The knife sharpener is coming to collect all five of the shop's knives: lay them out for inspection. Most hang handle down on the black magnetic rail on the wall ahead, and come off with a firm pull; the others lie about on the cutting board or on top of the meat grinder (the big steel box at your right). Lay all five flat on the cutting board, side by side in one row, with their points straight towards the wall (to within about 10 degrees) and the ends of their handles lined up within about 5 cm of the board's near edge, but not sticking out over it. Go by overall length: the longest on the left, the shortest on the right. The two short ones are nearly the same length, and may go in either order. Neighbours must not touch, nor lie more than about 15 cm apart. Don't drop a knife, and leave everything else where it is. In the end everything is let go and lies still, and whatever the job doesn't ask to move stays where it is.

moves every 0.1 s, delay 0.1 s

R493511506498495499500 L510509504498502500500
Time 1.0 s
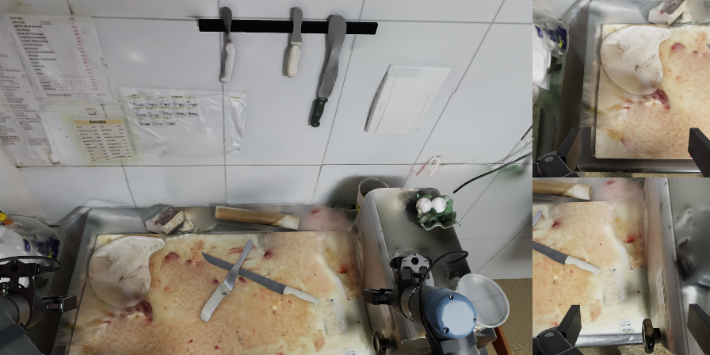C552 R583732346497588548600501503087 L385731337496587549600500507088

R487523512496491497500 L520518509497504501500
R476542521493483495494 L536533516494507501500
R470551526492479494494 L544540520493508502500
R465560530490475494490 L552547523491510502495
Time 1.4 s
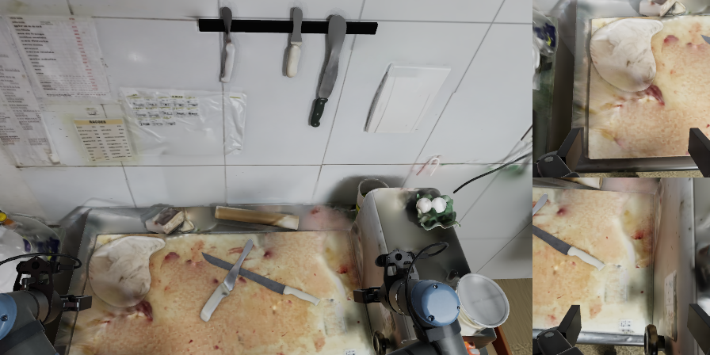C552 R578741351495590543599498517085 L394739341498590544600501502088

R465561531490475494495 L553547524492510502495
R465562532490475493491 L554548524491511502493
R464562532490475493495 L554548524491510502500
R464562531490475493491 L554549523491510502500
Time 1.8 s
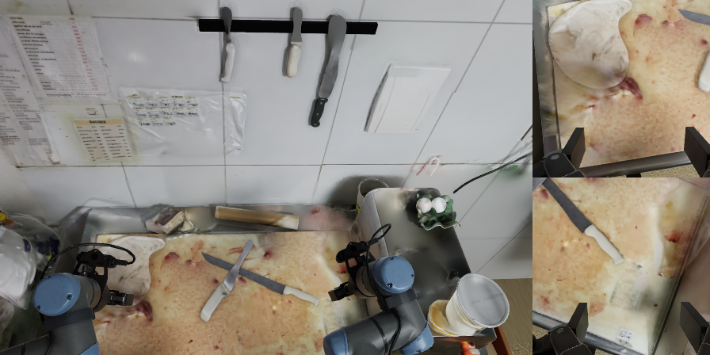C552 R567761361491595531590494544077 L411754349501593536599503490082

R464562531490475493500 L554549523491510502500
R464560532491475493491 L554549523491511502500
R464560532490475493495 L554548524491511503500
R465559531490475494491 L554548525492510502494
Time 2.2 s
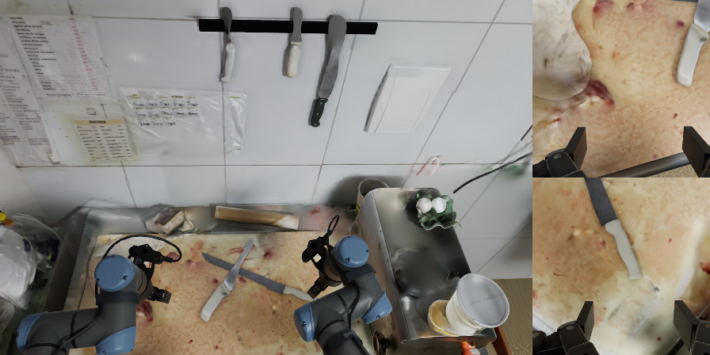C552 R552786374494599514568494573066 L433774358502597523597504475080

R466558531490476494500 L555548525492510502494
R472547525493480495494 L554548524492510502493
R478538520494484496500 L554548524491511502500
R489519510497492498500 L552546523491510502500
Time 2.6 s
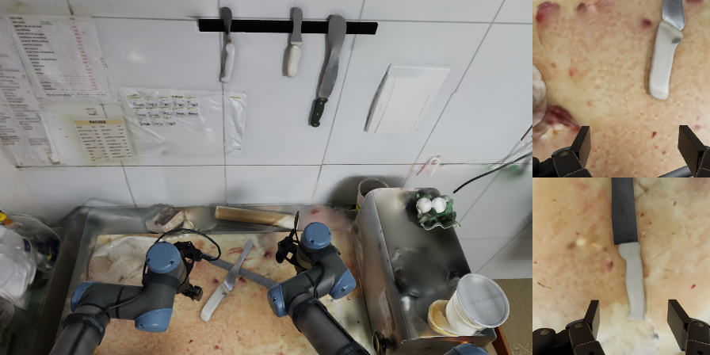C552 R540806384499600502544499590059 L452792367502599512592503462073

R495508505499497499500 L551545523492510502500
L542537518493508502500
L534531515495506502500
L518516508497503501500
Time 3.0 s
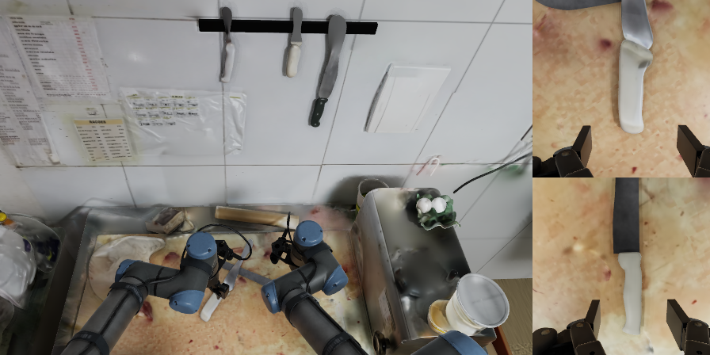C552 R538809385500600500540500592058 L469807375500600502587501451072

L508507503
hold
hold
R498515501 L499514503
R496530502 L498529505
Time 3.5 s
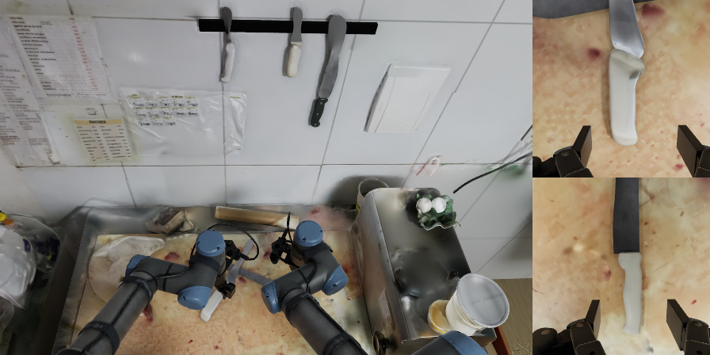C552 R538810386500600500540500592058 L473810377500600500586500450072

R496547501 L498545505
R496552501499499500500 L498550504500499500500
R498546500 L499544502
R498537500 L499536501
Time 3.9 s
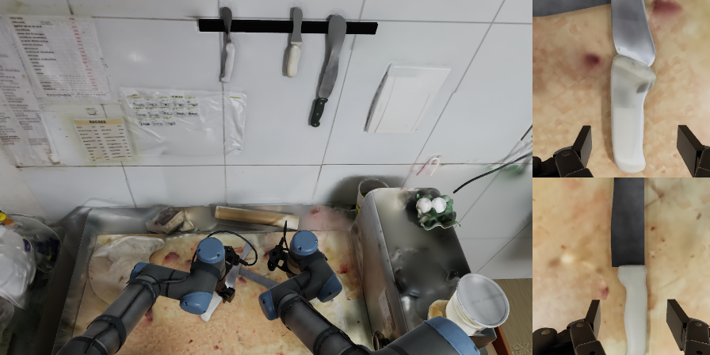C552 R537825386500600500540500592058 L472825379500600500587500450072

R500524499 L500524499
R500520500 L500519499
R500510500500500500460 L500510500499500500460
R500505500500500500460 L500505501499500500460
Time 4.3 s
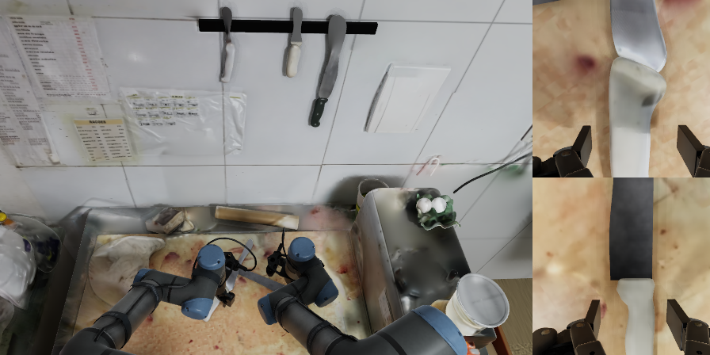C552 R537834386500600500539500592058 L472833379500600500587500450071

R500501500500500500460 L500501500500500500460
R500500500500500500470 L500501500500500500470
R500501500500500500478 L500501499500500500480
R500501500500500500478 L500501499500500500480
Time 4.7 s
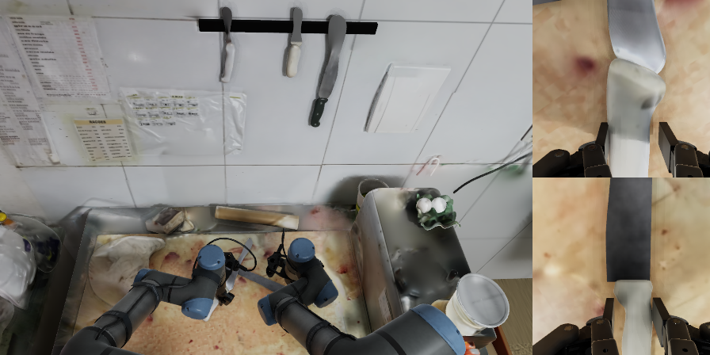C552 R537834386500600500539500592034 L472834379500600500587500451044

R500501500500500500478 L500486499500500500480
L500472500
R500489499 L500453500
R500477499 L501447500
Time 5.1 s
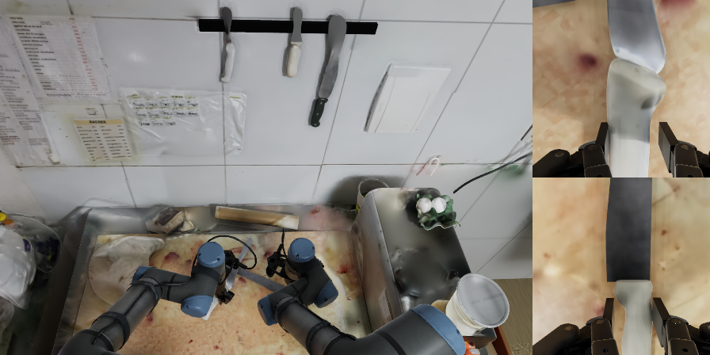C552 R537834386500600500539500592034 L472828379500600500587500451044

R503469494500507500490 L507447490500494500490
R506471488500514500490 L513453482500489500490
R511480478500523500490 L520470471501484500490
R514487473500527500490 L522482468501483500490
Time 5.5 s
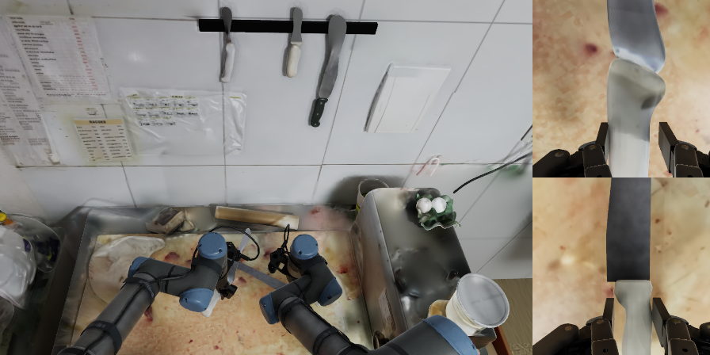C552 R538825383500600499549500587034 L475811374500600499591500458044

R515493470501530500490 L523495465500483500490
R515493470501530500490 L522497467500483500490
R515493470501530500490 L521501467500483500490
R516493470500531500490 L522502467501482500490
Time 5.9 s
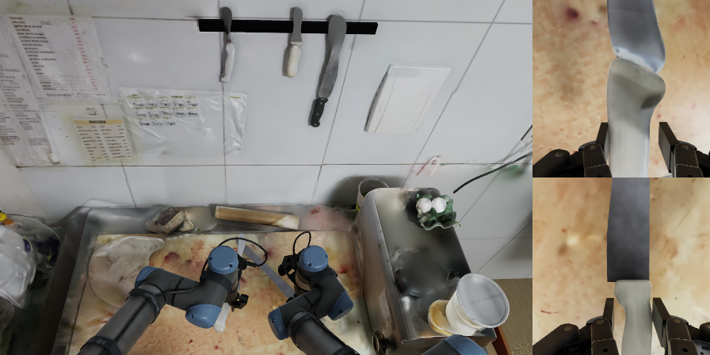C552 R543823373500600500574500567034 L482808364500600499597500476044

R515494471501530500490 L520512470500484500490
R515494471501530500490 L518520472500486500490
R512495476501524500490 L511532482500491500490
R510495482500519501490 L507538489500495500490
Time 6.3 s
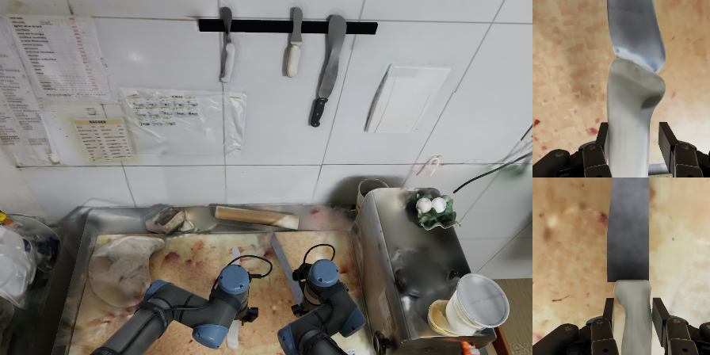C552 R549821363500600500594499534034 L489812353500600500600500497044

R505498491500509500490 L502540497
R503498496500504500490 L501538498
L500523499
L500510499
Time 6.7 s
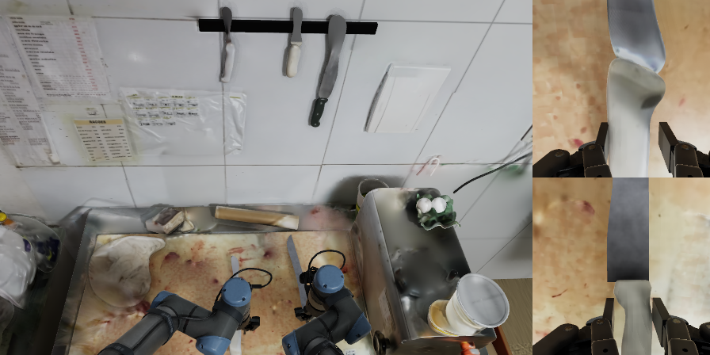C552 R551820358500600500598500518034 L491825350500600500600500501044

L501500500
hold
R500510501 L501508501
R500520501 L501517502500502500490
R500529502 L501519501
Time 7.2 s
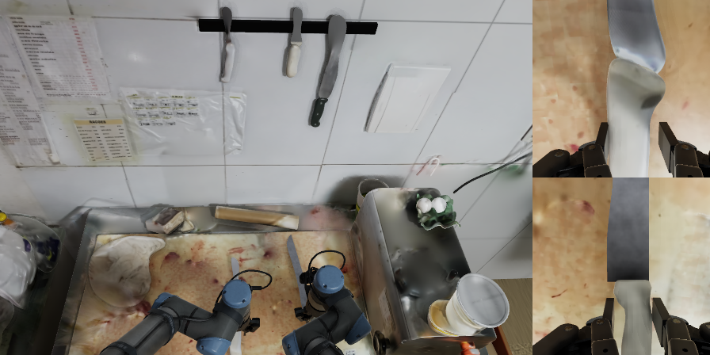C552 R551821358500600501598500518034 L491829350500600500600500501044

R500529501 L500515500
R500525501 L500508499500500500517
R501519501 L500505500500500500517
R500514501 L500502500500500500517
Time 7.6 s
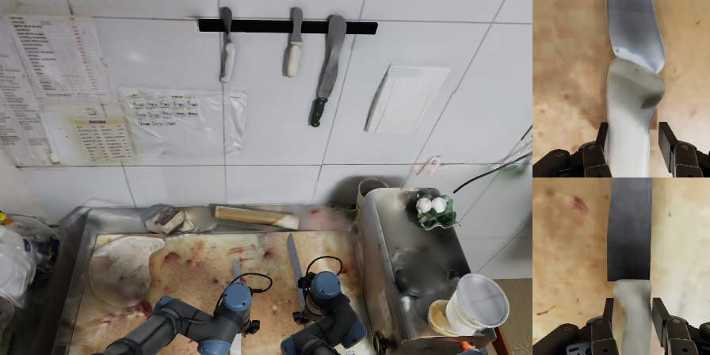C552 R551831359500600501598500518034 L491834350500600500600500500048

R501512500 L500502500500500500508
R500508500500500500515
R500504500500500500515
R500501500500500500515
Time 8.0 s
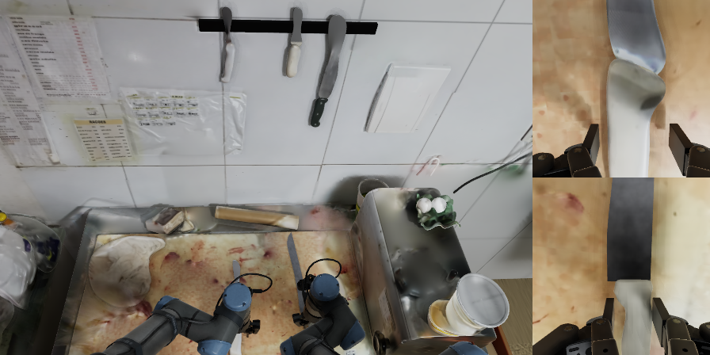C552 R551834359500600501598500518037 L491834351500600500600500500060

R500501500500500500510
hold
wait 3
R499500502 L500485500
R498499504499502500500 L500471500
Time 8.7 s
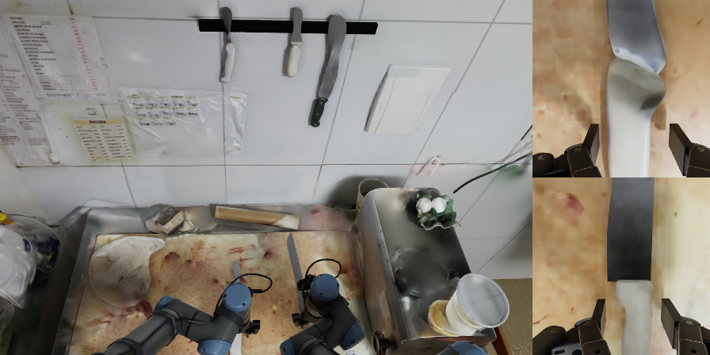C552 R551835359500600501598500518049 L491834351500600500600500500060

R498499507 L496447500
R498500507 L491435500502500500500
R499500505500500500463 L477428499504499500500
R499500502500500500463 L465432497506499500500
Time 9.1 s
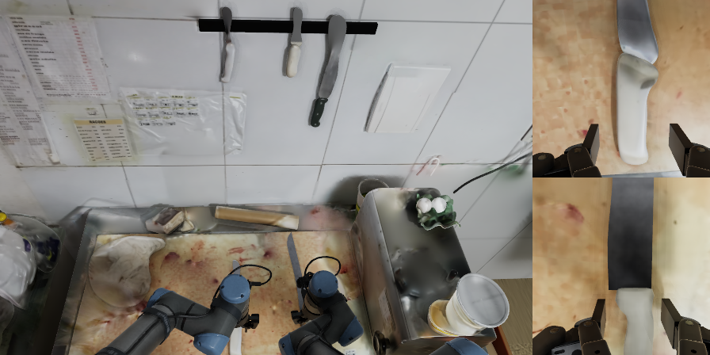C552 R551835360500600500599500516049 L490819350500600500600500500060

R500499501500500500464 L450440495507499500506
R500500501500500500478 L443447493508499500506
R500500501500500500478 L438452493509499500508
R500500501500500500478 L438453493509499500500
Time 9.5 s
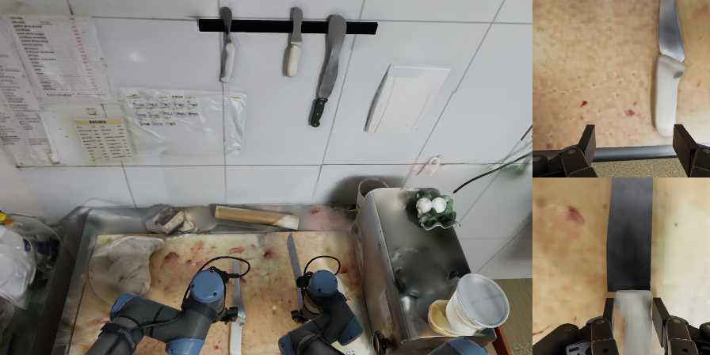C552 R550835361500600500599500516034 L471795348499600509600500501067

L437453493509499500505
L437454493508498500500
R500489501 L437454492508498500506
R500478501 L438454493508499500500
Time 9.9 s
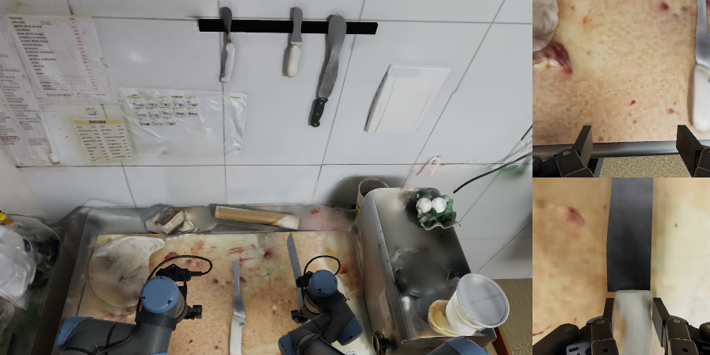C552 R550835361500600500599500516034 L451780346499598519600500502072

R500469501 L438453492509499500506
R500468501 L438453493509499500500
R500469501 L438454492509498501505
R499469501 L438453493509499501500
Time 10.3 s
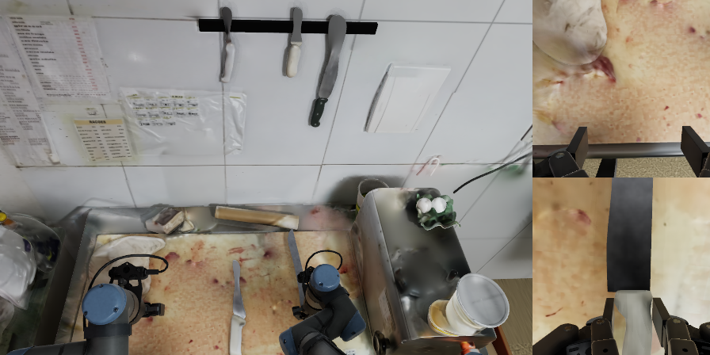C552 R550825361501600499599500516034 L426761342499595531600500504078

R500480501 L438453492509499500505
R499490501 L437452493509499500500
L439454493508498500506
L441455493508498501500
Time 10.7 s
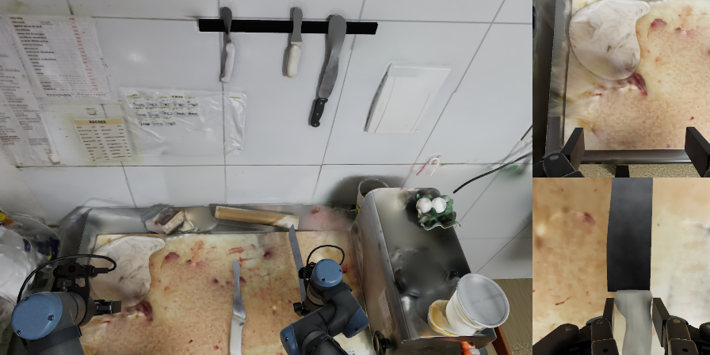C552 R550819361500600499599500516034 L406747340498592540600500506083

L452463494507499500500
L462470495506499501500
L480484497503500500500
L492492498
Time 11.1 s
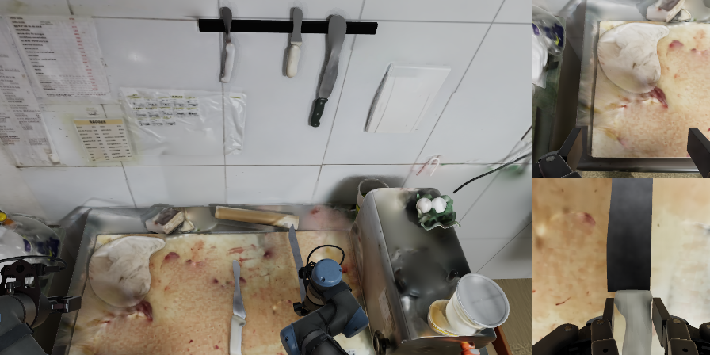C552 R550818361500600499599500516034 L386732337497588548600500508086

hold
hold
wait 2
R486499499
R471499499
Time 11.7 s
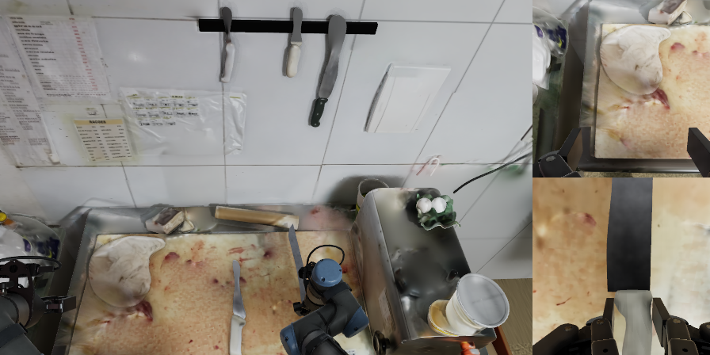C552 R550818361500600500599500516034 L385731337497587548600500507086

R447498498500501500490
R436498497500502500490
R425497496500503500490
R424497496
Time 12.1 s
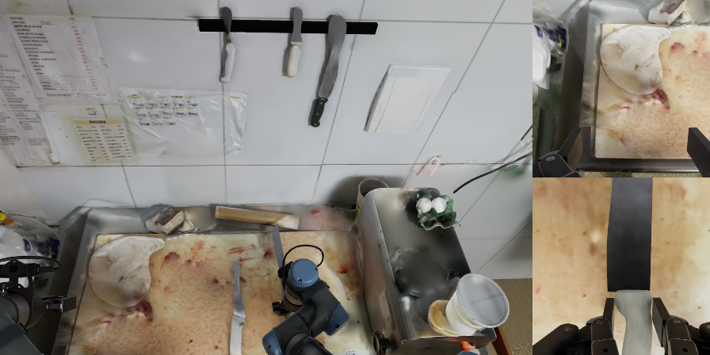C552 R531817360500600500599500515034 L385731337497587548600500507086

R422497497500502500490
R422497497500502500490
R422497497500503500490
R422497496
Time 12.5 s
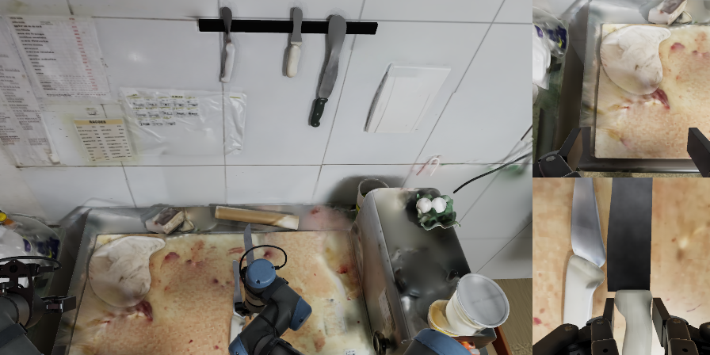C552 R506816359500600500599500512034 L385731337497587548600500507086

R422497496500503500490
R422497496
R423498497500503500490
R423499497500502499490
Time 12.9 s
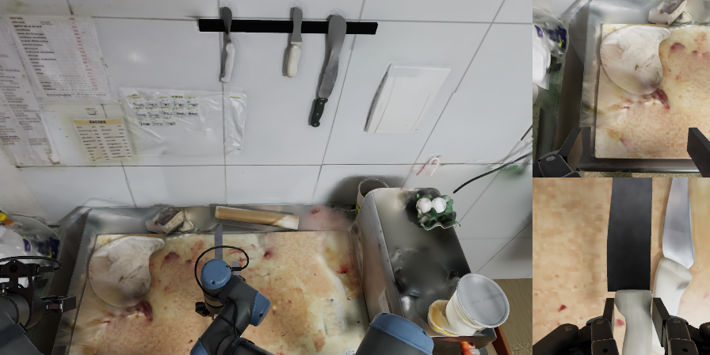C552 R474814357499600500600501509034 L385731337497587548600500507086

R431514497500503499490
R438529497
R466541498
R485541499
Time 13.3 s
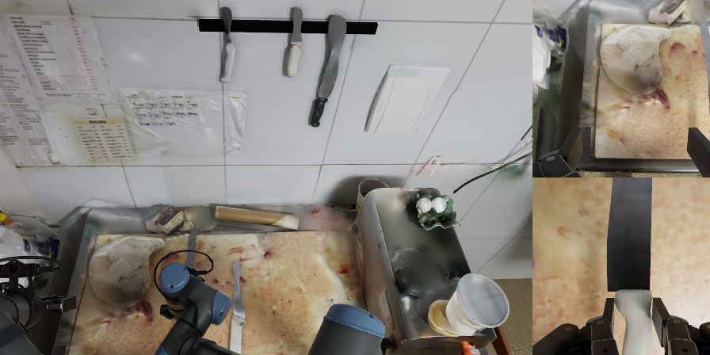C552 R451818356500600500600500506034 L385731337497587548600500507086

R501527500
R501513500
R501502500
R501502500
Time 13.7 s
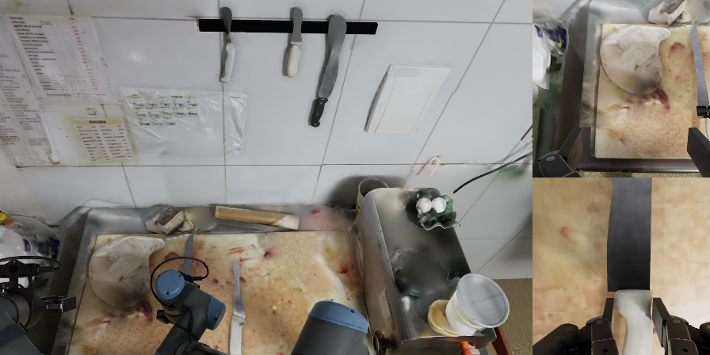C552 R447827355500600500600500506034 L385731337497587548600500507086

R501502500
R501502500
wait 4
R500508501
R500517501
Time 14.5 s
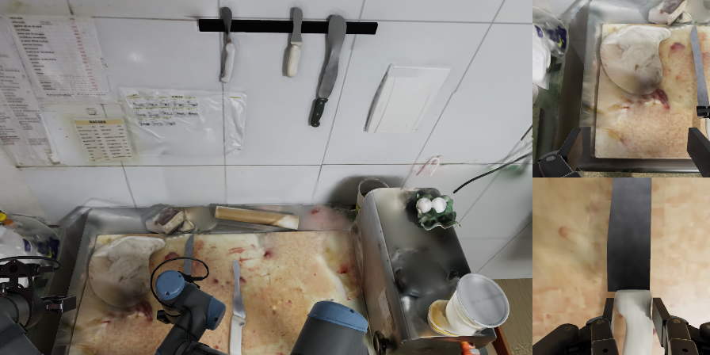C552 R447828355500600500600500506034 L385731337497587548600500507086

R500519500
R501515500
R501508500500501500515
R500504500500501500515
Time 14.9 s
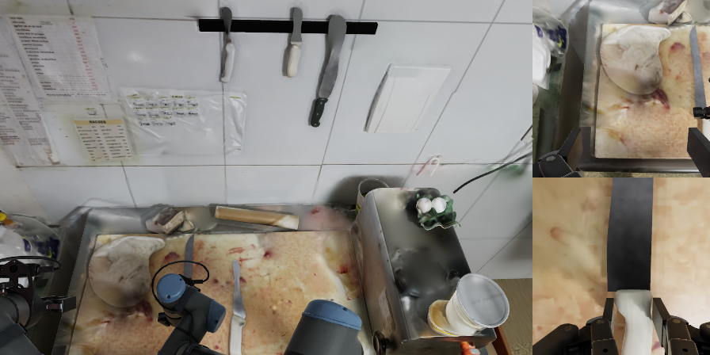C552 R447833355500600500600500506034 L385731337497587548600500507086

R500501500500501500515
R500501500500500500510
hold
hold
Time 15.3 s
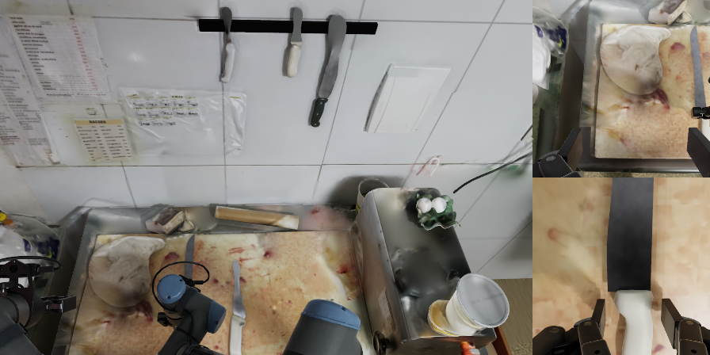C552 R447834355500600500600500505049 L385731337497587548600500507086

R501486500
R501471500
R503447504502500501500
R505434508503500501500
R516429519508500501500
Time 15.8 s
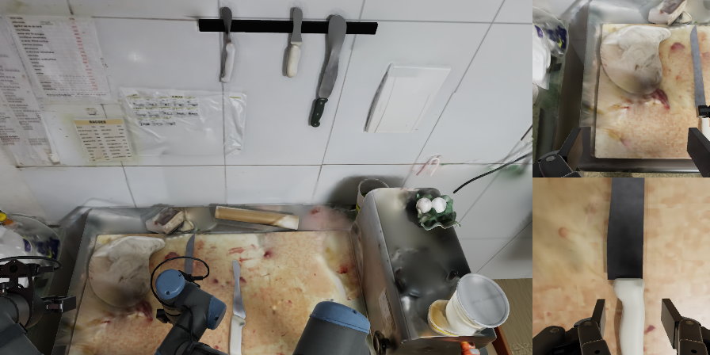C552 R448823356500600501600500505049 L385731337497587548600500507086

R524431527511500501500
R536441538516500501500
R541447542518500501500
R545453546520500501500
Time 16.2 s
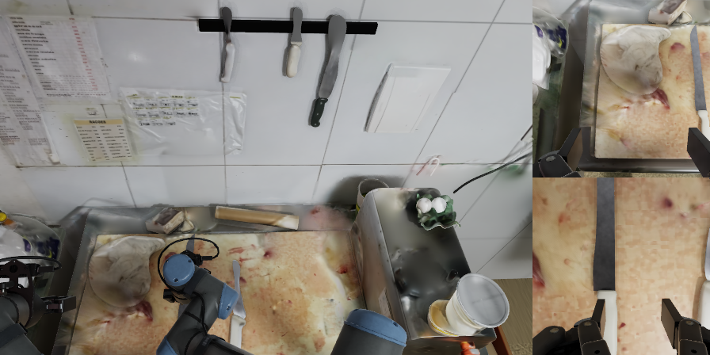C552 R458800366499599516600500505049 L385731337497587548600500507086

R545453546520500501500
R545454547520501501500
R545453547520501501500
R545453547520500502500
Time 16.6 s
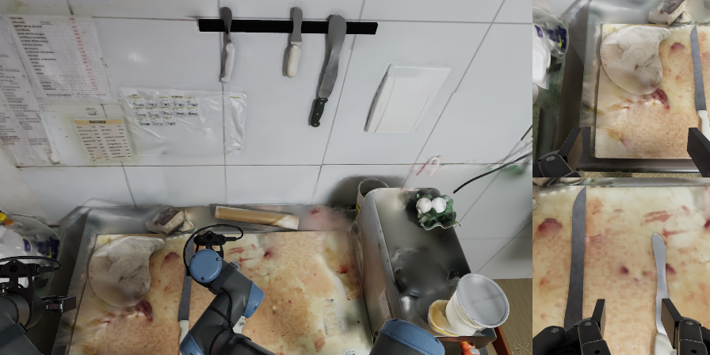C552 R474783383498591541600500505049 L385731337497587548600500507086

R546453546520500501500
R546453546520500501505
R546453546520501501505
R546453546520500501506
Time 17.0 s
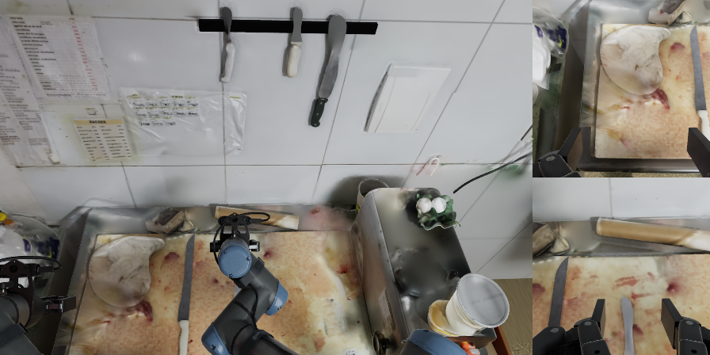C552 R490767401497578562600500505052 L385731337497587548600500507086

R545453546520500501500
R545453546520500501500
R546453546520500501500
R546455546520500501500
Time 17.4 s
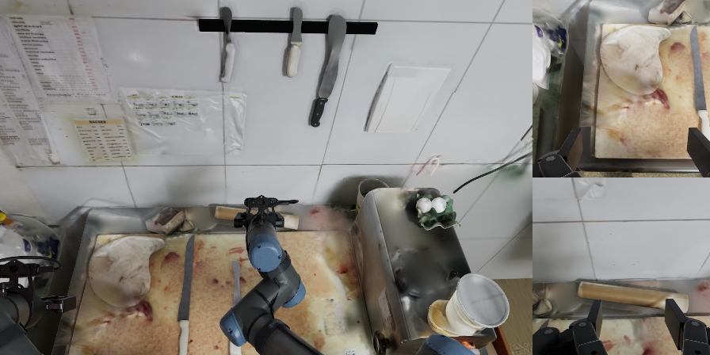C552 R506750418495560580600501505055 L385731337497587548600500507086

R546453546520500501500
R545453546520501501500
R545453546519501501500
R545454546520500501500
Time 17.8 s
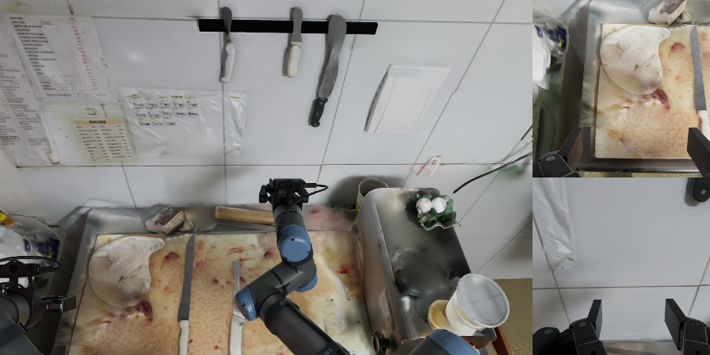C552 R522733435495538592600501505055 L385731337497587548600500507086

R545453545520500501500
R544454544519500501505
R543455542518500501505
R536464535515500501505
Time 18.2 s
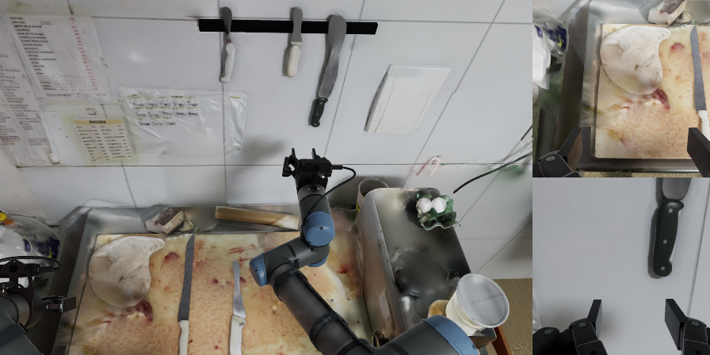C552 R536718449495517598600502505055 L385731337497587548600500507086

R528471528513500501500
R514484515507500500500
R507493506503500500500
hold
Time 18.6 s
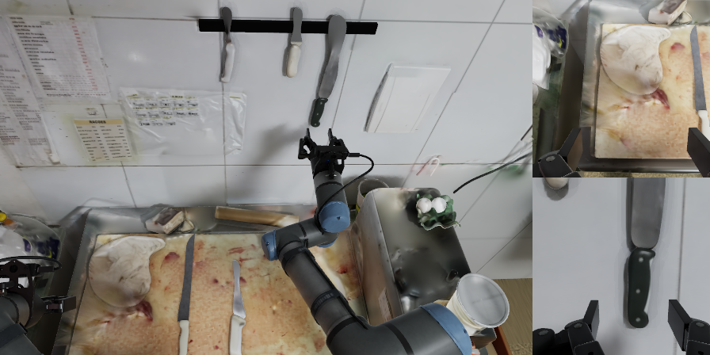C552 R547707461495500600600502505060 L385731337497587548600500507086

hold
R500498500
R500498500
R500498500
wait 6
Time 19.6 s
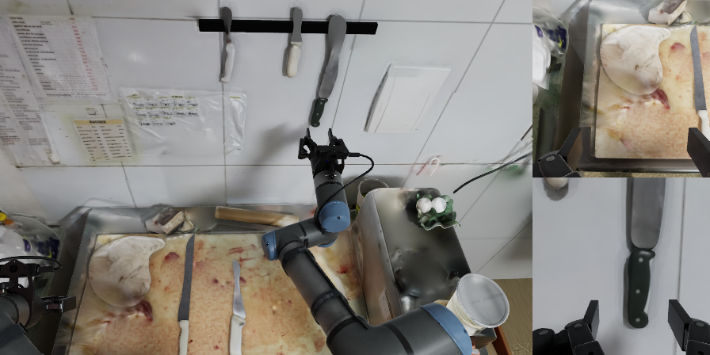C552 R547707461495500600600502505060 L385731337497587548600500507086

R504497514
R507494528
R510494544500500501500
R508497549
R505499545
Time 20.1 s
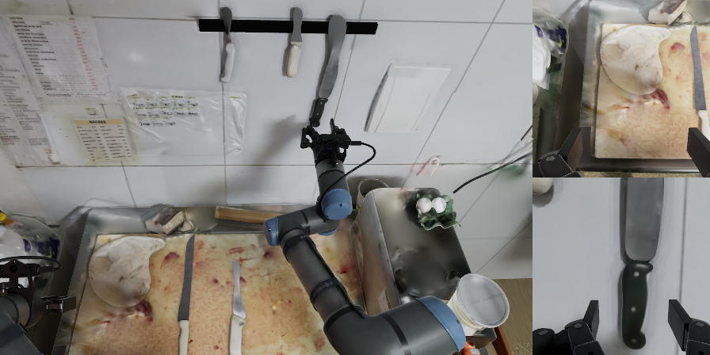C552 R549704469495500600600502505060 L385731337497587548600500507086

R501501536
R500503524
R500504519
R500504510500500501460
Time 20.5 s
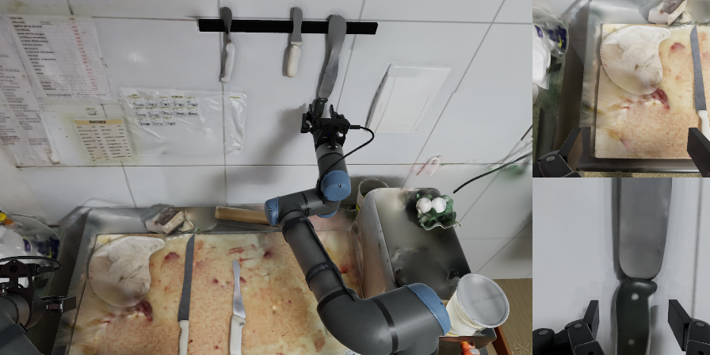C552 R549703483495500600600503505060 L385731337497587548600500507086

R500503505500500501460
R500502501499500500460
R500503501499500499471
R500503501499500499479
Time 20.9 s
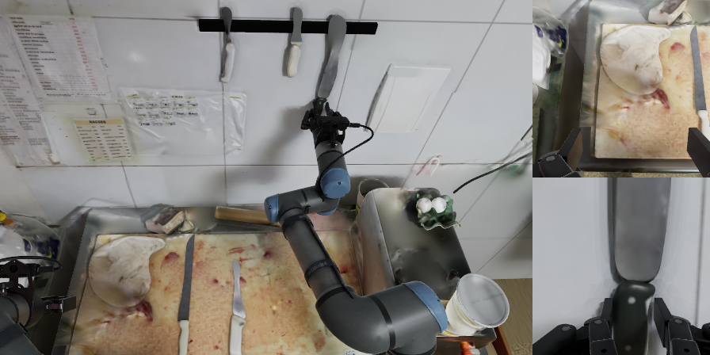C552 R549704485495500600600504505037 L385731337497587548600500507086

R500502500500500500478
R500502500500500500478
hold
hold
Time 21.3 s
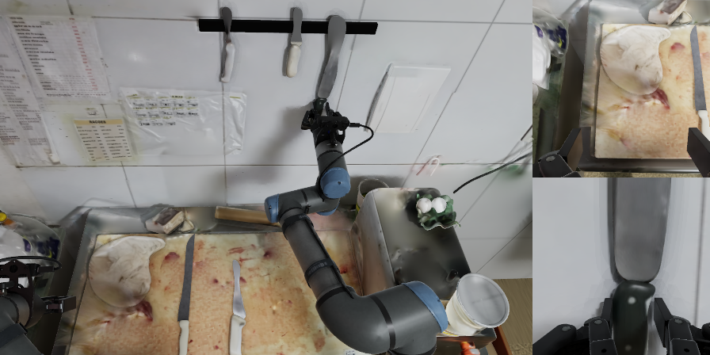C552 R550704485495500600600504505037 L385731337497587548600500507086

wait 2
R500510500
R500519500
R500528493
R500528485
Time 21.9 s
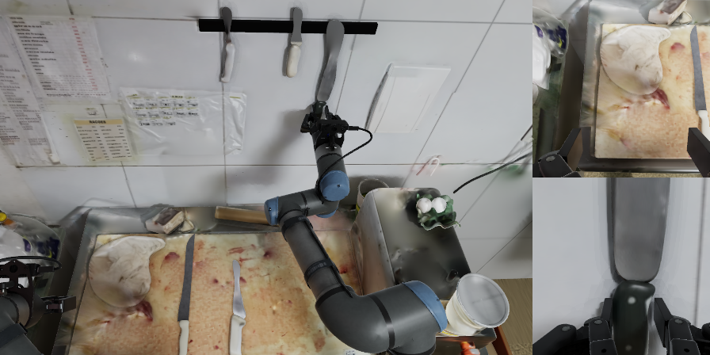C552 R550708485495500600600503505037 L385731337497587548600500507086

R500530466
R499528451500500500490
R491533441495500500490
R483535441491500500490
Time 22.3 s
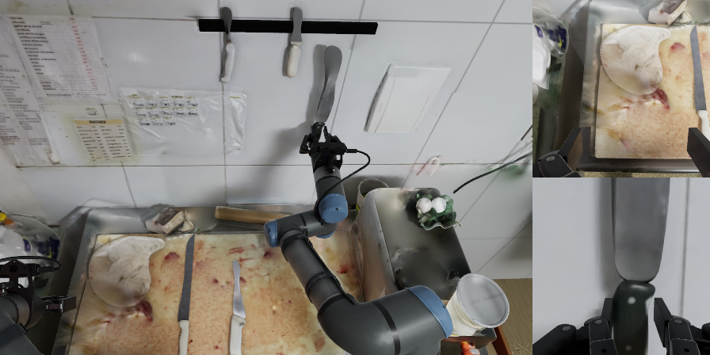C552 R550721472495502600600503505037 L385731337497587548600500507086

R472536444485500500490
R467537447483500500490
R462536449481500500490
R462537449481500499490
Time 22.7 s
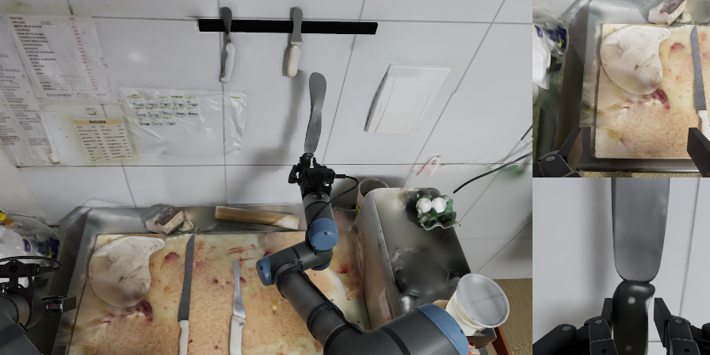C552 R540736452495521598600503505037 L385731337497587548600500507086

R462537449480500499490
R462537449480500499490
R462537450480500500490
R462537450481500500490
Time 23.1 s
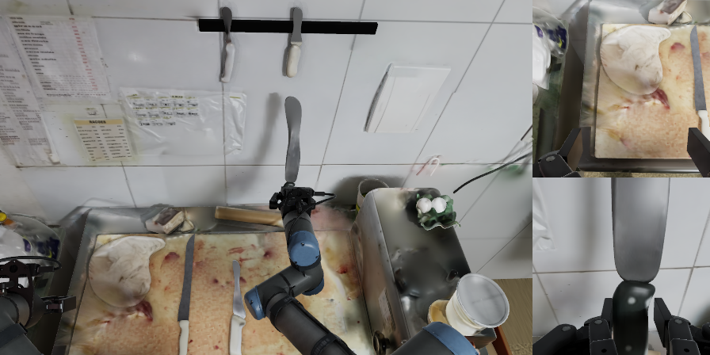C552 R526751433495546589600502504037 L385731337497587548600500507086

R462538450481500500490
R462538449481500500490
R462537449480500499490
R462537449480500499490
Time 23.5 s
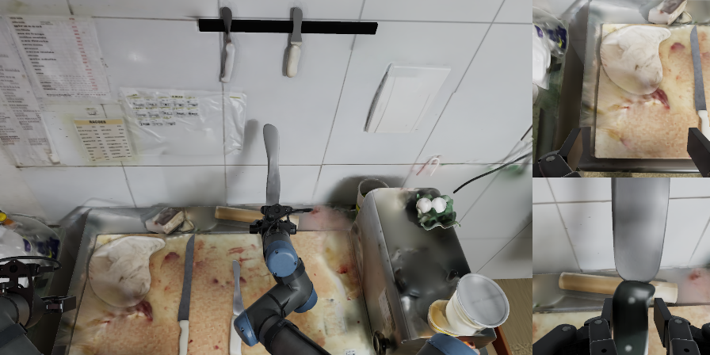C552 R513766415496566575600502503037 L385731337497587548600500507086

R462537449480500499490
R461536450481500500490
R461536450481500500490
R461537450481500500490
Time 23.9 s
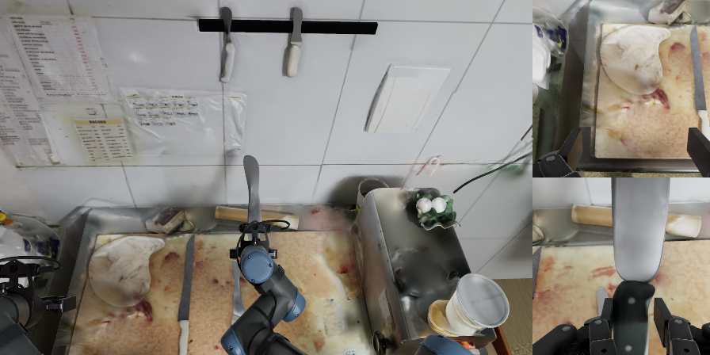C552 R499780395498583555600501503037 L385731337497587548600500507086

R461538449480500500490
R461538449480500500490
R461538450480500500490
R461538450480500499490
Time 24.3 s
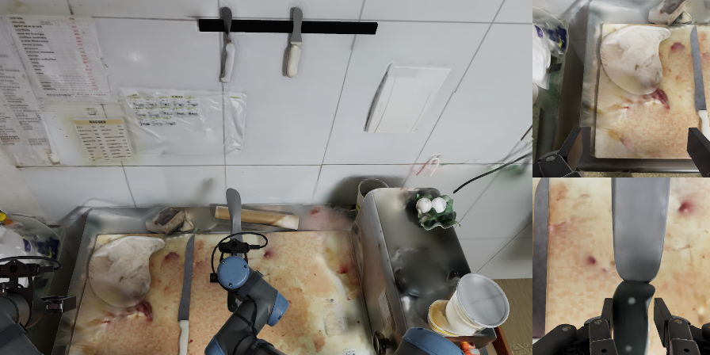C552 R488793379498594535600501503037 L385731337497587548600500507086

R461539450481500499490
R461540451481500499490
R469548460485500500490
R475553470488500500490
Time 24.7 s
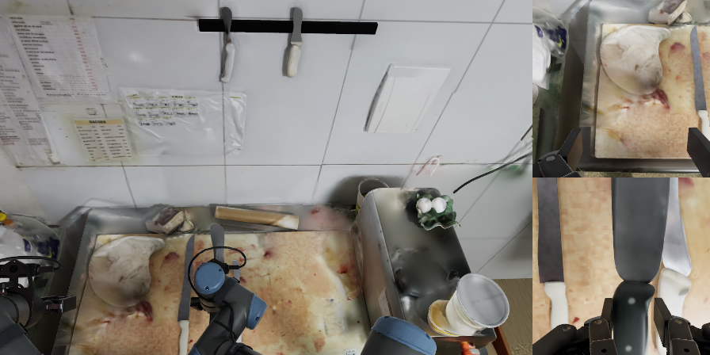C552 R473810358500600508600500502037 L385731337497587548600500507086

R487550484494500500490
R494542494
R500523500
R499509501
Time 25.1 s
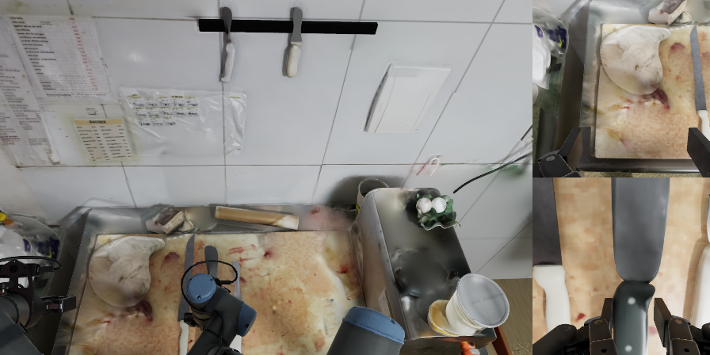C552 R468827352501600500600499502037 L385731337497587548600500507086

hold
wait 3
R500507502
R502516503
R503519503
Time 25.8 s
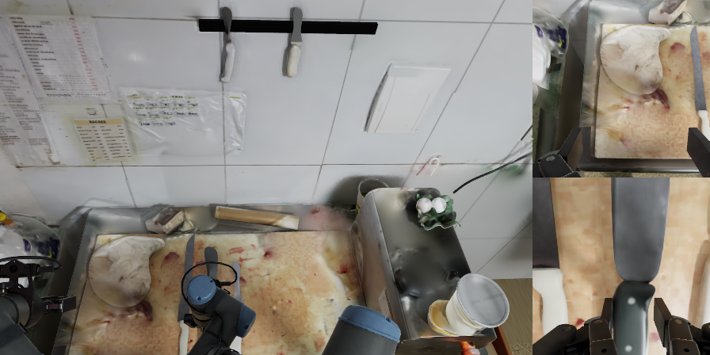C552 R468829353500600500600500502037 L385731337497587548600500507086

R502515501
R501508500500500500516
R501505500500500500516
R501502500500500500516
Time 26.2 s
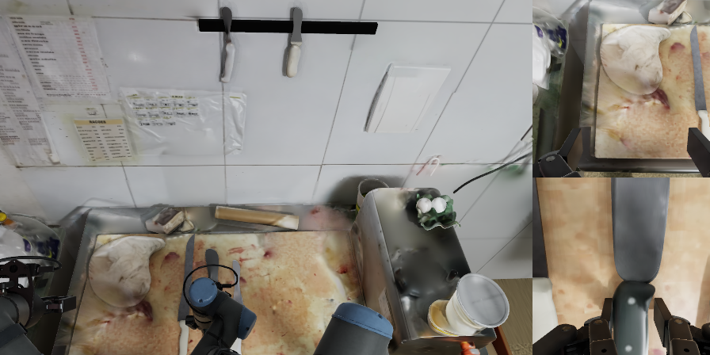C552 R469834353500600500600500503040 L385731337497587548600500507086

R501501500500500500510
hold
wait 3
R500486500
R500473500
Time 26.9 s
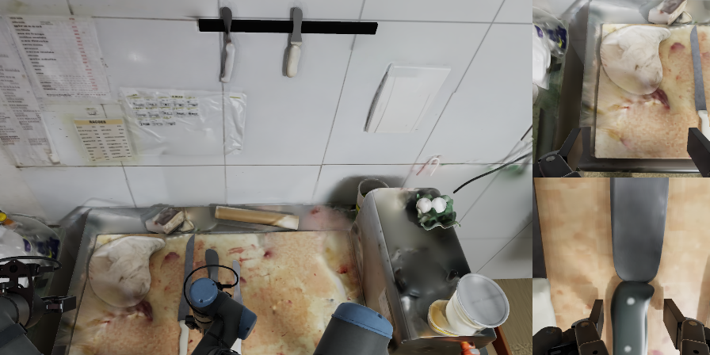C552 R469834353500600500600500503053 L385731337497587548600500507086

R500449503501500501500
R500437506503500501500
R501427516507500501500
R502428524510500501500
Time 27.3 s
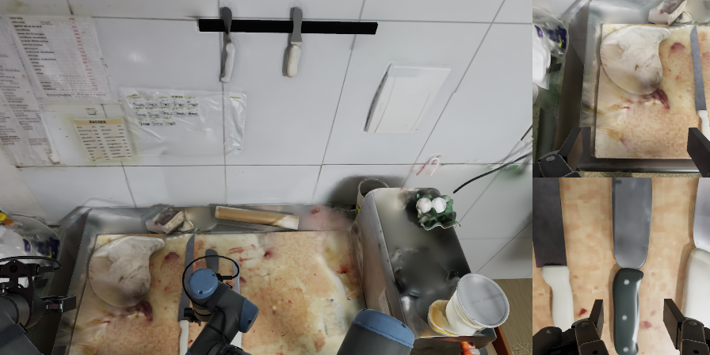C552 R469817355500600502600500502053 L385731337497587548600500507086

R503431534515500502500
R505434541517500503500
R506437545520500503500
R506437547520500503500
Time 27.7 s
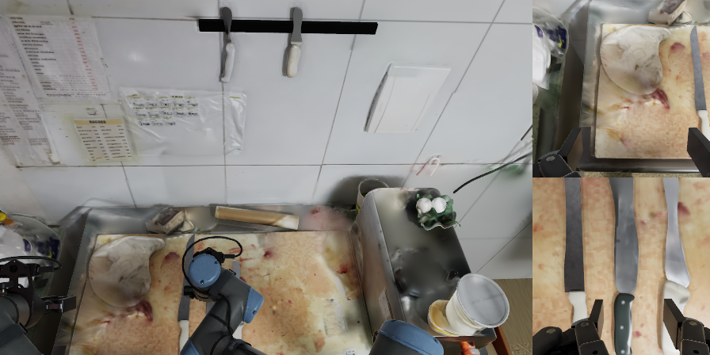C552 R471792367497598520600502503053 L385731337497587548600500507086

R506438547521500503500
R506437548520500503500
R506437547520500503500
R506437547520500503500
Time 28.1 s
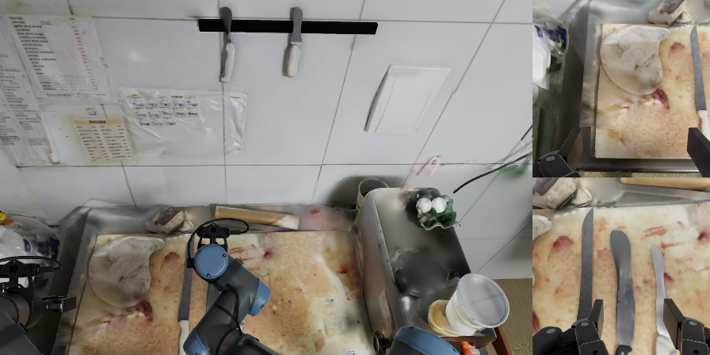C552 R473770384494589545600505504053 L385731337497587548600500507086

R506437547521500503500
R507437547521500503500
R507436546520500503495
R507437546520500503495
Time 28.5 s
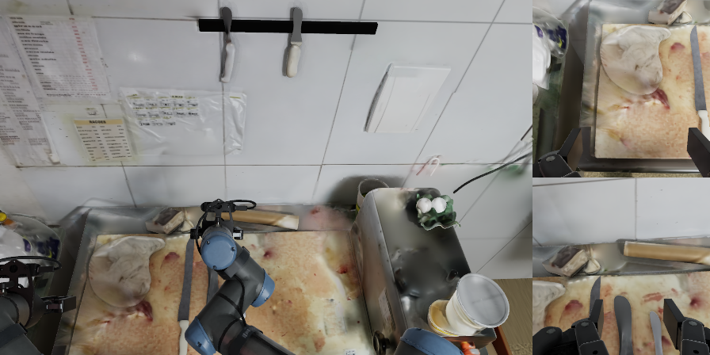C552 R475747401490574566600508506053 L385731337497587548600500507086

R506438547520500503495
R506439547520500503500
R506439547520500503500
R506438546520500503500
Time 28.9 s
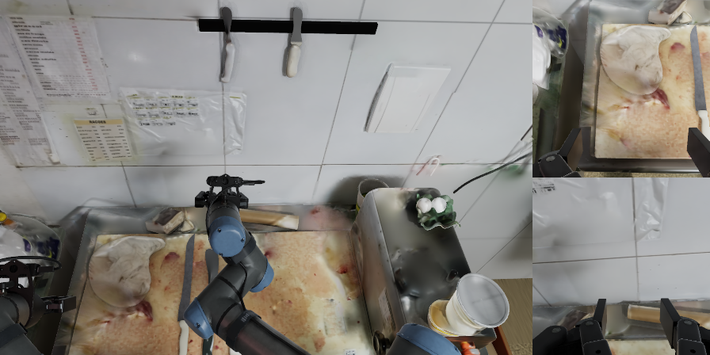C552 R477727416488557581599510508047 L385731337497587548600500507086

R507438546520500503500
R507438546520500502500
R507439546520500502500
R506439546520500502500
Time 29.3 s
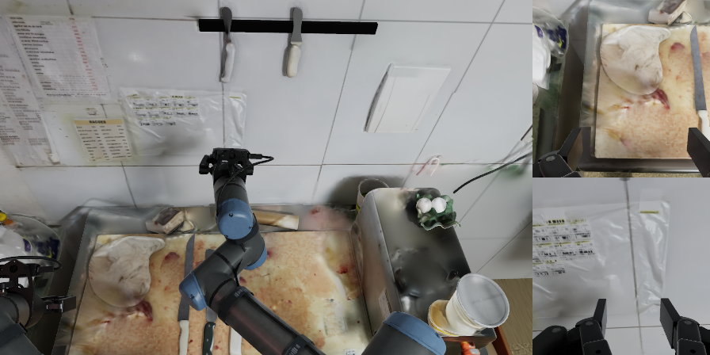C552 R479705433486535593599512511047 L385731337497587548600500507086

R506441544520500503500
R506443543519500503500
R505453535515500502500
R504462528512500502500
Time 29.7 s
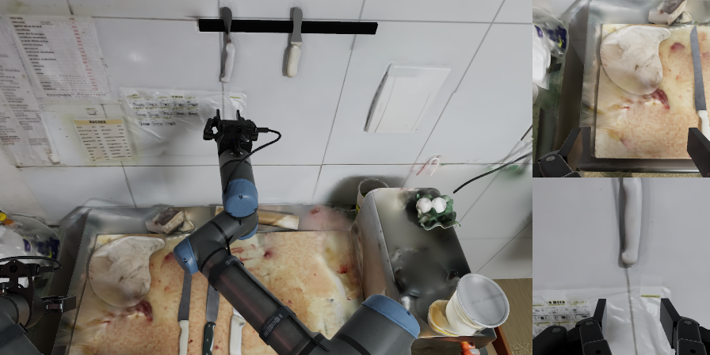C552 R481680451485507599598513514047 L385731337497587548600500507086

R501481514507500501500
R500492506503500500500
hold
hold
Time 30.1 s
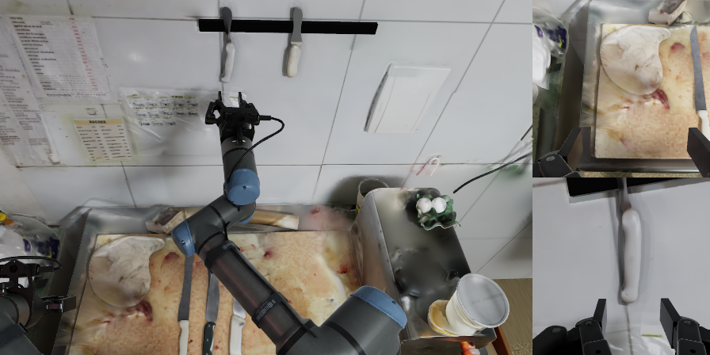C552 R482673457485499599598512515047 L385731337497587548600500507086

hold
hold
R498498515500498501500
R497497530500497502500
R495498546500497503500
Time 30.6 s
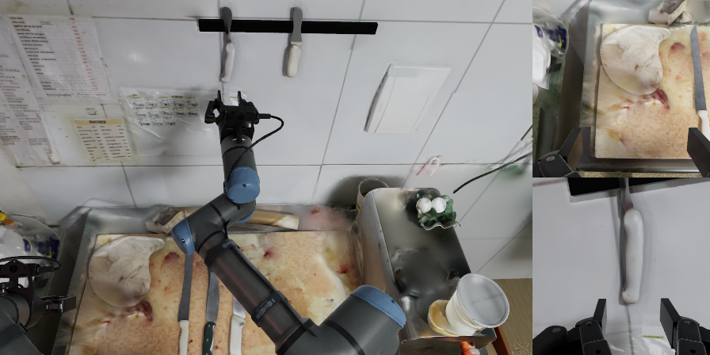C552 R481673459484499599598513516047 L385731337497587548600500507086

R494500550500498502500
R494501544
R495501535
R496502524
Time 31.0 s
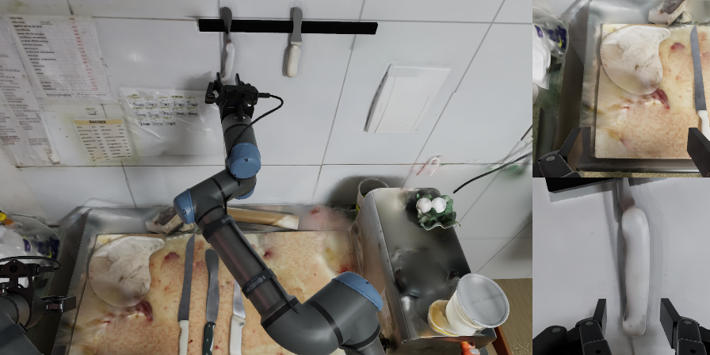C552 R479672475481498598597515519047 L385731337497587548600500507086

R497501519
R499502510500500500460
R500501504500500500460
R500502501500500500460
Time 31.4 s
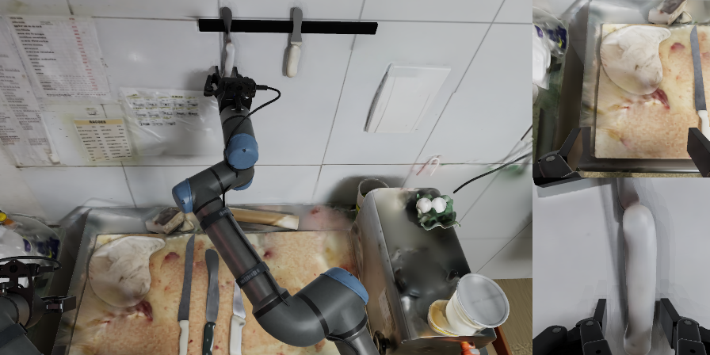C552 R478672481481498598597515519040 L385731337497587548600500507086

R501500500500500500472
R501499500500500500480
R501500500500500500480
R501500501500500500480
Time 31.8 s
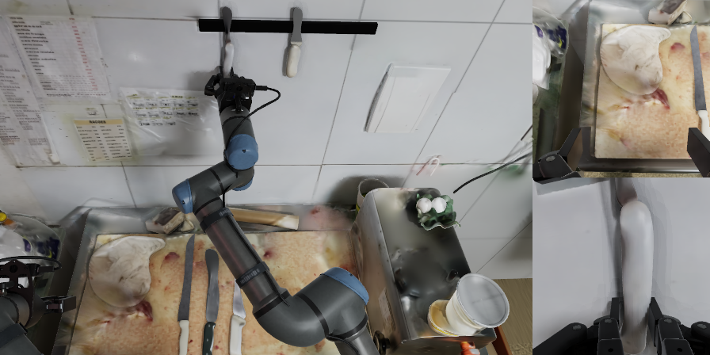C552 R478672481481498598597515519025 L385731337497587548600500507086

R500509500
R500519499
R500529491
R500530482
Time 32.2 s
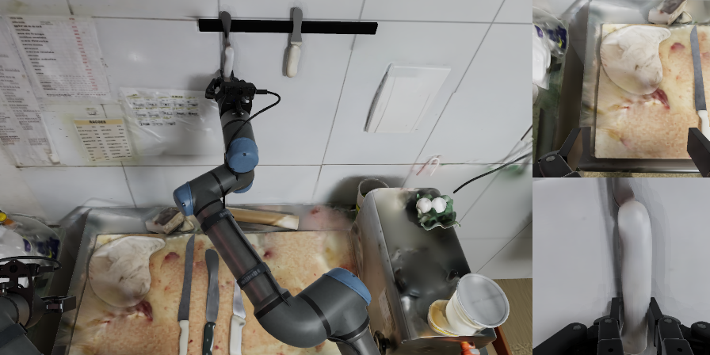C552 R478675481481498598597515519024 L385731337497587548600500507086

R501532462499500500490
R502535448
R505541439494500500490
R508545440490500499490
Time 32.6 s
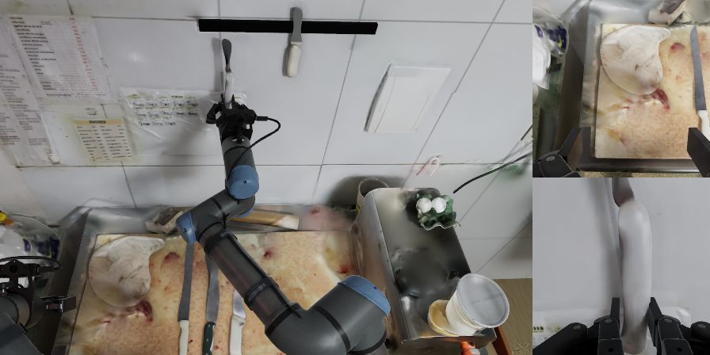C552 R479689467481500598597515518024 L385731337497587548600500507086

R511550442484501498490
R513553444482501498490
R514554446480501498490
R514554446480501498490
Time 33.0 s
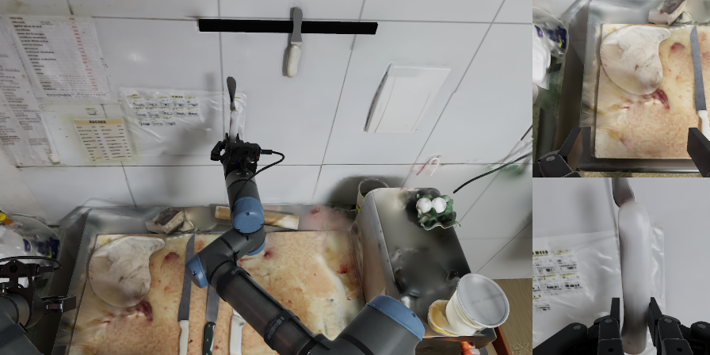C552 R483705449483516597598516515024 L385731337497587548600500507086

R513554446480502498490
R513555446480502498490
R514555446480501498490
R514554445480501498490
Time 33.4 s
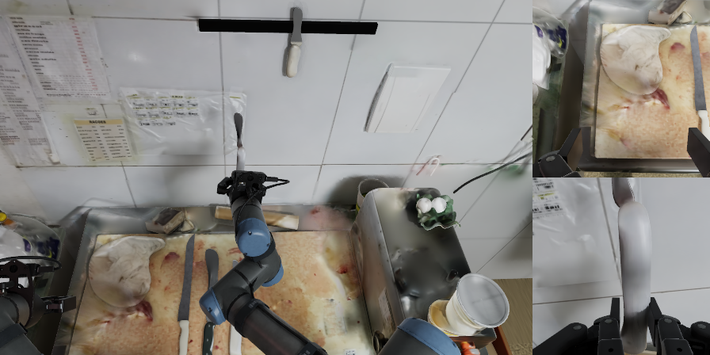C552 R490728427486544589598516508024 L385731337497587548600500507086

R514554445480501498490
R514555445480501498490
R514555445480501498490
R514555445480501498490
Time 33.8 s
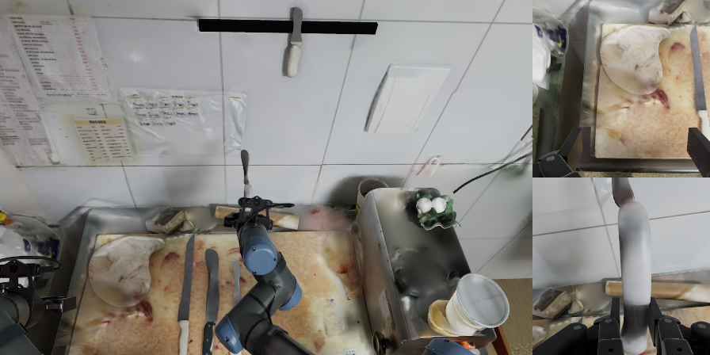C552 R495748408488565575599514503024 L385731337497587548600500507086

R514554445480501497490
R514555445480501497490
R514555445480501498490
R514555445480502498490
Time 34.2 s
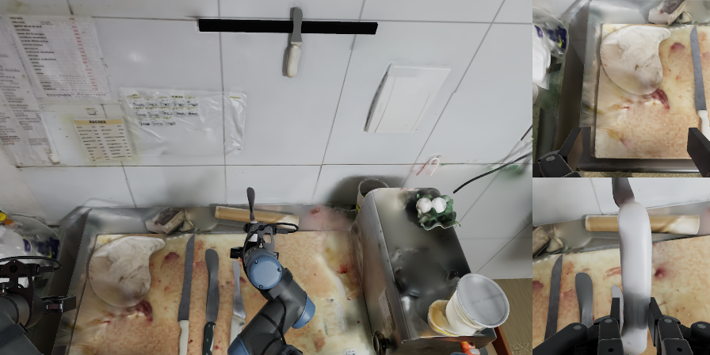C552 R500765390492580559599511499024 L385731337497587548600500507086

R514554445480502498490
R514554445480501497490
R514555445480501498490
R514555445480501498490
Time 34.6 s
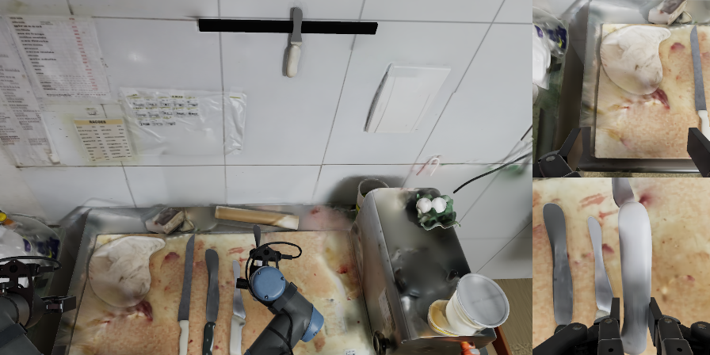C552 R507787368496594534600507494024 L385731337497587548600500507086

R514555445480501498490
R514556446481501497490
R512561456484501498490
R510564466488501498490
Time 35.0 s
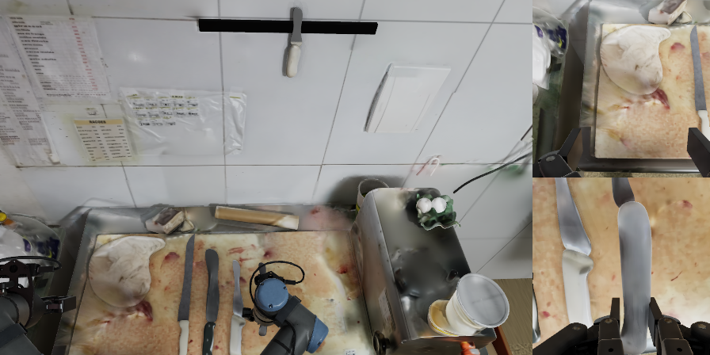C552 R512808349499599510600502491024 L385731337497587548600500507086

R505556482493500499490
R503546492497500499490
R500525499
R501512499
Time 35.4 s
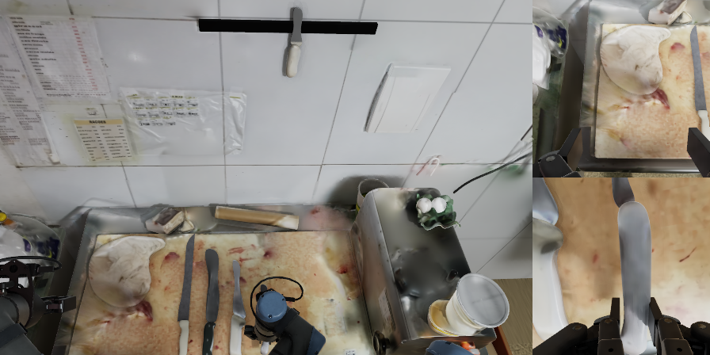C552 R514826342500600502600500491024 L385731337497587548600500507086

hold
hold
R502509499
R503518499
R503520499
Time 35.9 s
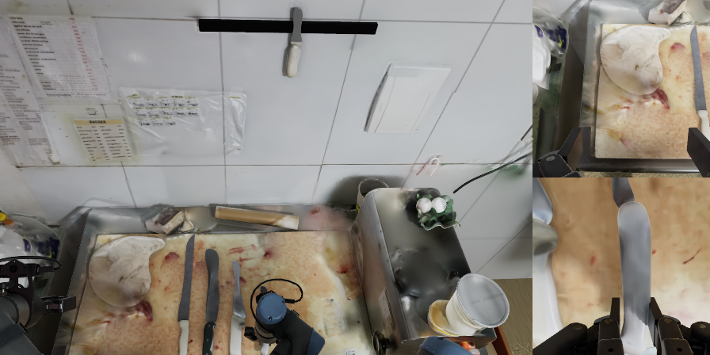C552 R514829342500600502600500491024 L385731337497587548600500507086

R502515500
R501508500500500500517
R501505500500500500517
R501502499500500500517
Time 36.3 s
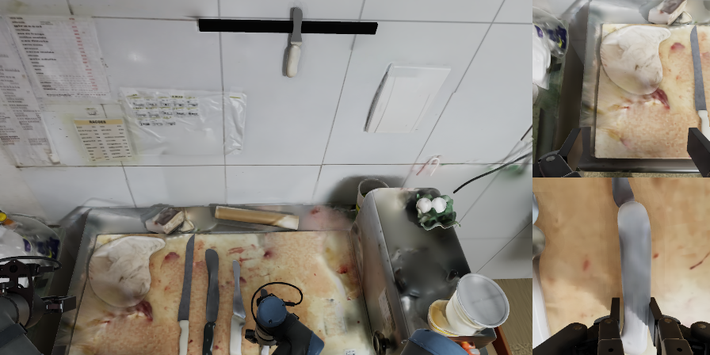C552 R514834342500600502600500491027 L385731337497587548600500507086

R501501499500500500511
hold
hold
hold
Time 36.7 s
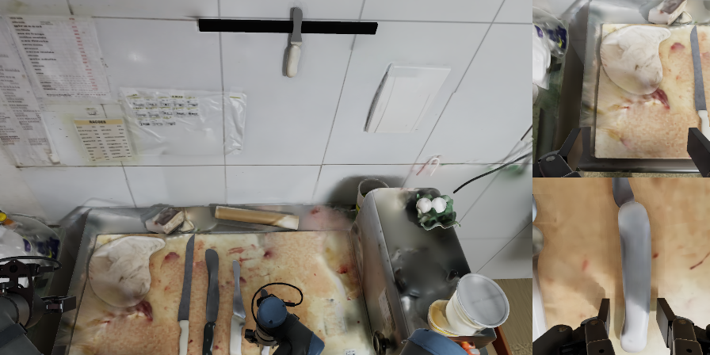C552 R514834342500600502600500491041 L385731337497587548600500507086

R500486500
R500472500
R499449504501500500500
R500437507502500500500
R501428517506500500500
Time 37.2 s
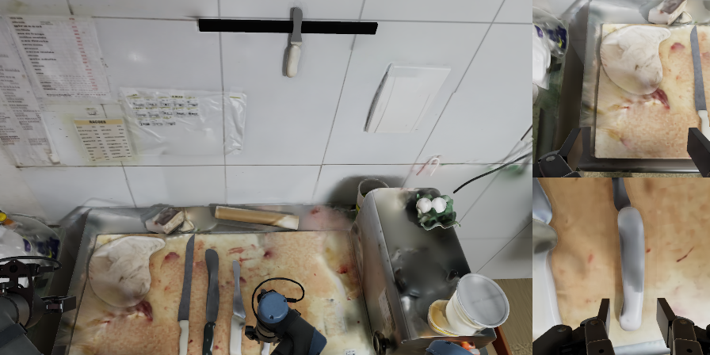C552 R515823343500600503600500491042 L385731337497587548600500507086

R503428525510499499500
R504432537514499499500
R504435543516498499500
R505439547518499499500
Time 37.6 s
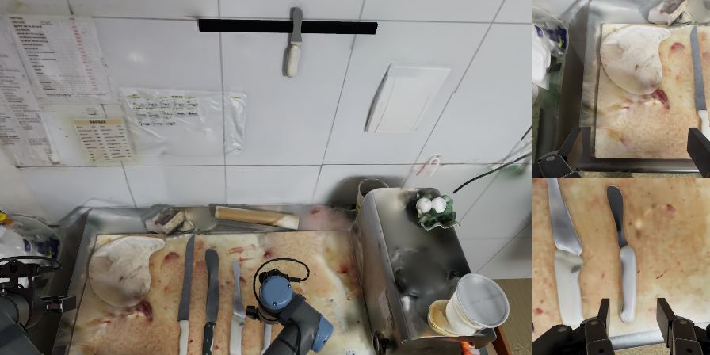C552 R515797353501599516600501492042 L385731337497587548600500507086

R505438548518498499500
R506439549519499499505
R505438549518498500505
R505439549519499500506
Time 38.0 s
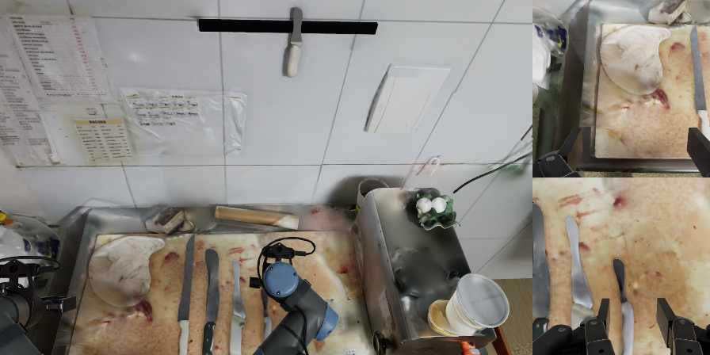C552 R517778368501594535600501494042 L385731337497587548600500507086

R505438549518498499500
R505438549519499499500
R505438549518498499500
R505439549518498499500
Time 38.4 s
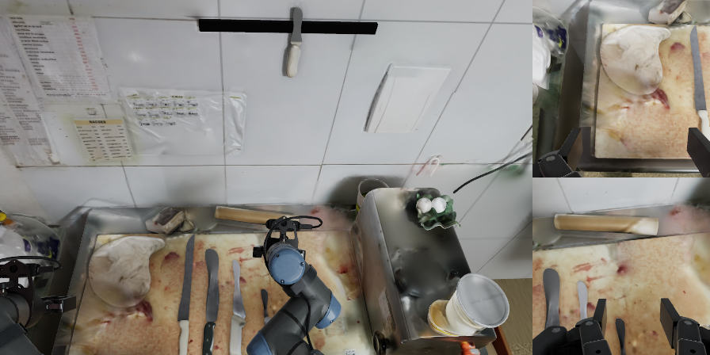C552 R518755386501583556600502496047 L385731337497587548600500507086

R506439549518498499500
R505439549519499499500
R505439548519499499500
R505439548518499499505
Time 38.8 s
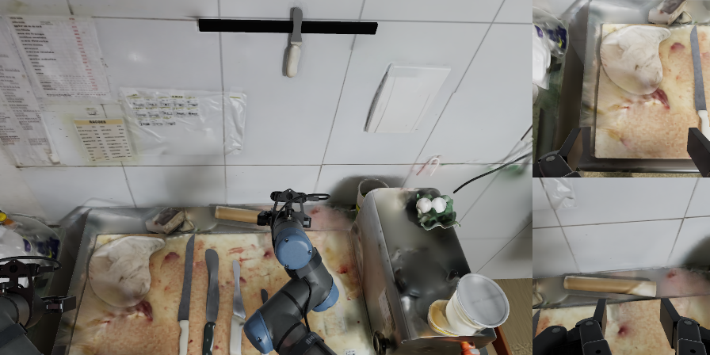C552 R520730406499565576600502499047 L385731337497587548600500507086

R506439548518498499505
R506439549518498499507
R505439549518498499500
R505439549518499499500
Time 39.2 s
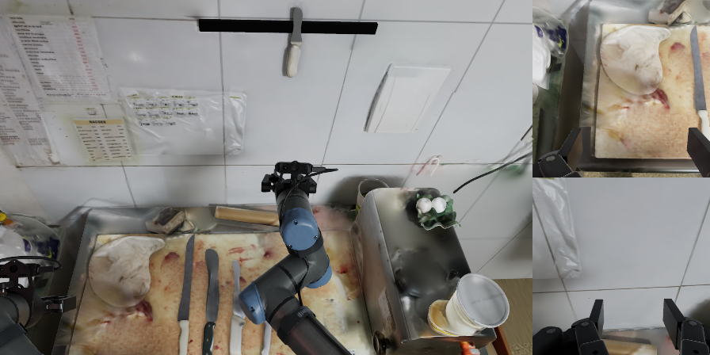C552 R522707423498546589600501502053 L385731337497587548600500507086

R505439548518499499500
R505440548519499499500
R505439548518498499500
R505441547518498499500
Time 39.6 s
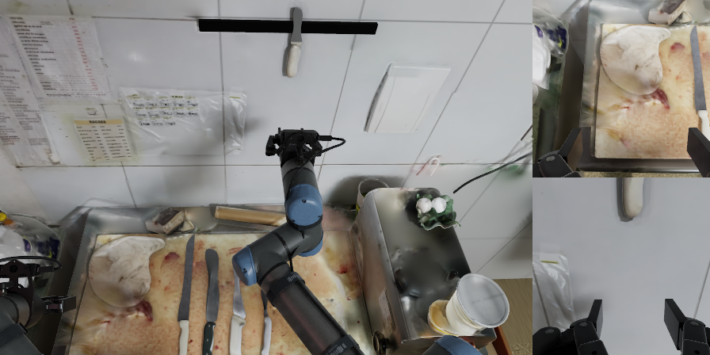C552 R523687439497527596600500503054 L385731337497587548600500507086

R505443545517499499500
R504454537514499499500
R503463530511499499500
R501481516506499500500
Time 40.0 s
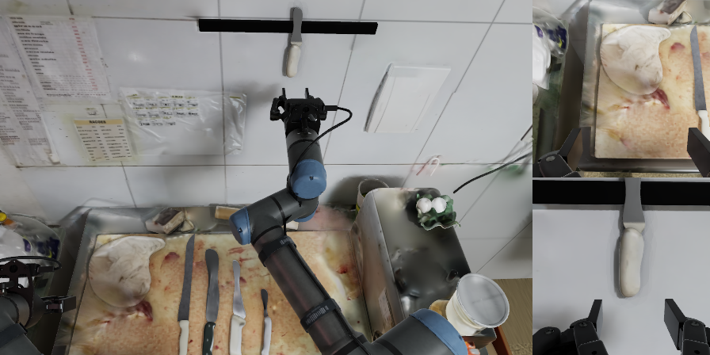C552 R525666455495505600600498505054 L385731337497587548600500507086

R500493507
hold
hold
hold
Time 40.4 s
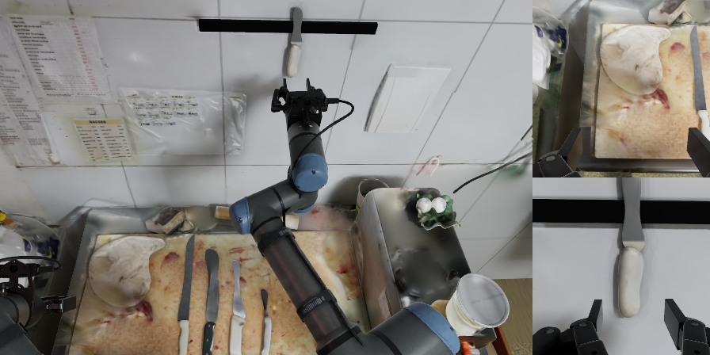C552 R525662459494500600600498506054 L385731337497587548600500507086

hold
R499499515
R499498530500500502500
R499498546500500503500
R499499550499500504500
R499500544
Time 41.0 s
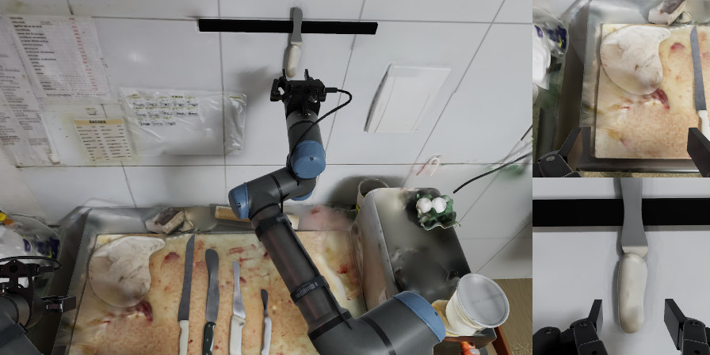C552 R525661467494500600600500506054 L385731337497587548600500507086

R499500535
R499501524
R500500519
R500500510500500500460
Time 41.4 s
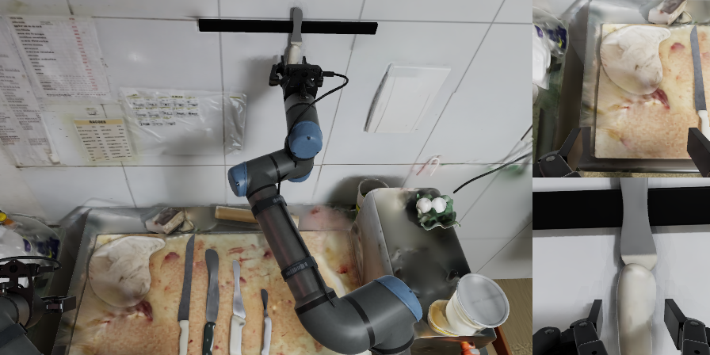C552 R524661482494500600600502506054 L385731337497587548600500507086

R501500504500500500460
R500500500500500499460
R500501500500500499475
R500500500500500500478
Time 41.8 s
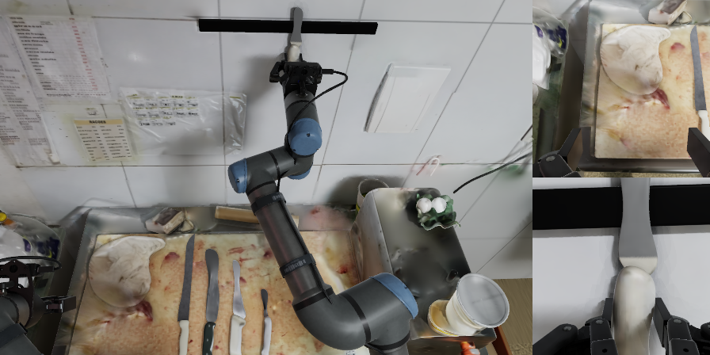C552 R524661484494500600600502506036 L385731337497587548600500507086

R500500500500500500478
R500500500500500500478
R500510500
R500520499
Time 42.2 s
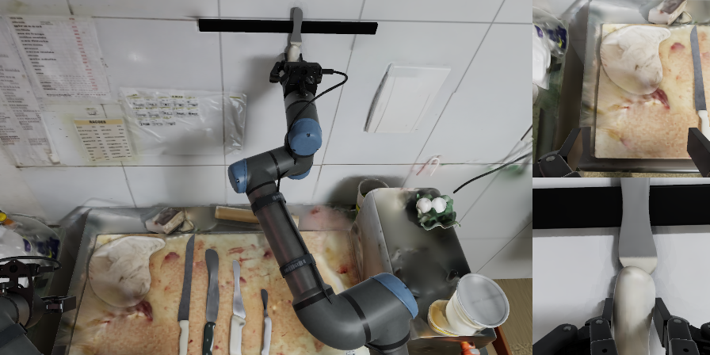C552 R524661484495500600600502505036 L385731337497587548600500507086

R500529490
R501527481
R502530461499500500490
R502534448
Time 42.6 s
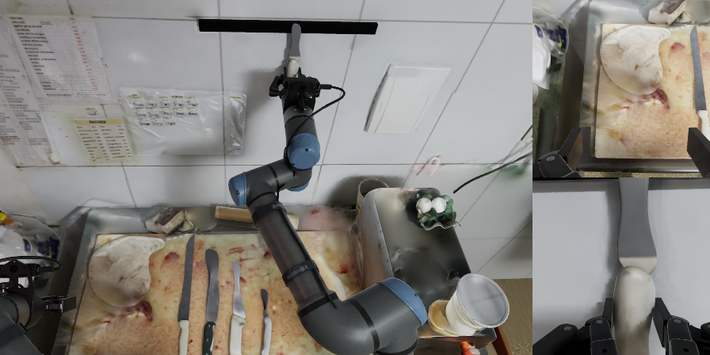C552 R524671479495501600600502505036 L385731337497587548600500507086

R503543439494500500490
R503547441490500500490
R504553444484500500490
R503556447482500500490
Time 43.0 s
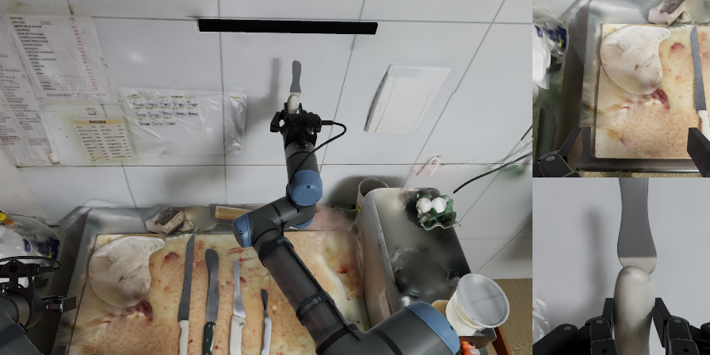C552 R526688459495510599600501505036 L385731337497587548600500507086

R504558449481500500490
R504558449481500499490
R504557448481500499490
R503557448480500499490
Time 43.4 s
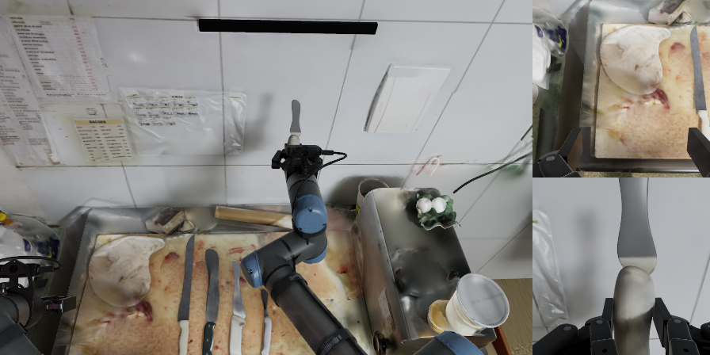C552 R527710440495534594600501505035 L385731337497587548600500507086

R503558448480500500490
R503558449480500500490
R504558449481500499490
R504558449481500499490
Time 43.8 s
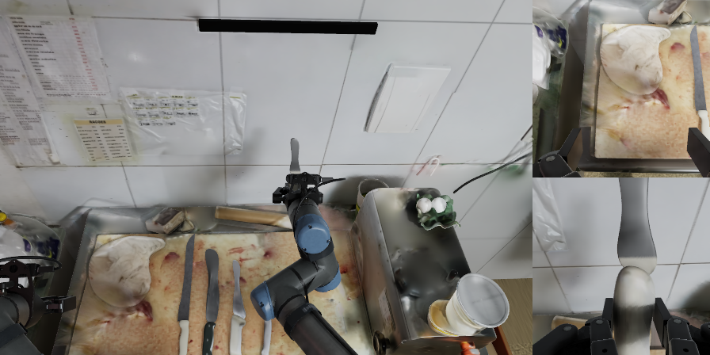C552 R529731421496557582600501504035 L385731337497587548600500507086

R504559448481500499490
R503558448480500500490
R503558448480500500490
R503558449480500500490
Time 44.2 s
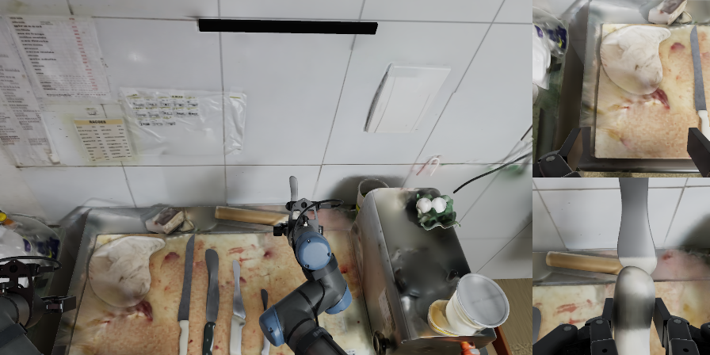C552 R531753402497576565600501504035 L385731337497587548600500507086

R503559448480500499490
R503558448480500499490
R503558448481500499490
R504558449481500500490
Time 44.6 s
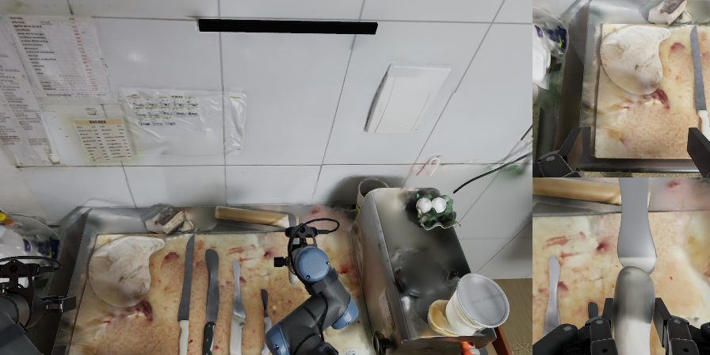C552 R533775383498590543600500504035 L385731337497587548600500507086

R504558449480500499490
R504558448480500499490
R504559449480500499490
R503560450481499500490
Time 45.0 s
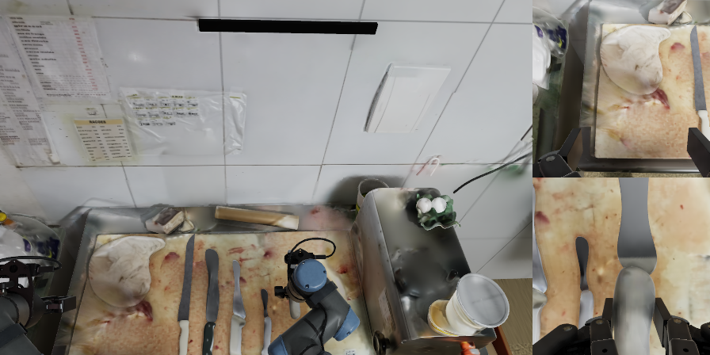C552 R534796364499598520600500504035 L385731337497587548600500507086

R502563460484500500490
R503566468488500499490
R502558484494500499490
R501547493
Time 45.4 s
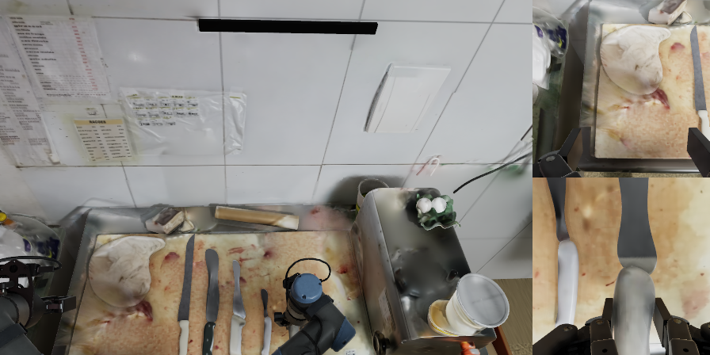C552 R536819350500600501600500504035 L385731337497587548600500507086

R499525501
R499510500
hold
hold
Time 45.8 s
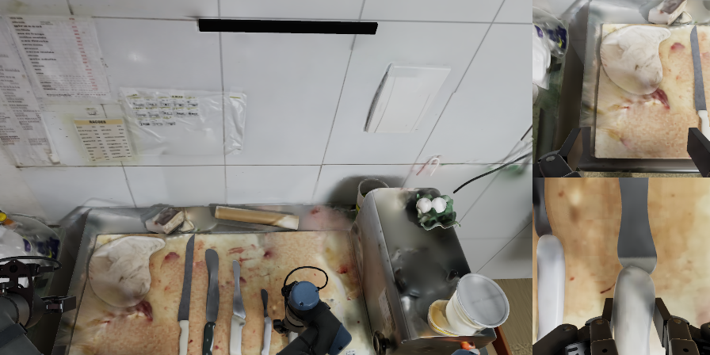C552 R536828349501600500600500504035 L385731337497587548600500507086

hold
R500508501
R501516501
R501519501
R502515500
R501509500500500500515
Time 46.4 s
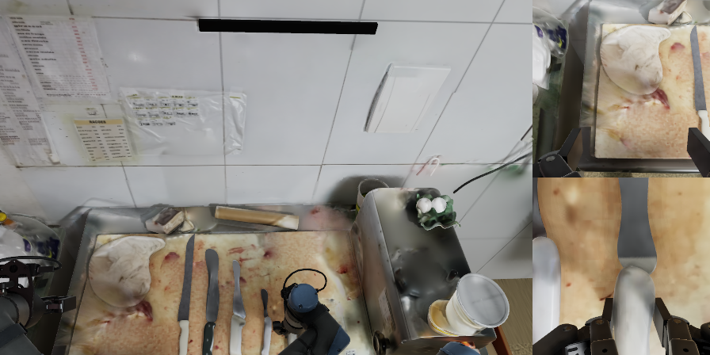C552 R536832350500600500600500504035 L385731337497587548600500507086

R502505499500500500515
R501502500500500500515
R501501500500500500510
hold
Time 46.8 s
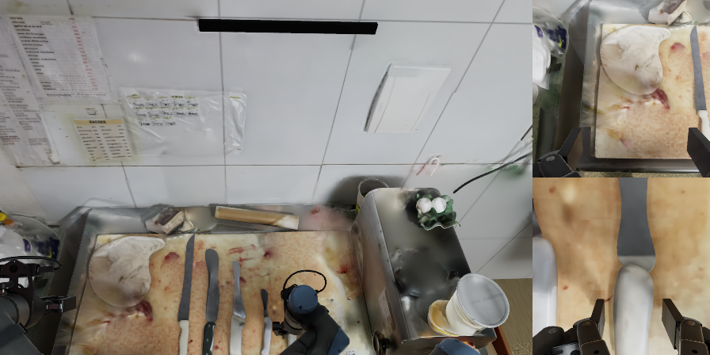C552 R536834350500600500600500505051 L385731337497587548600500507086

hold
R501488500
R501475500
R498452500
R496440500501500500500
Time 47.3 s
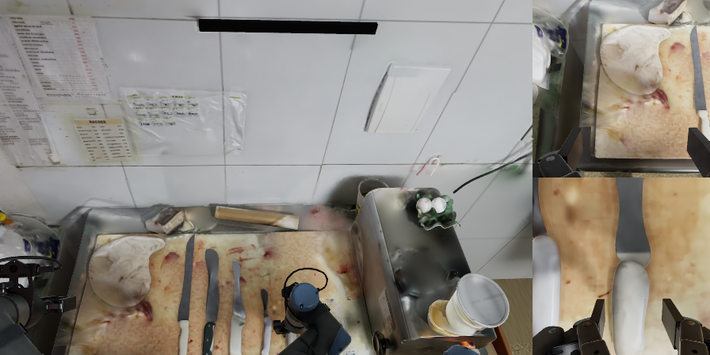C552 R536831350500600500600500505050 L385731337497587548600500507086

R491429499503500501506
R487428498505499501506
R481428496508499501515
R477429495510500500509
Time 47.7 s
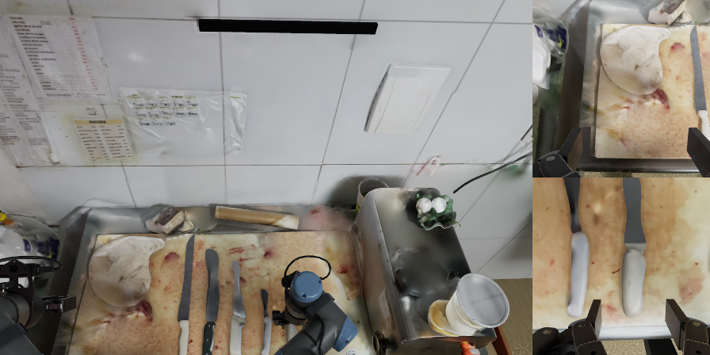C552 R533804349500600504600500505056 L385731337497587548600500507086

R473431494511500500518
R472431494511500500510
R472434494510499501518
R473435494510500501509
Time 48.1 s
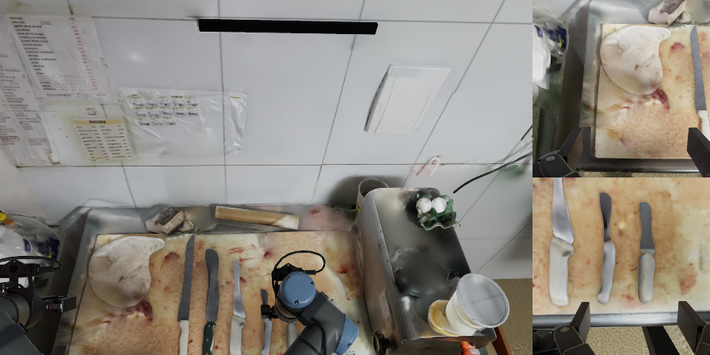C552 R525782347500599515600500505074 L385731337497587548600500507086

R478447495508500501513
R483458496507500500505
R491479498504500500505
R496490499
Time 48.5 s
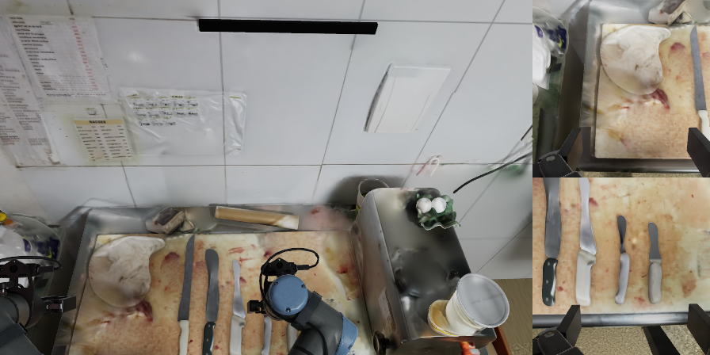C552 R517762345499597526600500505087 L385731337497587548600500507086

hold
hold
hold
hold
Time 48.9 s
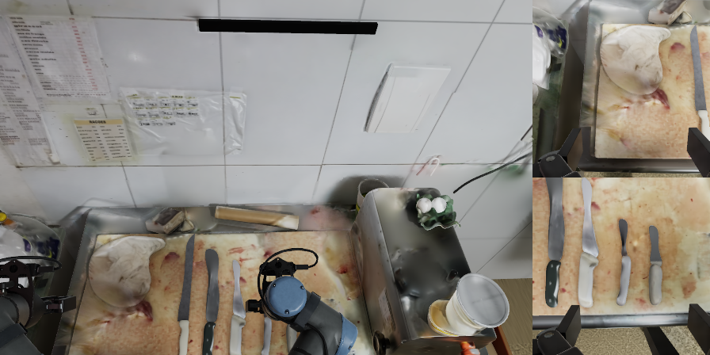C552 R516760345499596528600500505088 L385731337497587548600500507086

hold
hold
hold
hold
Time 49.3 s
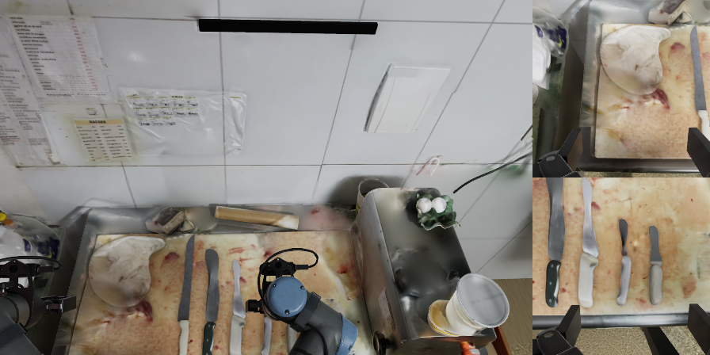C552 R516760345499596528600500505088 L385731337497587548600500507086

hold
hold
hold
hold
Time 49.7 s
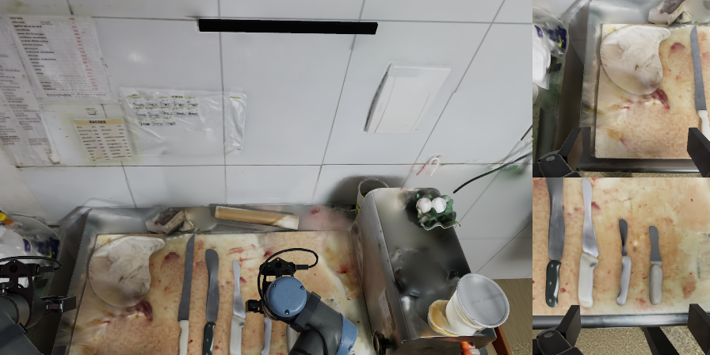C552 R516760345499596528600500505088 L385731337497587548600500507086

hold
hold
hold
hold
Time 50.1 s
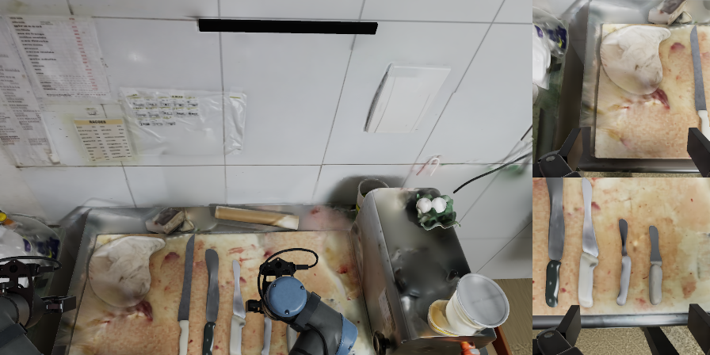C552 R516760345499596528600500505088 L385731337497587548600500507086

done
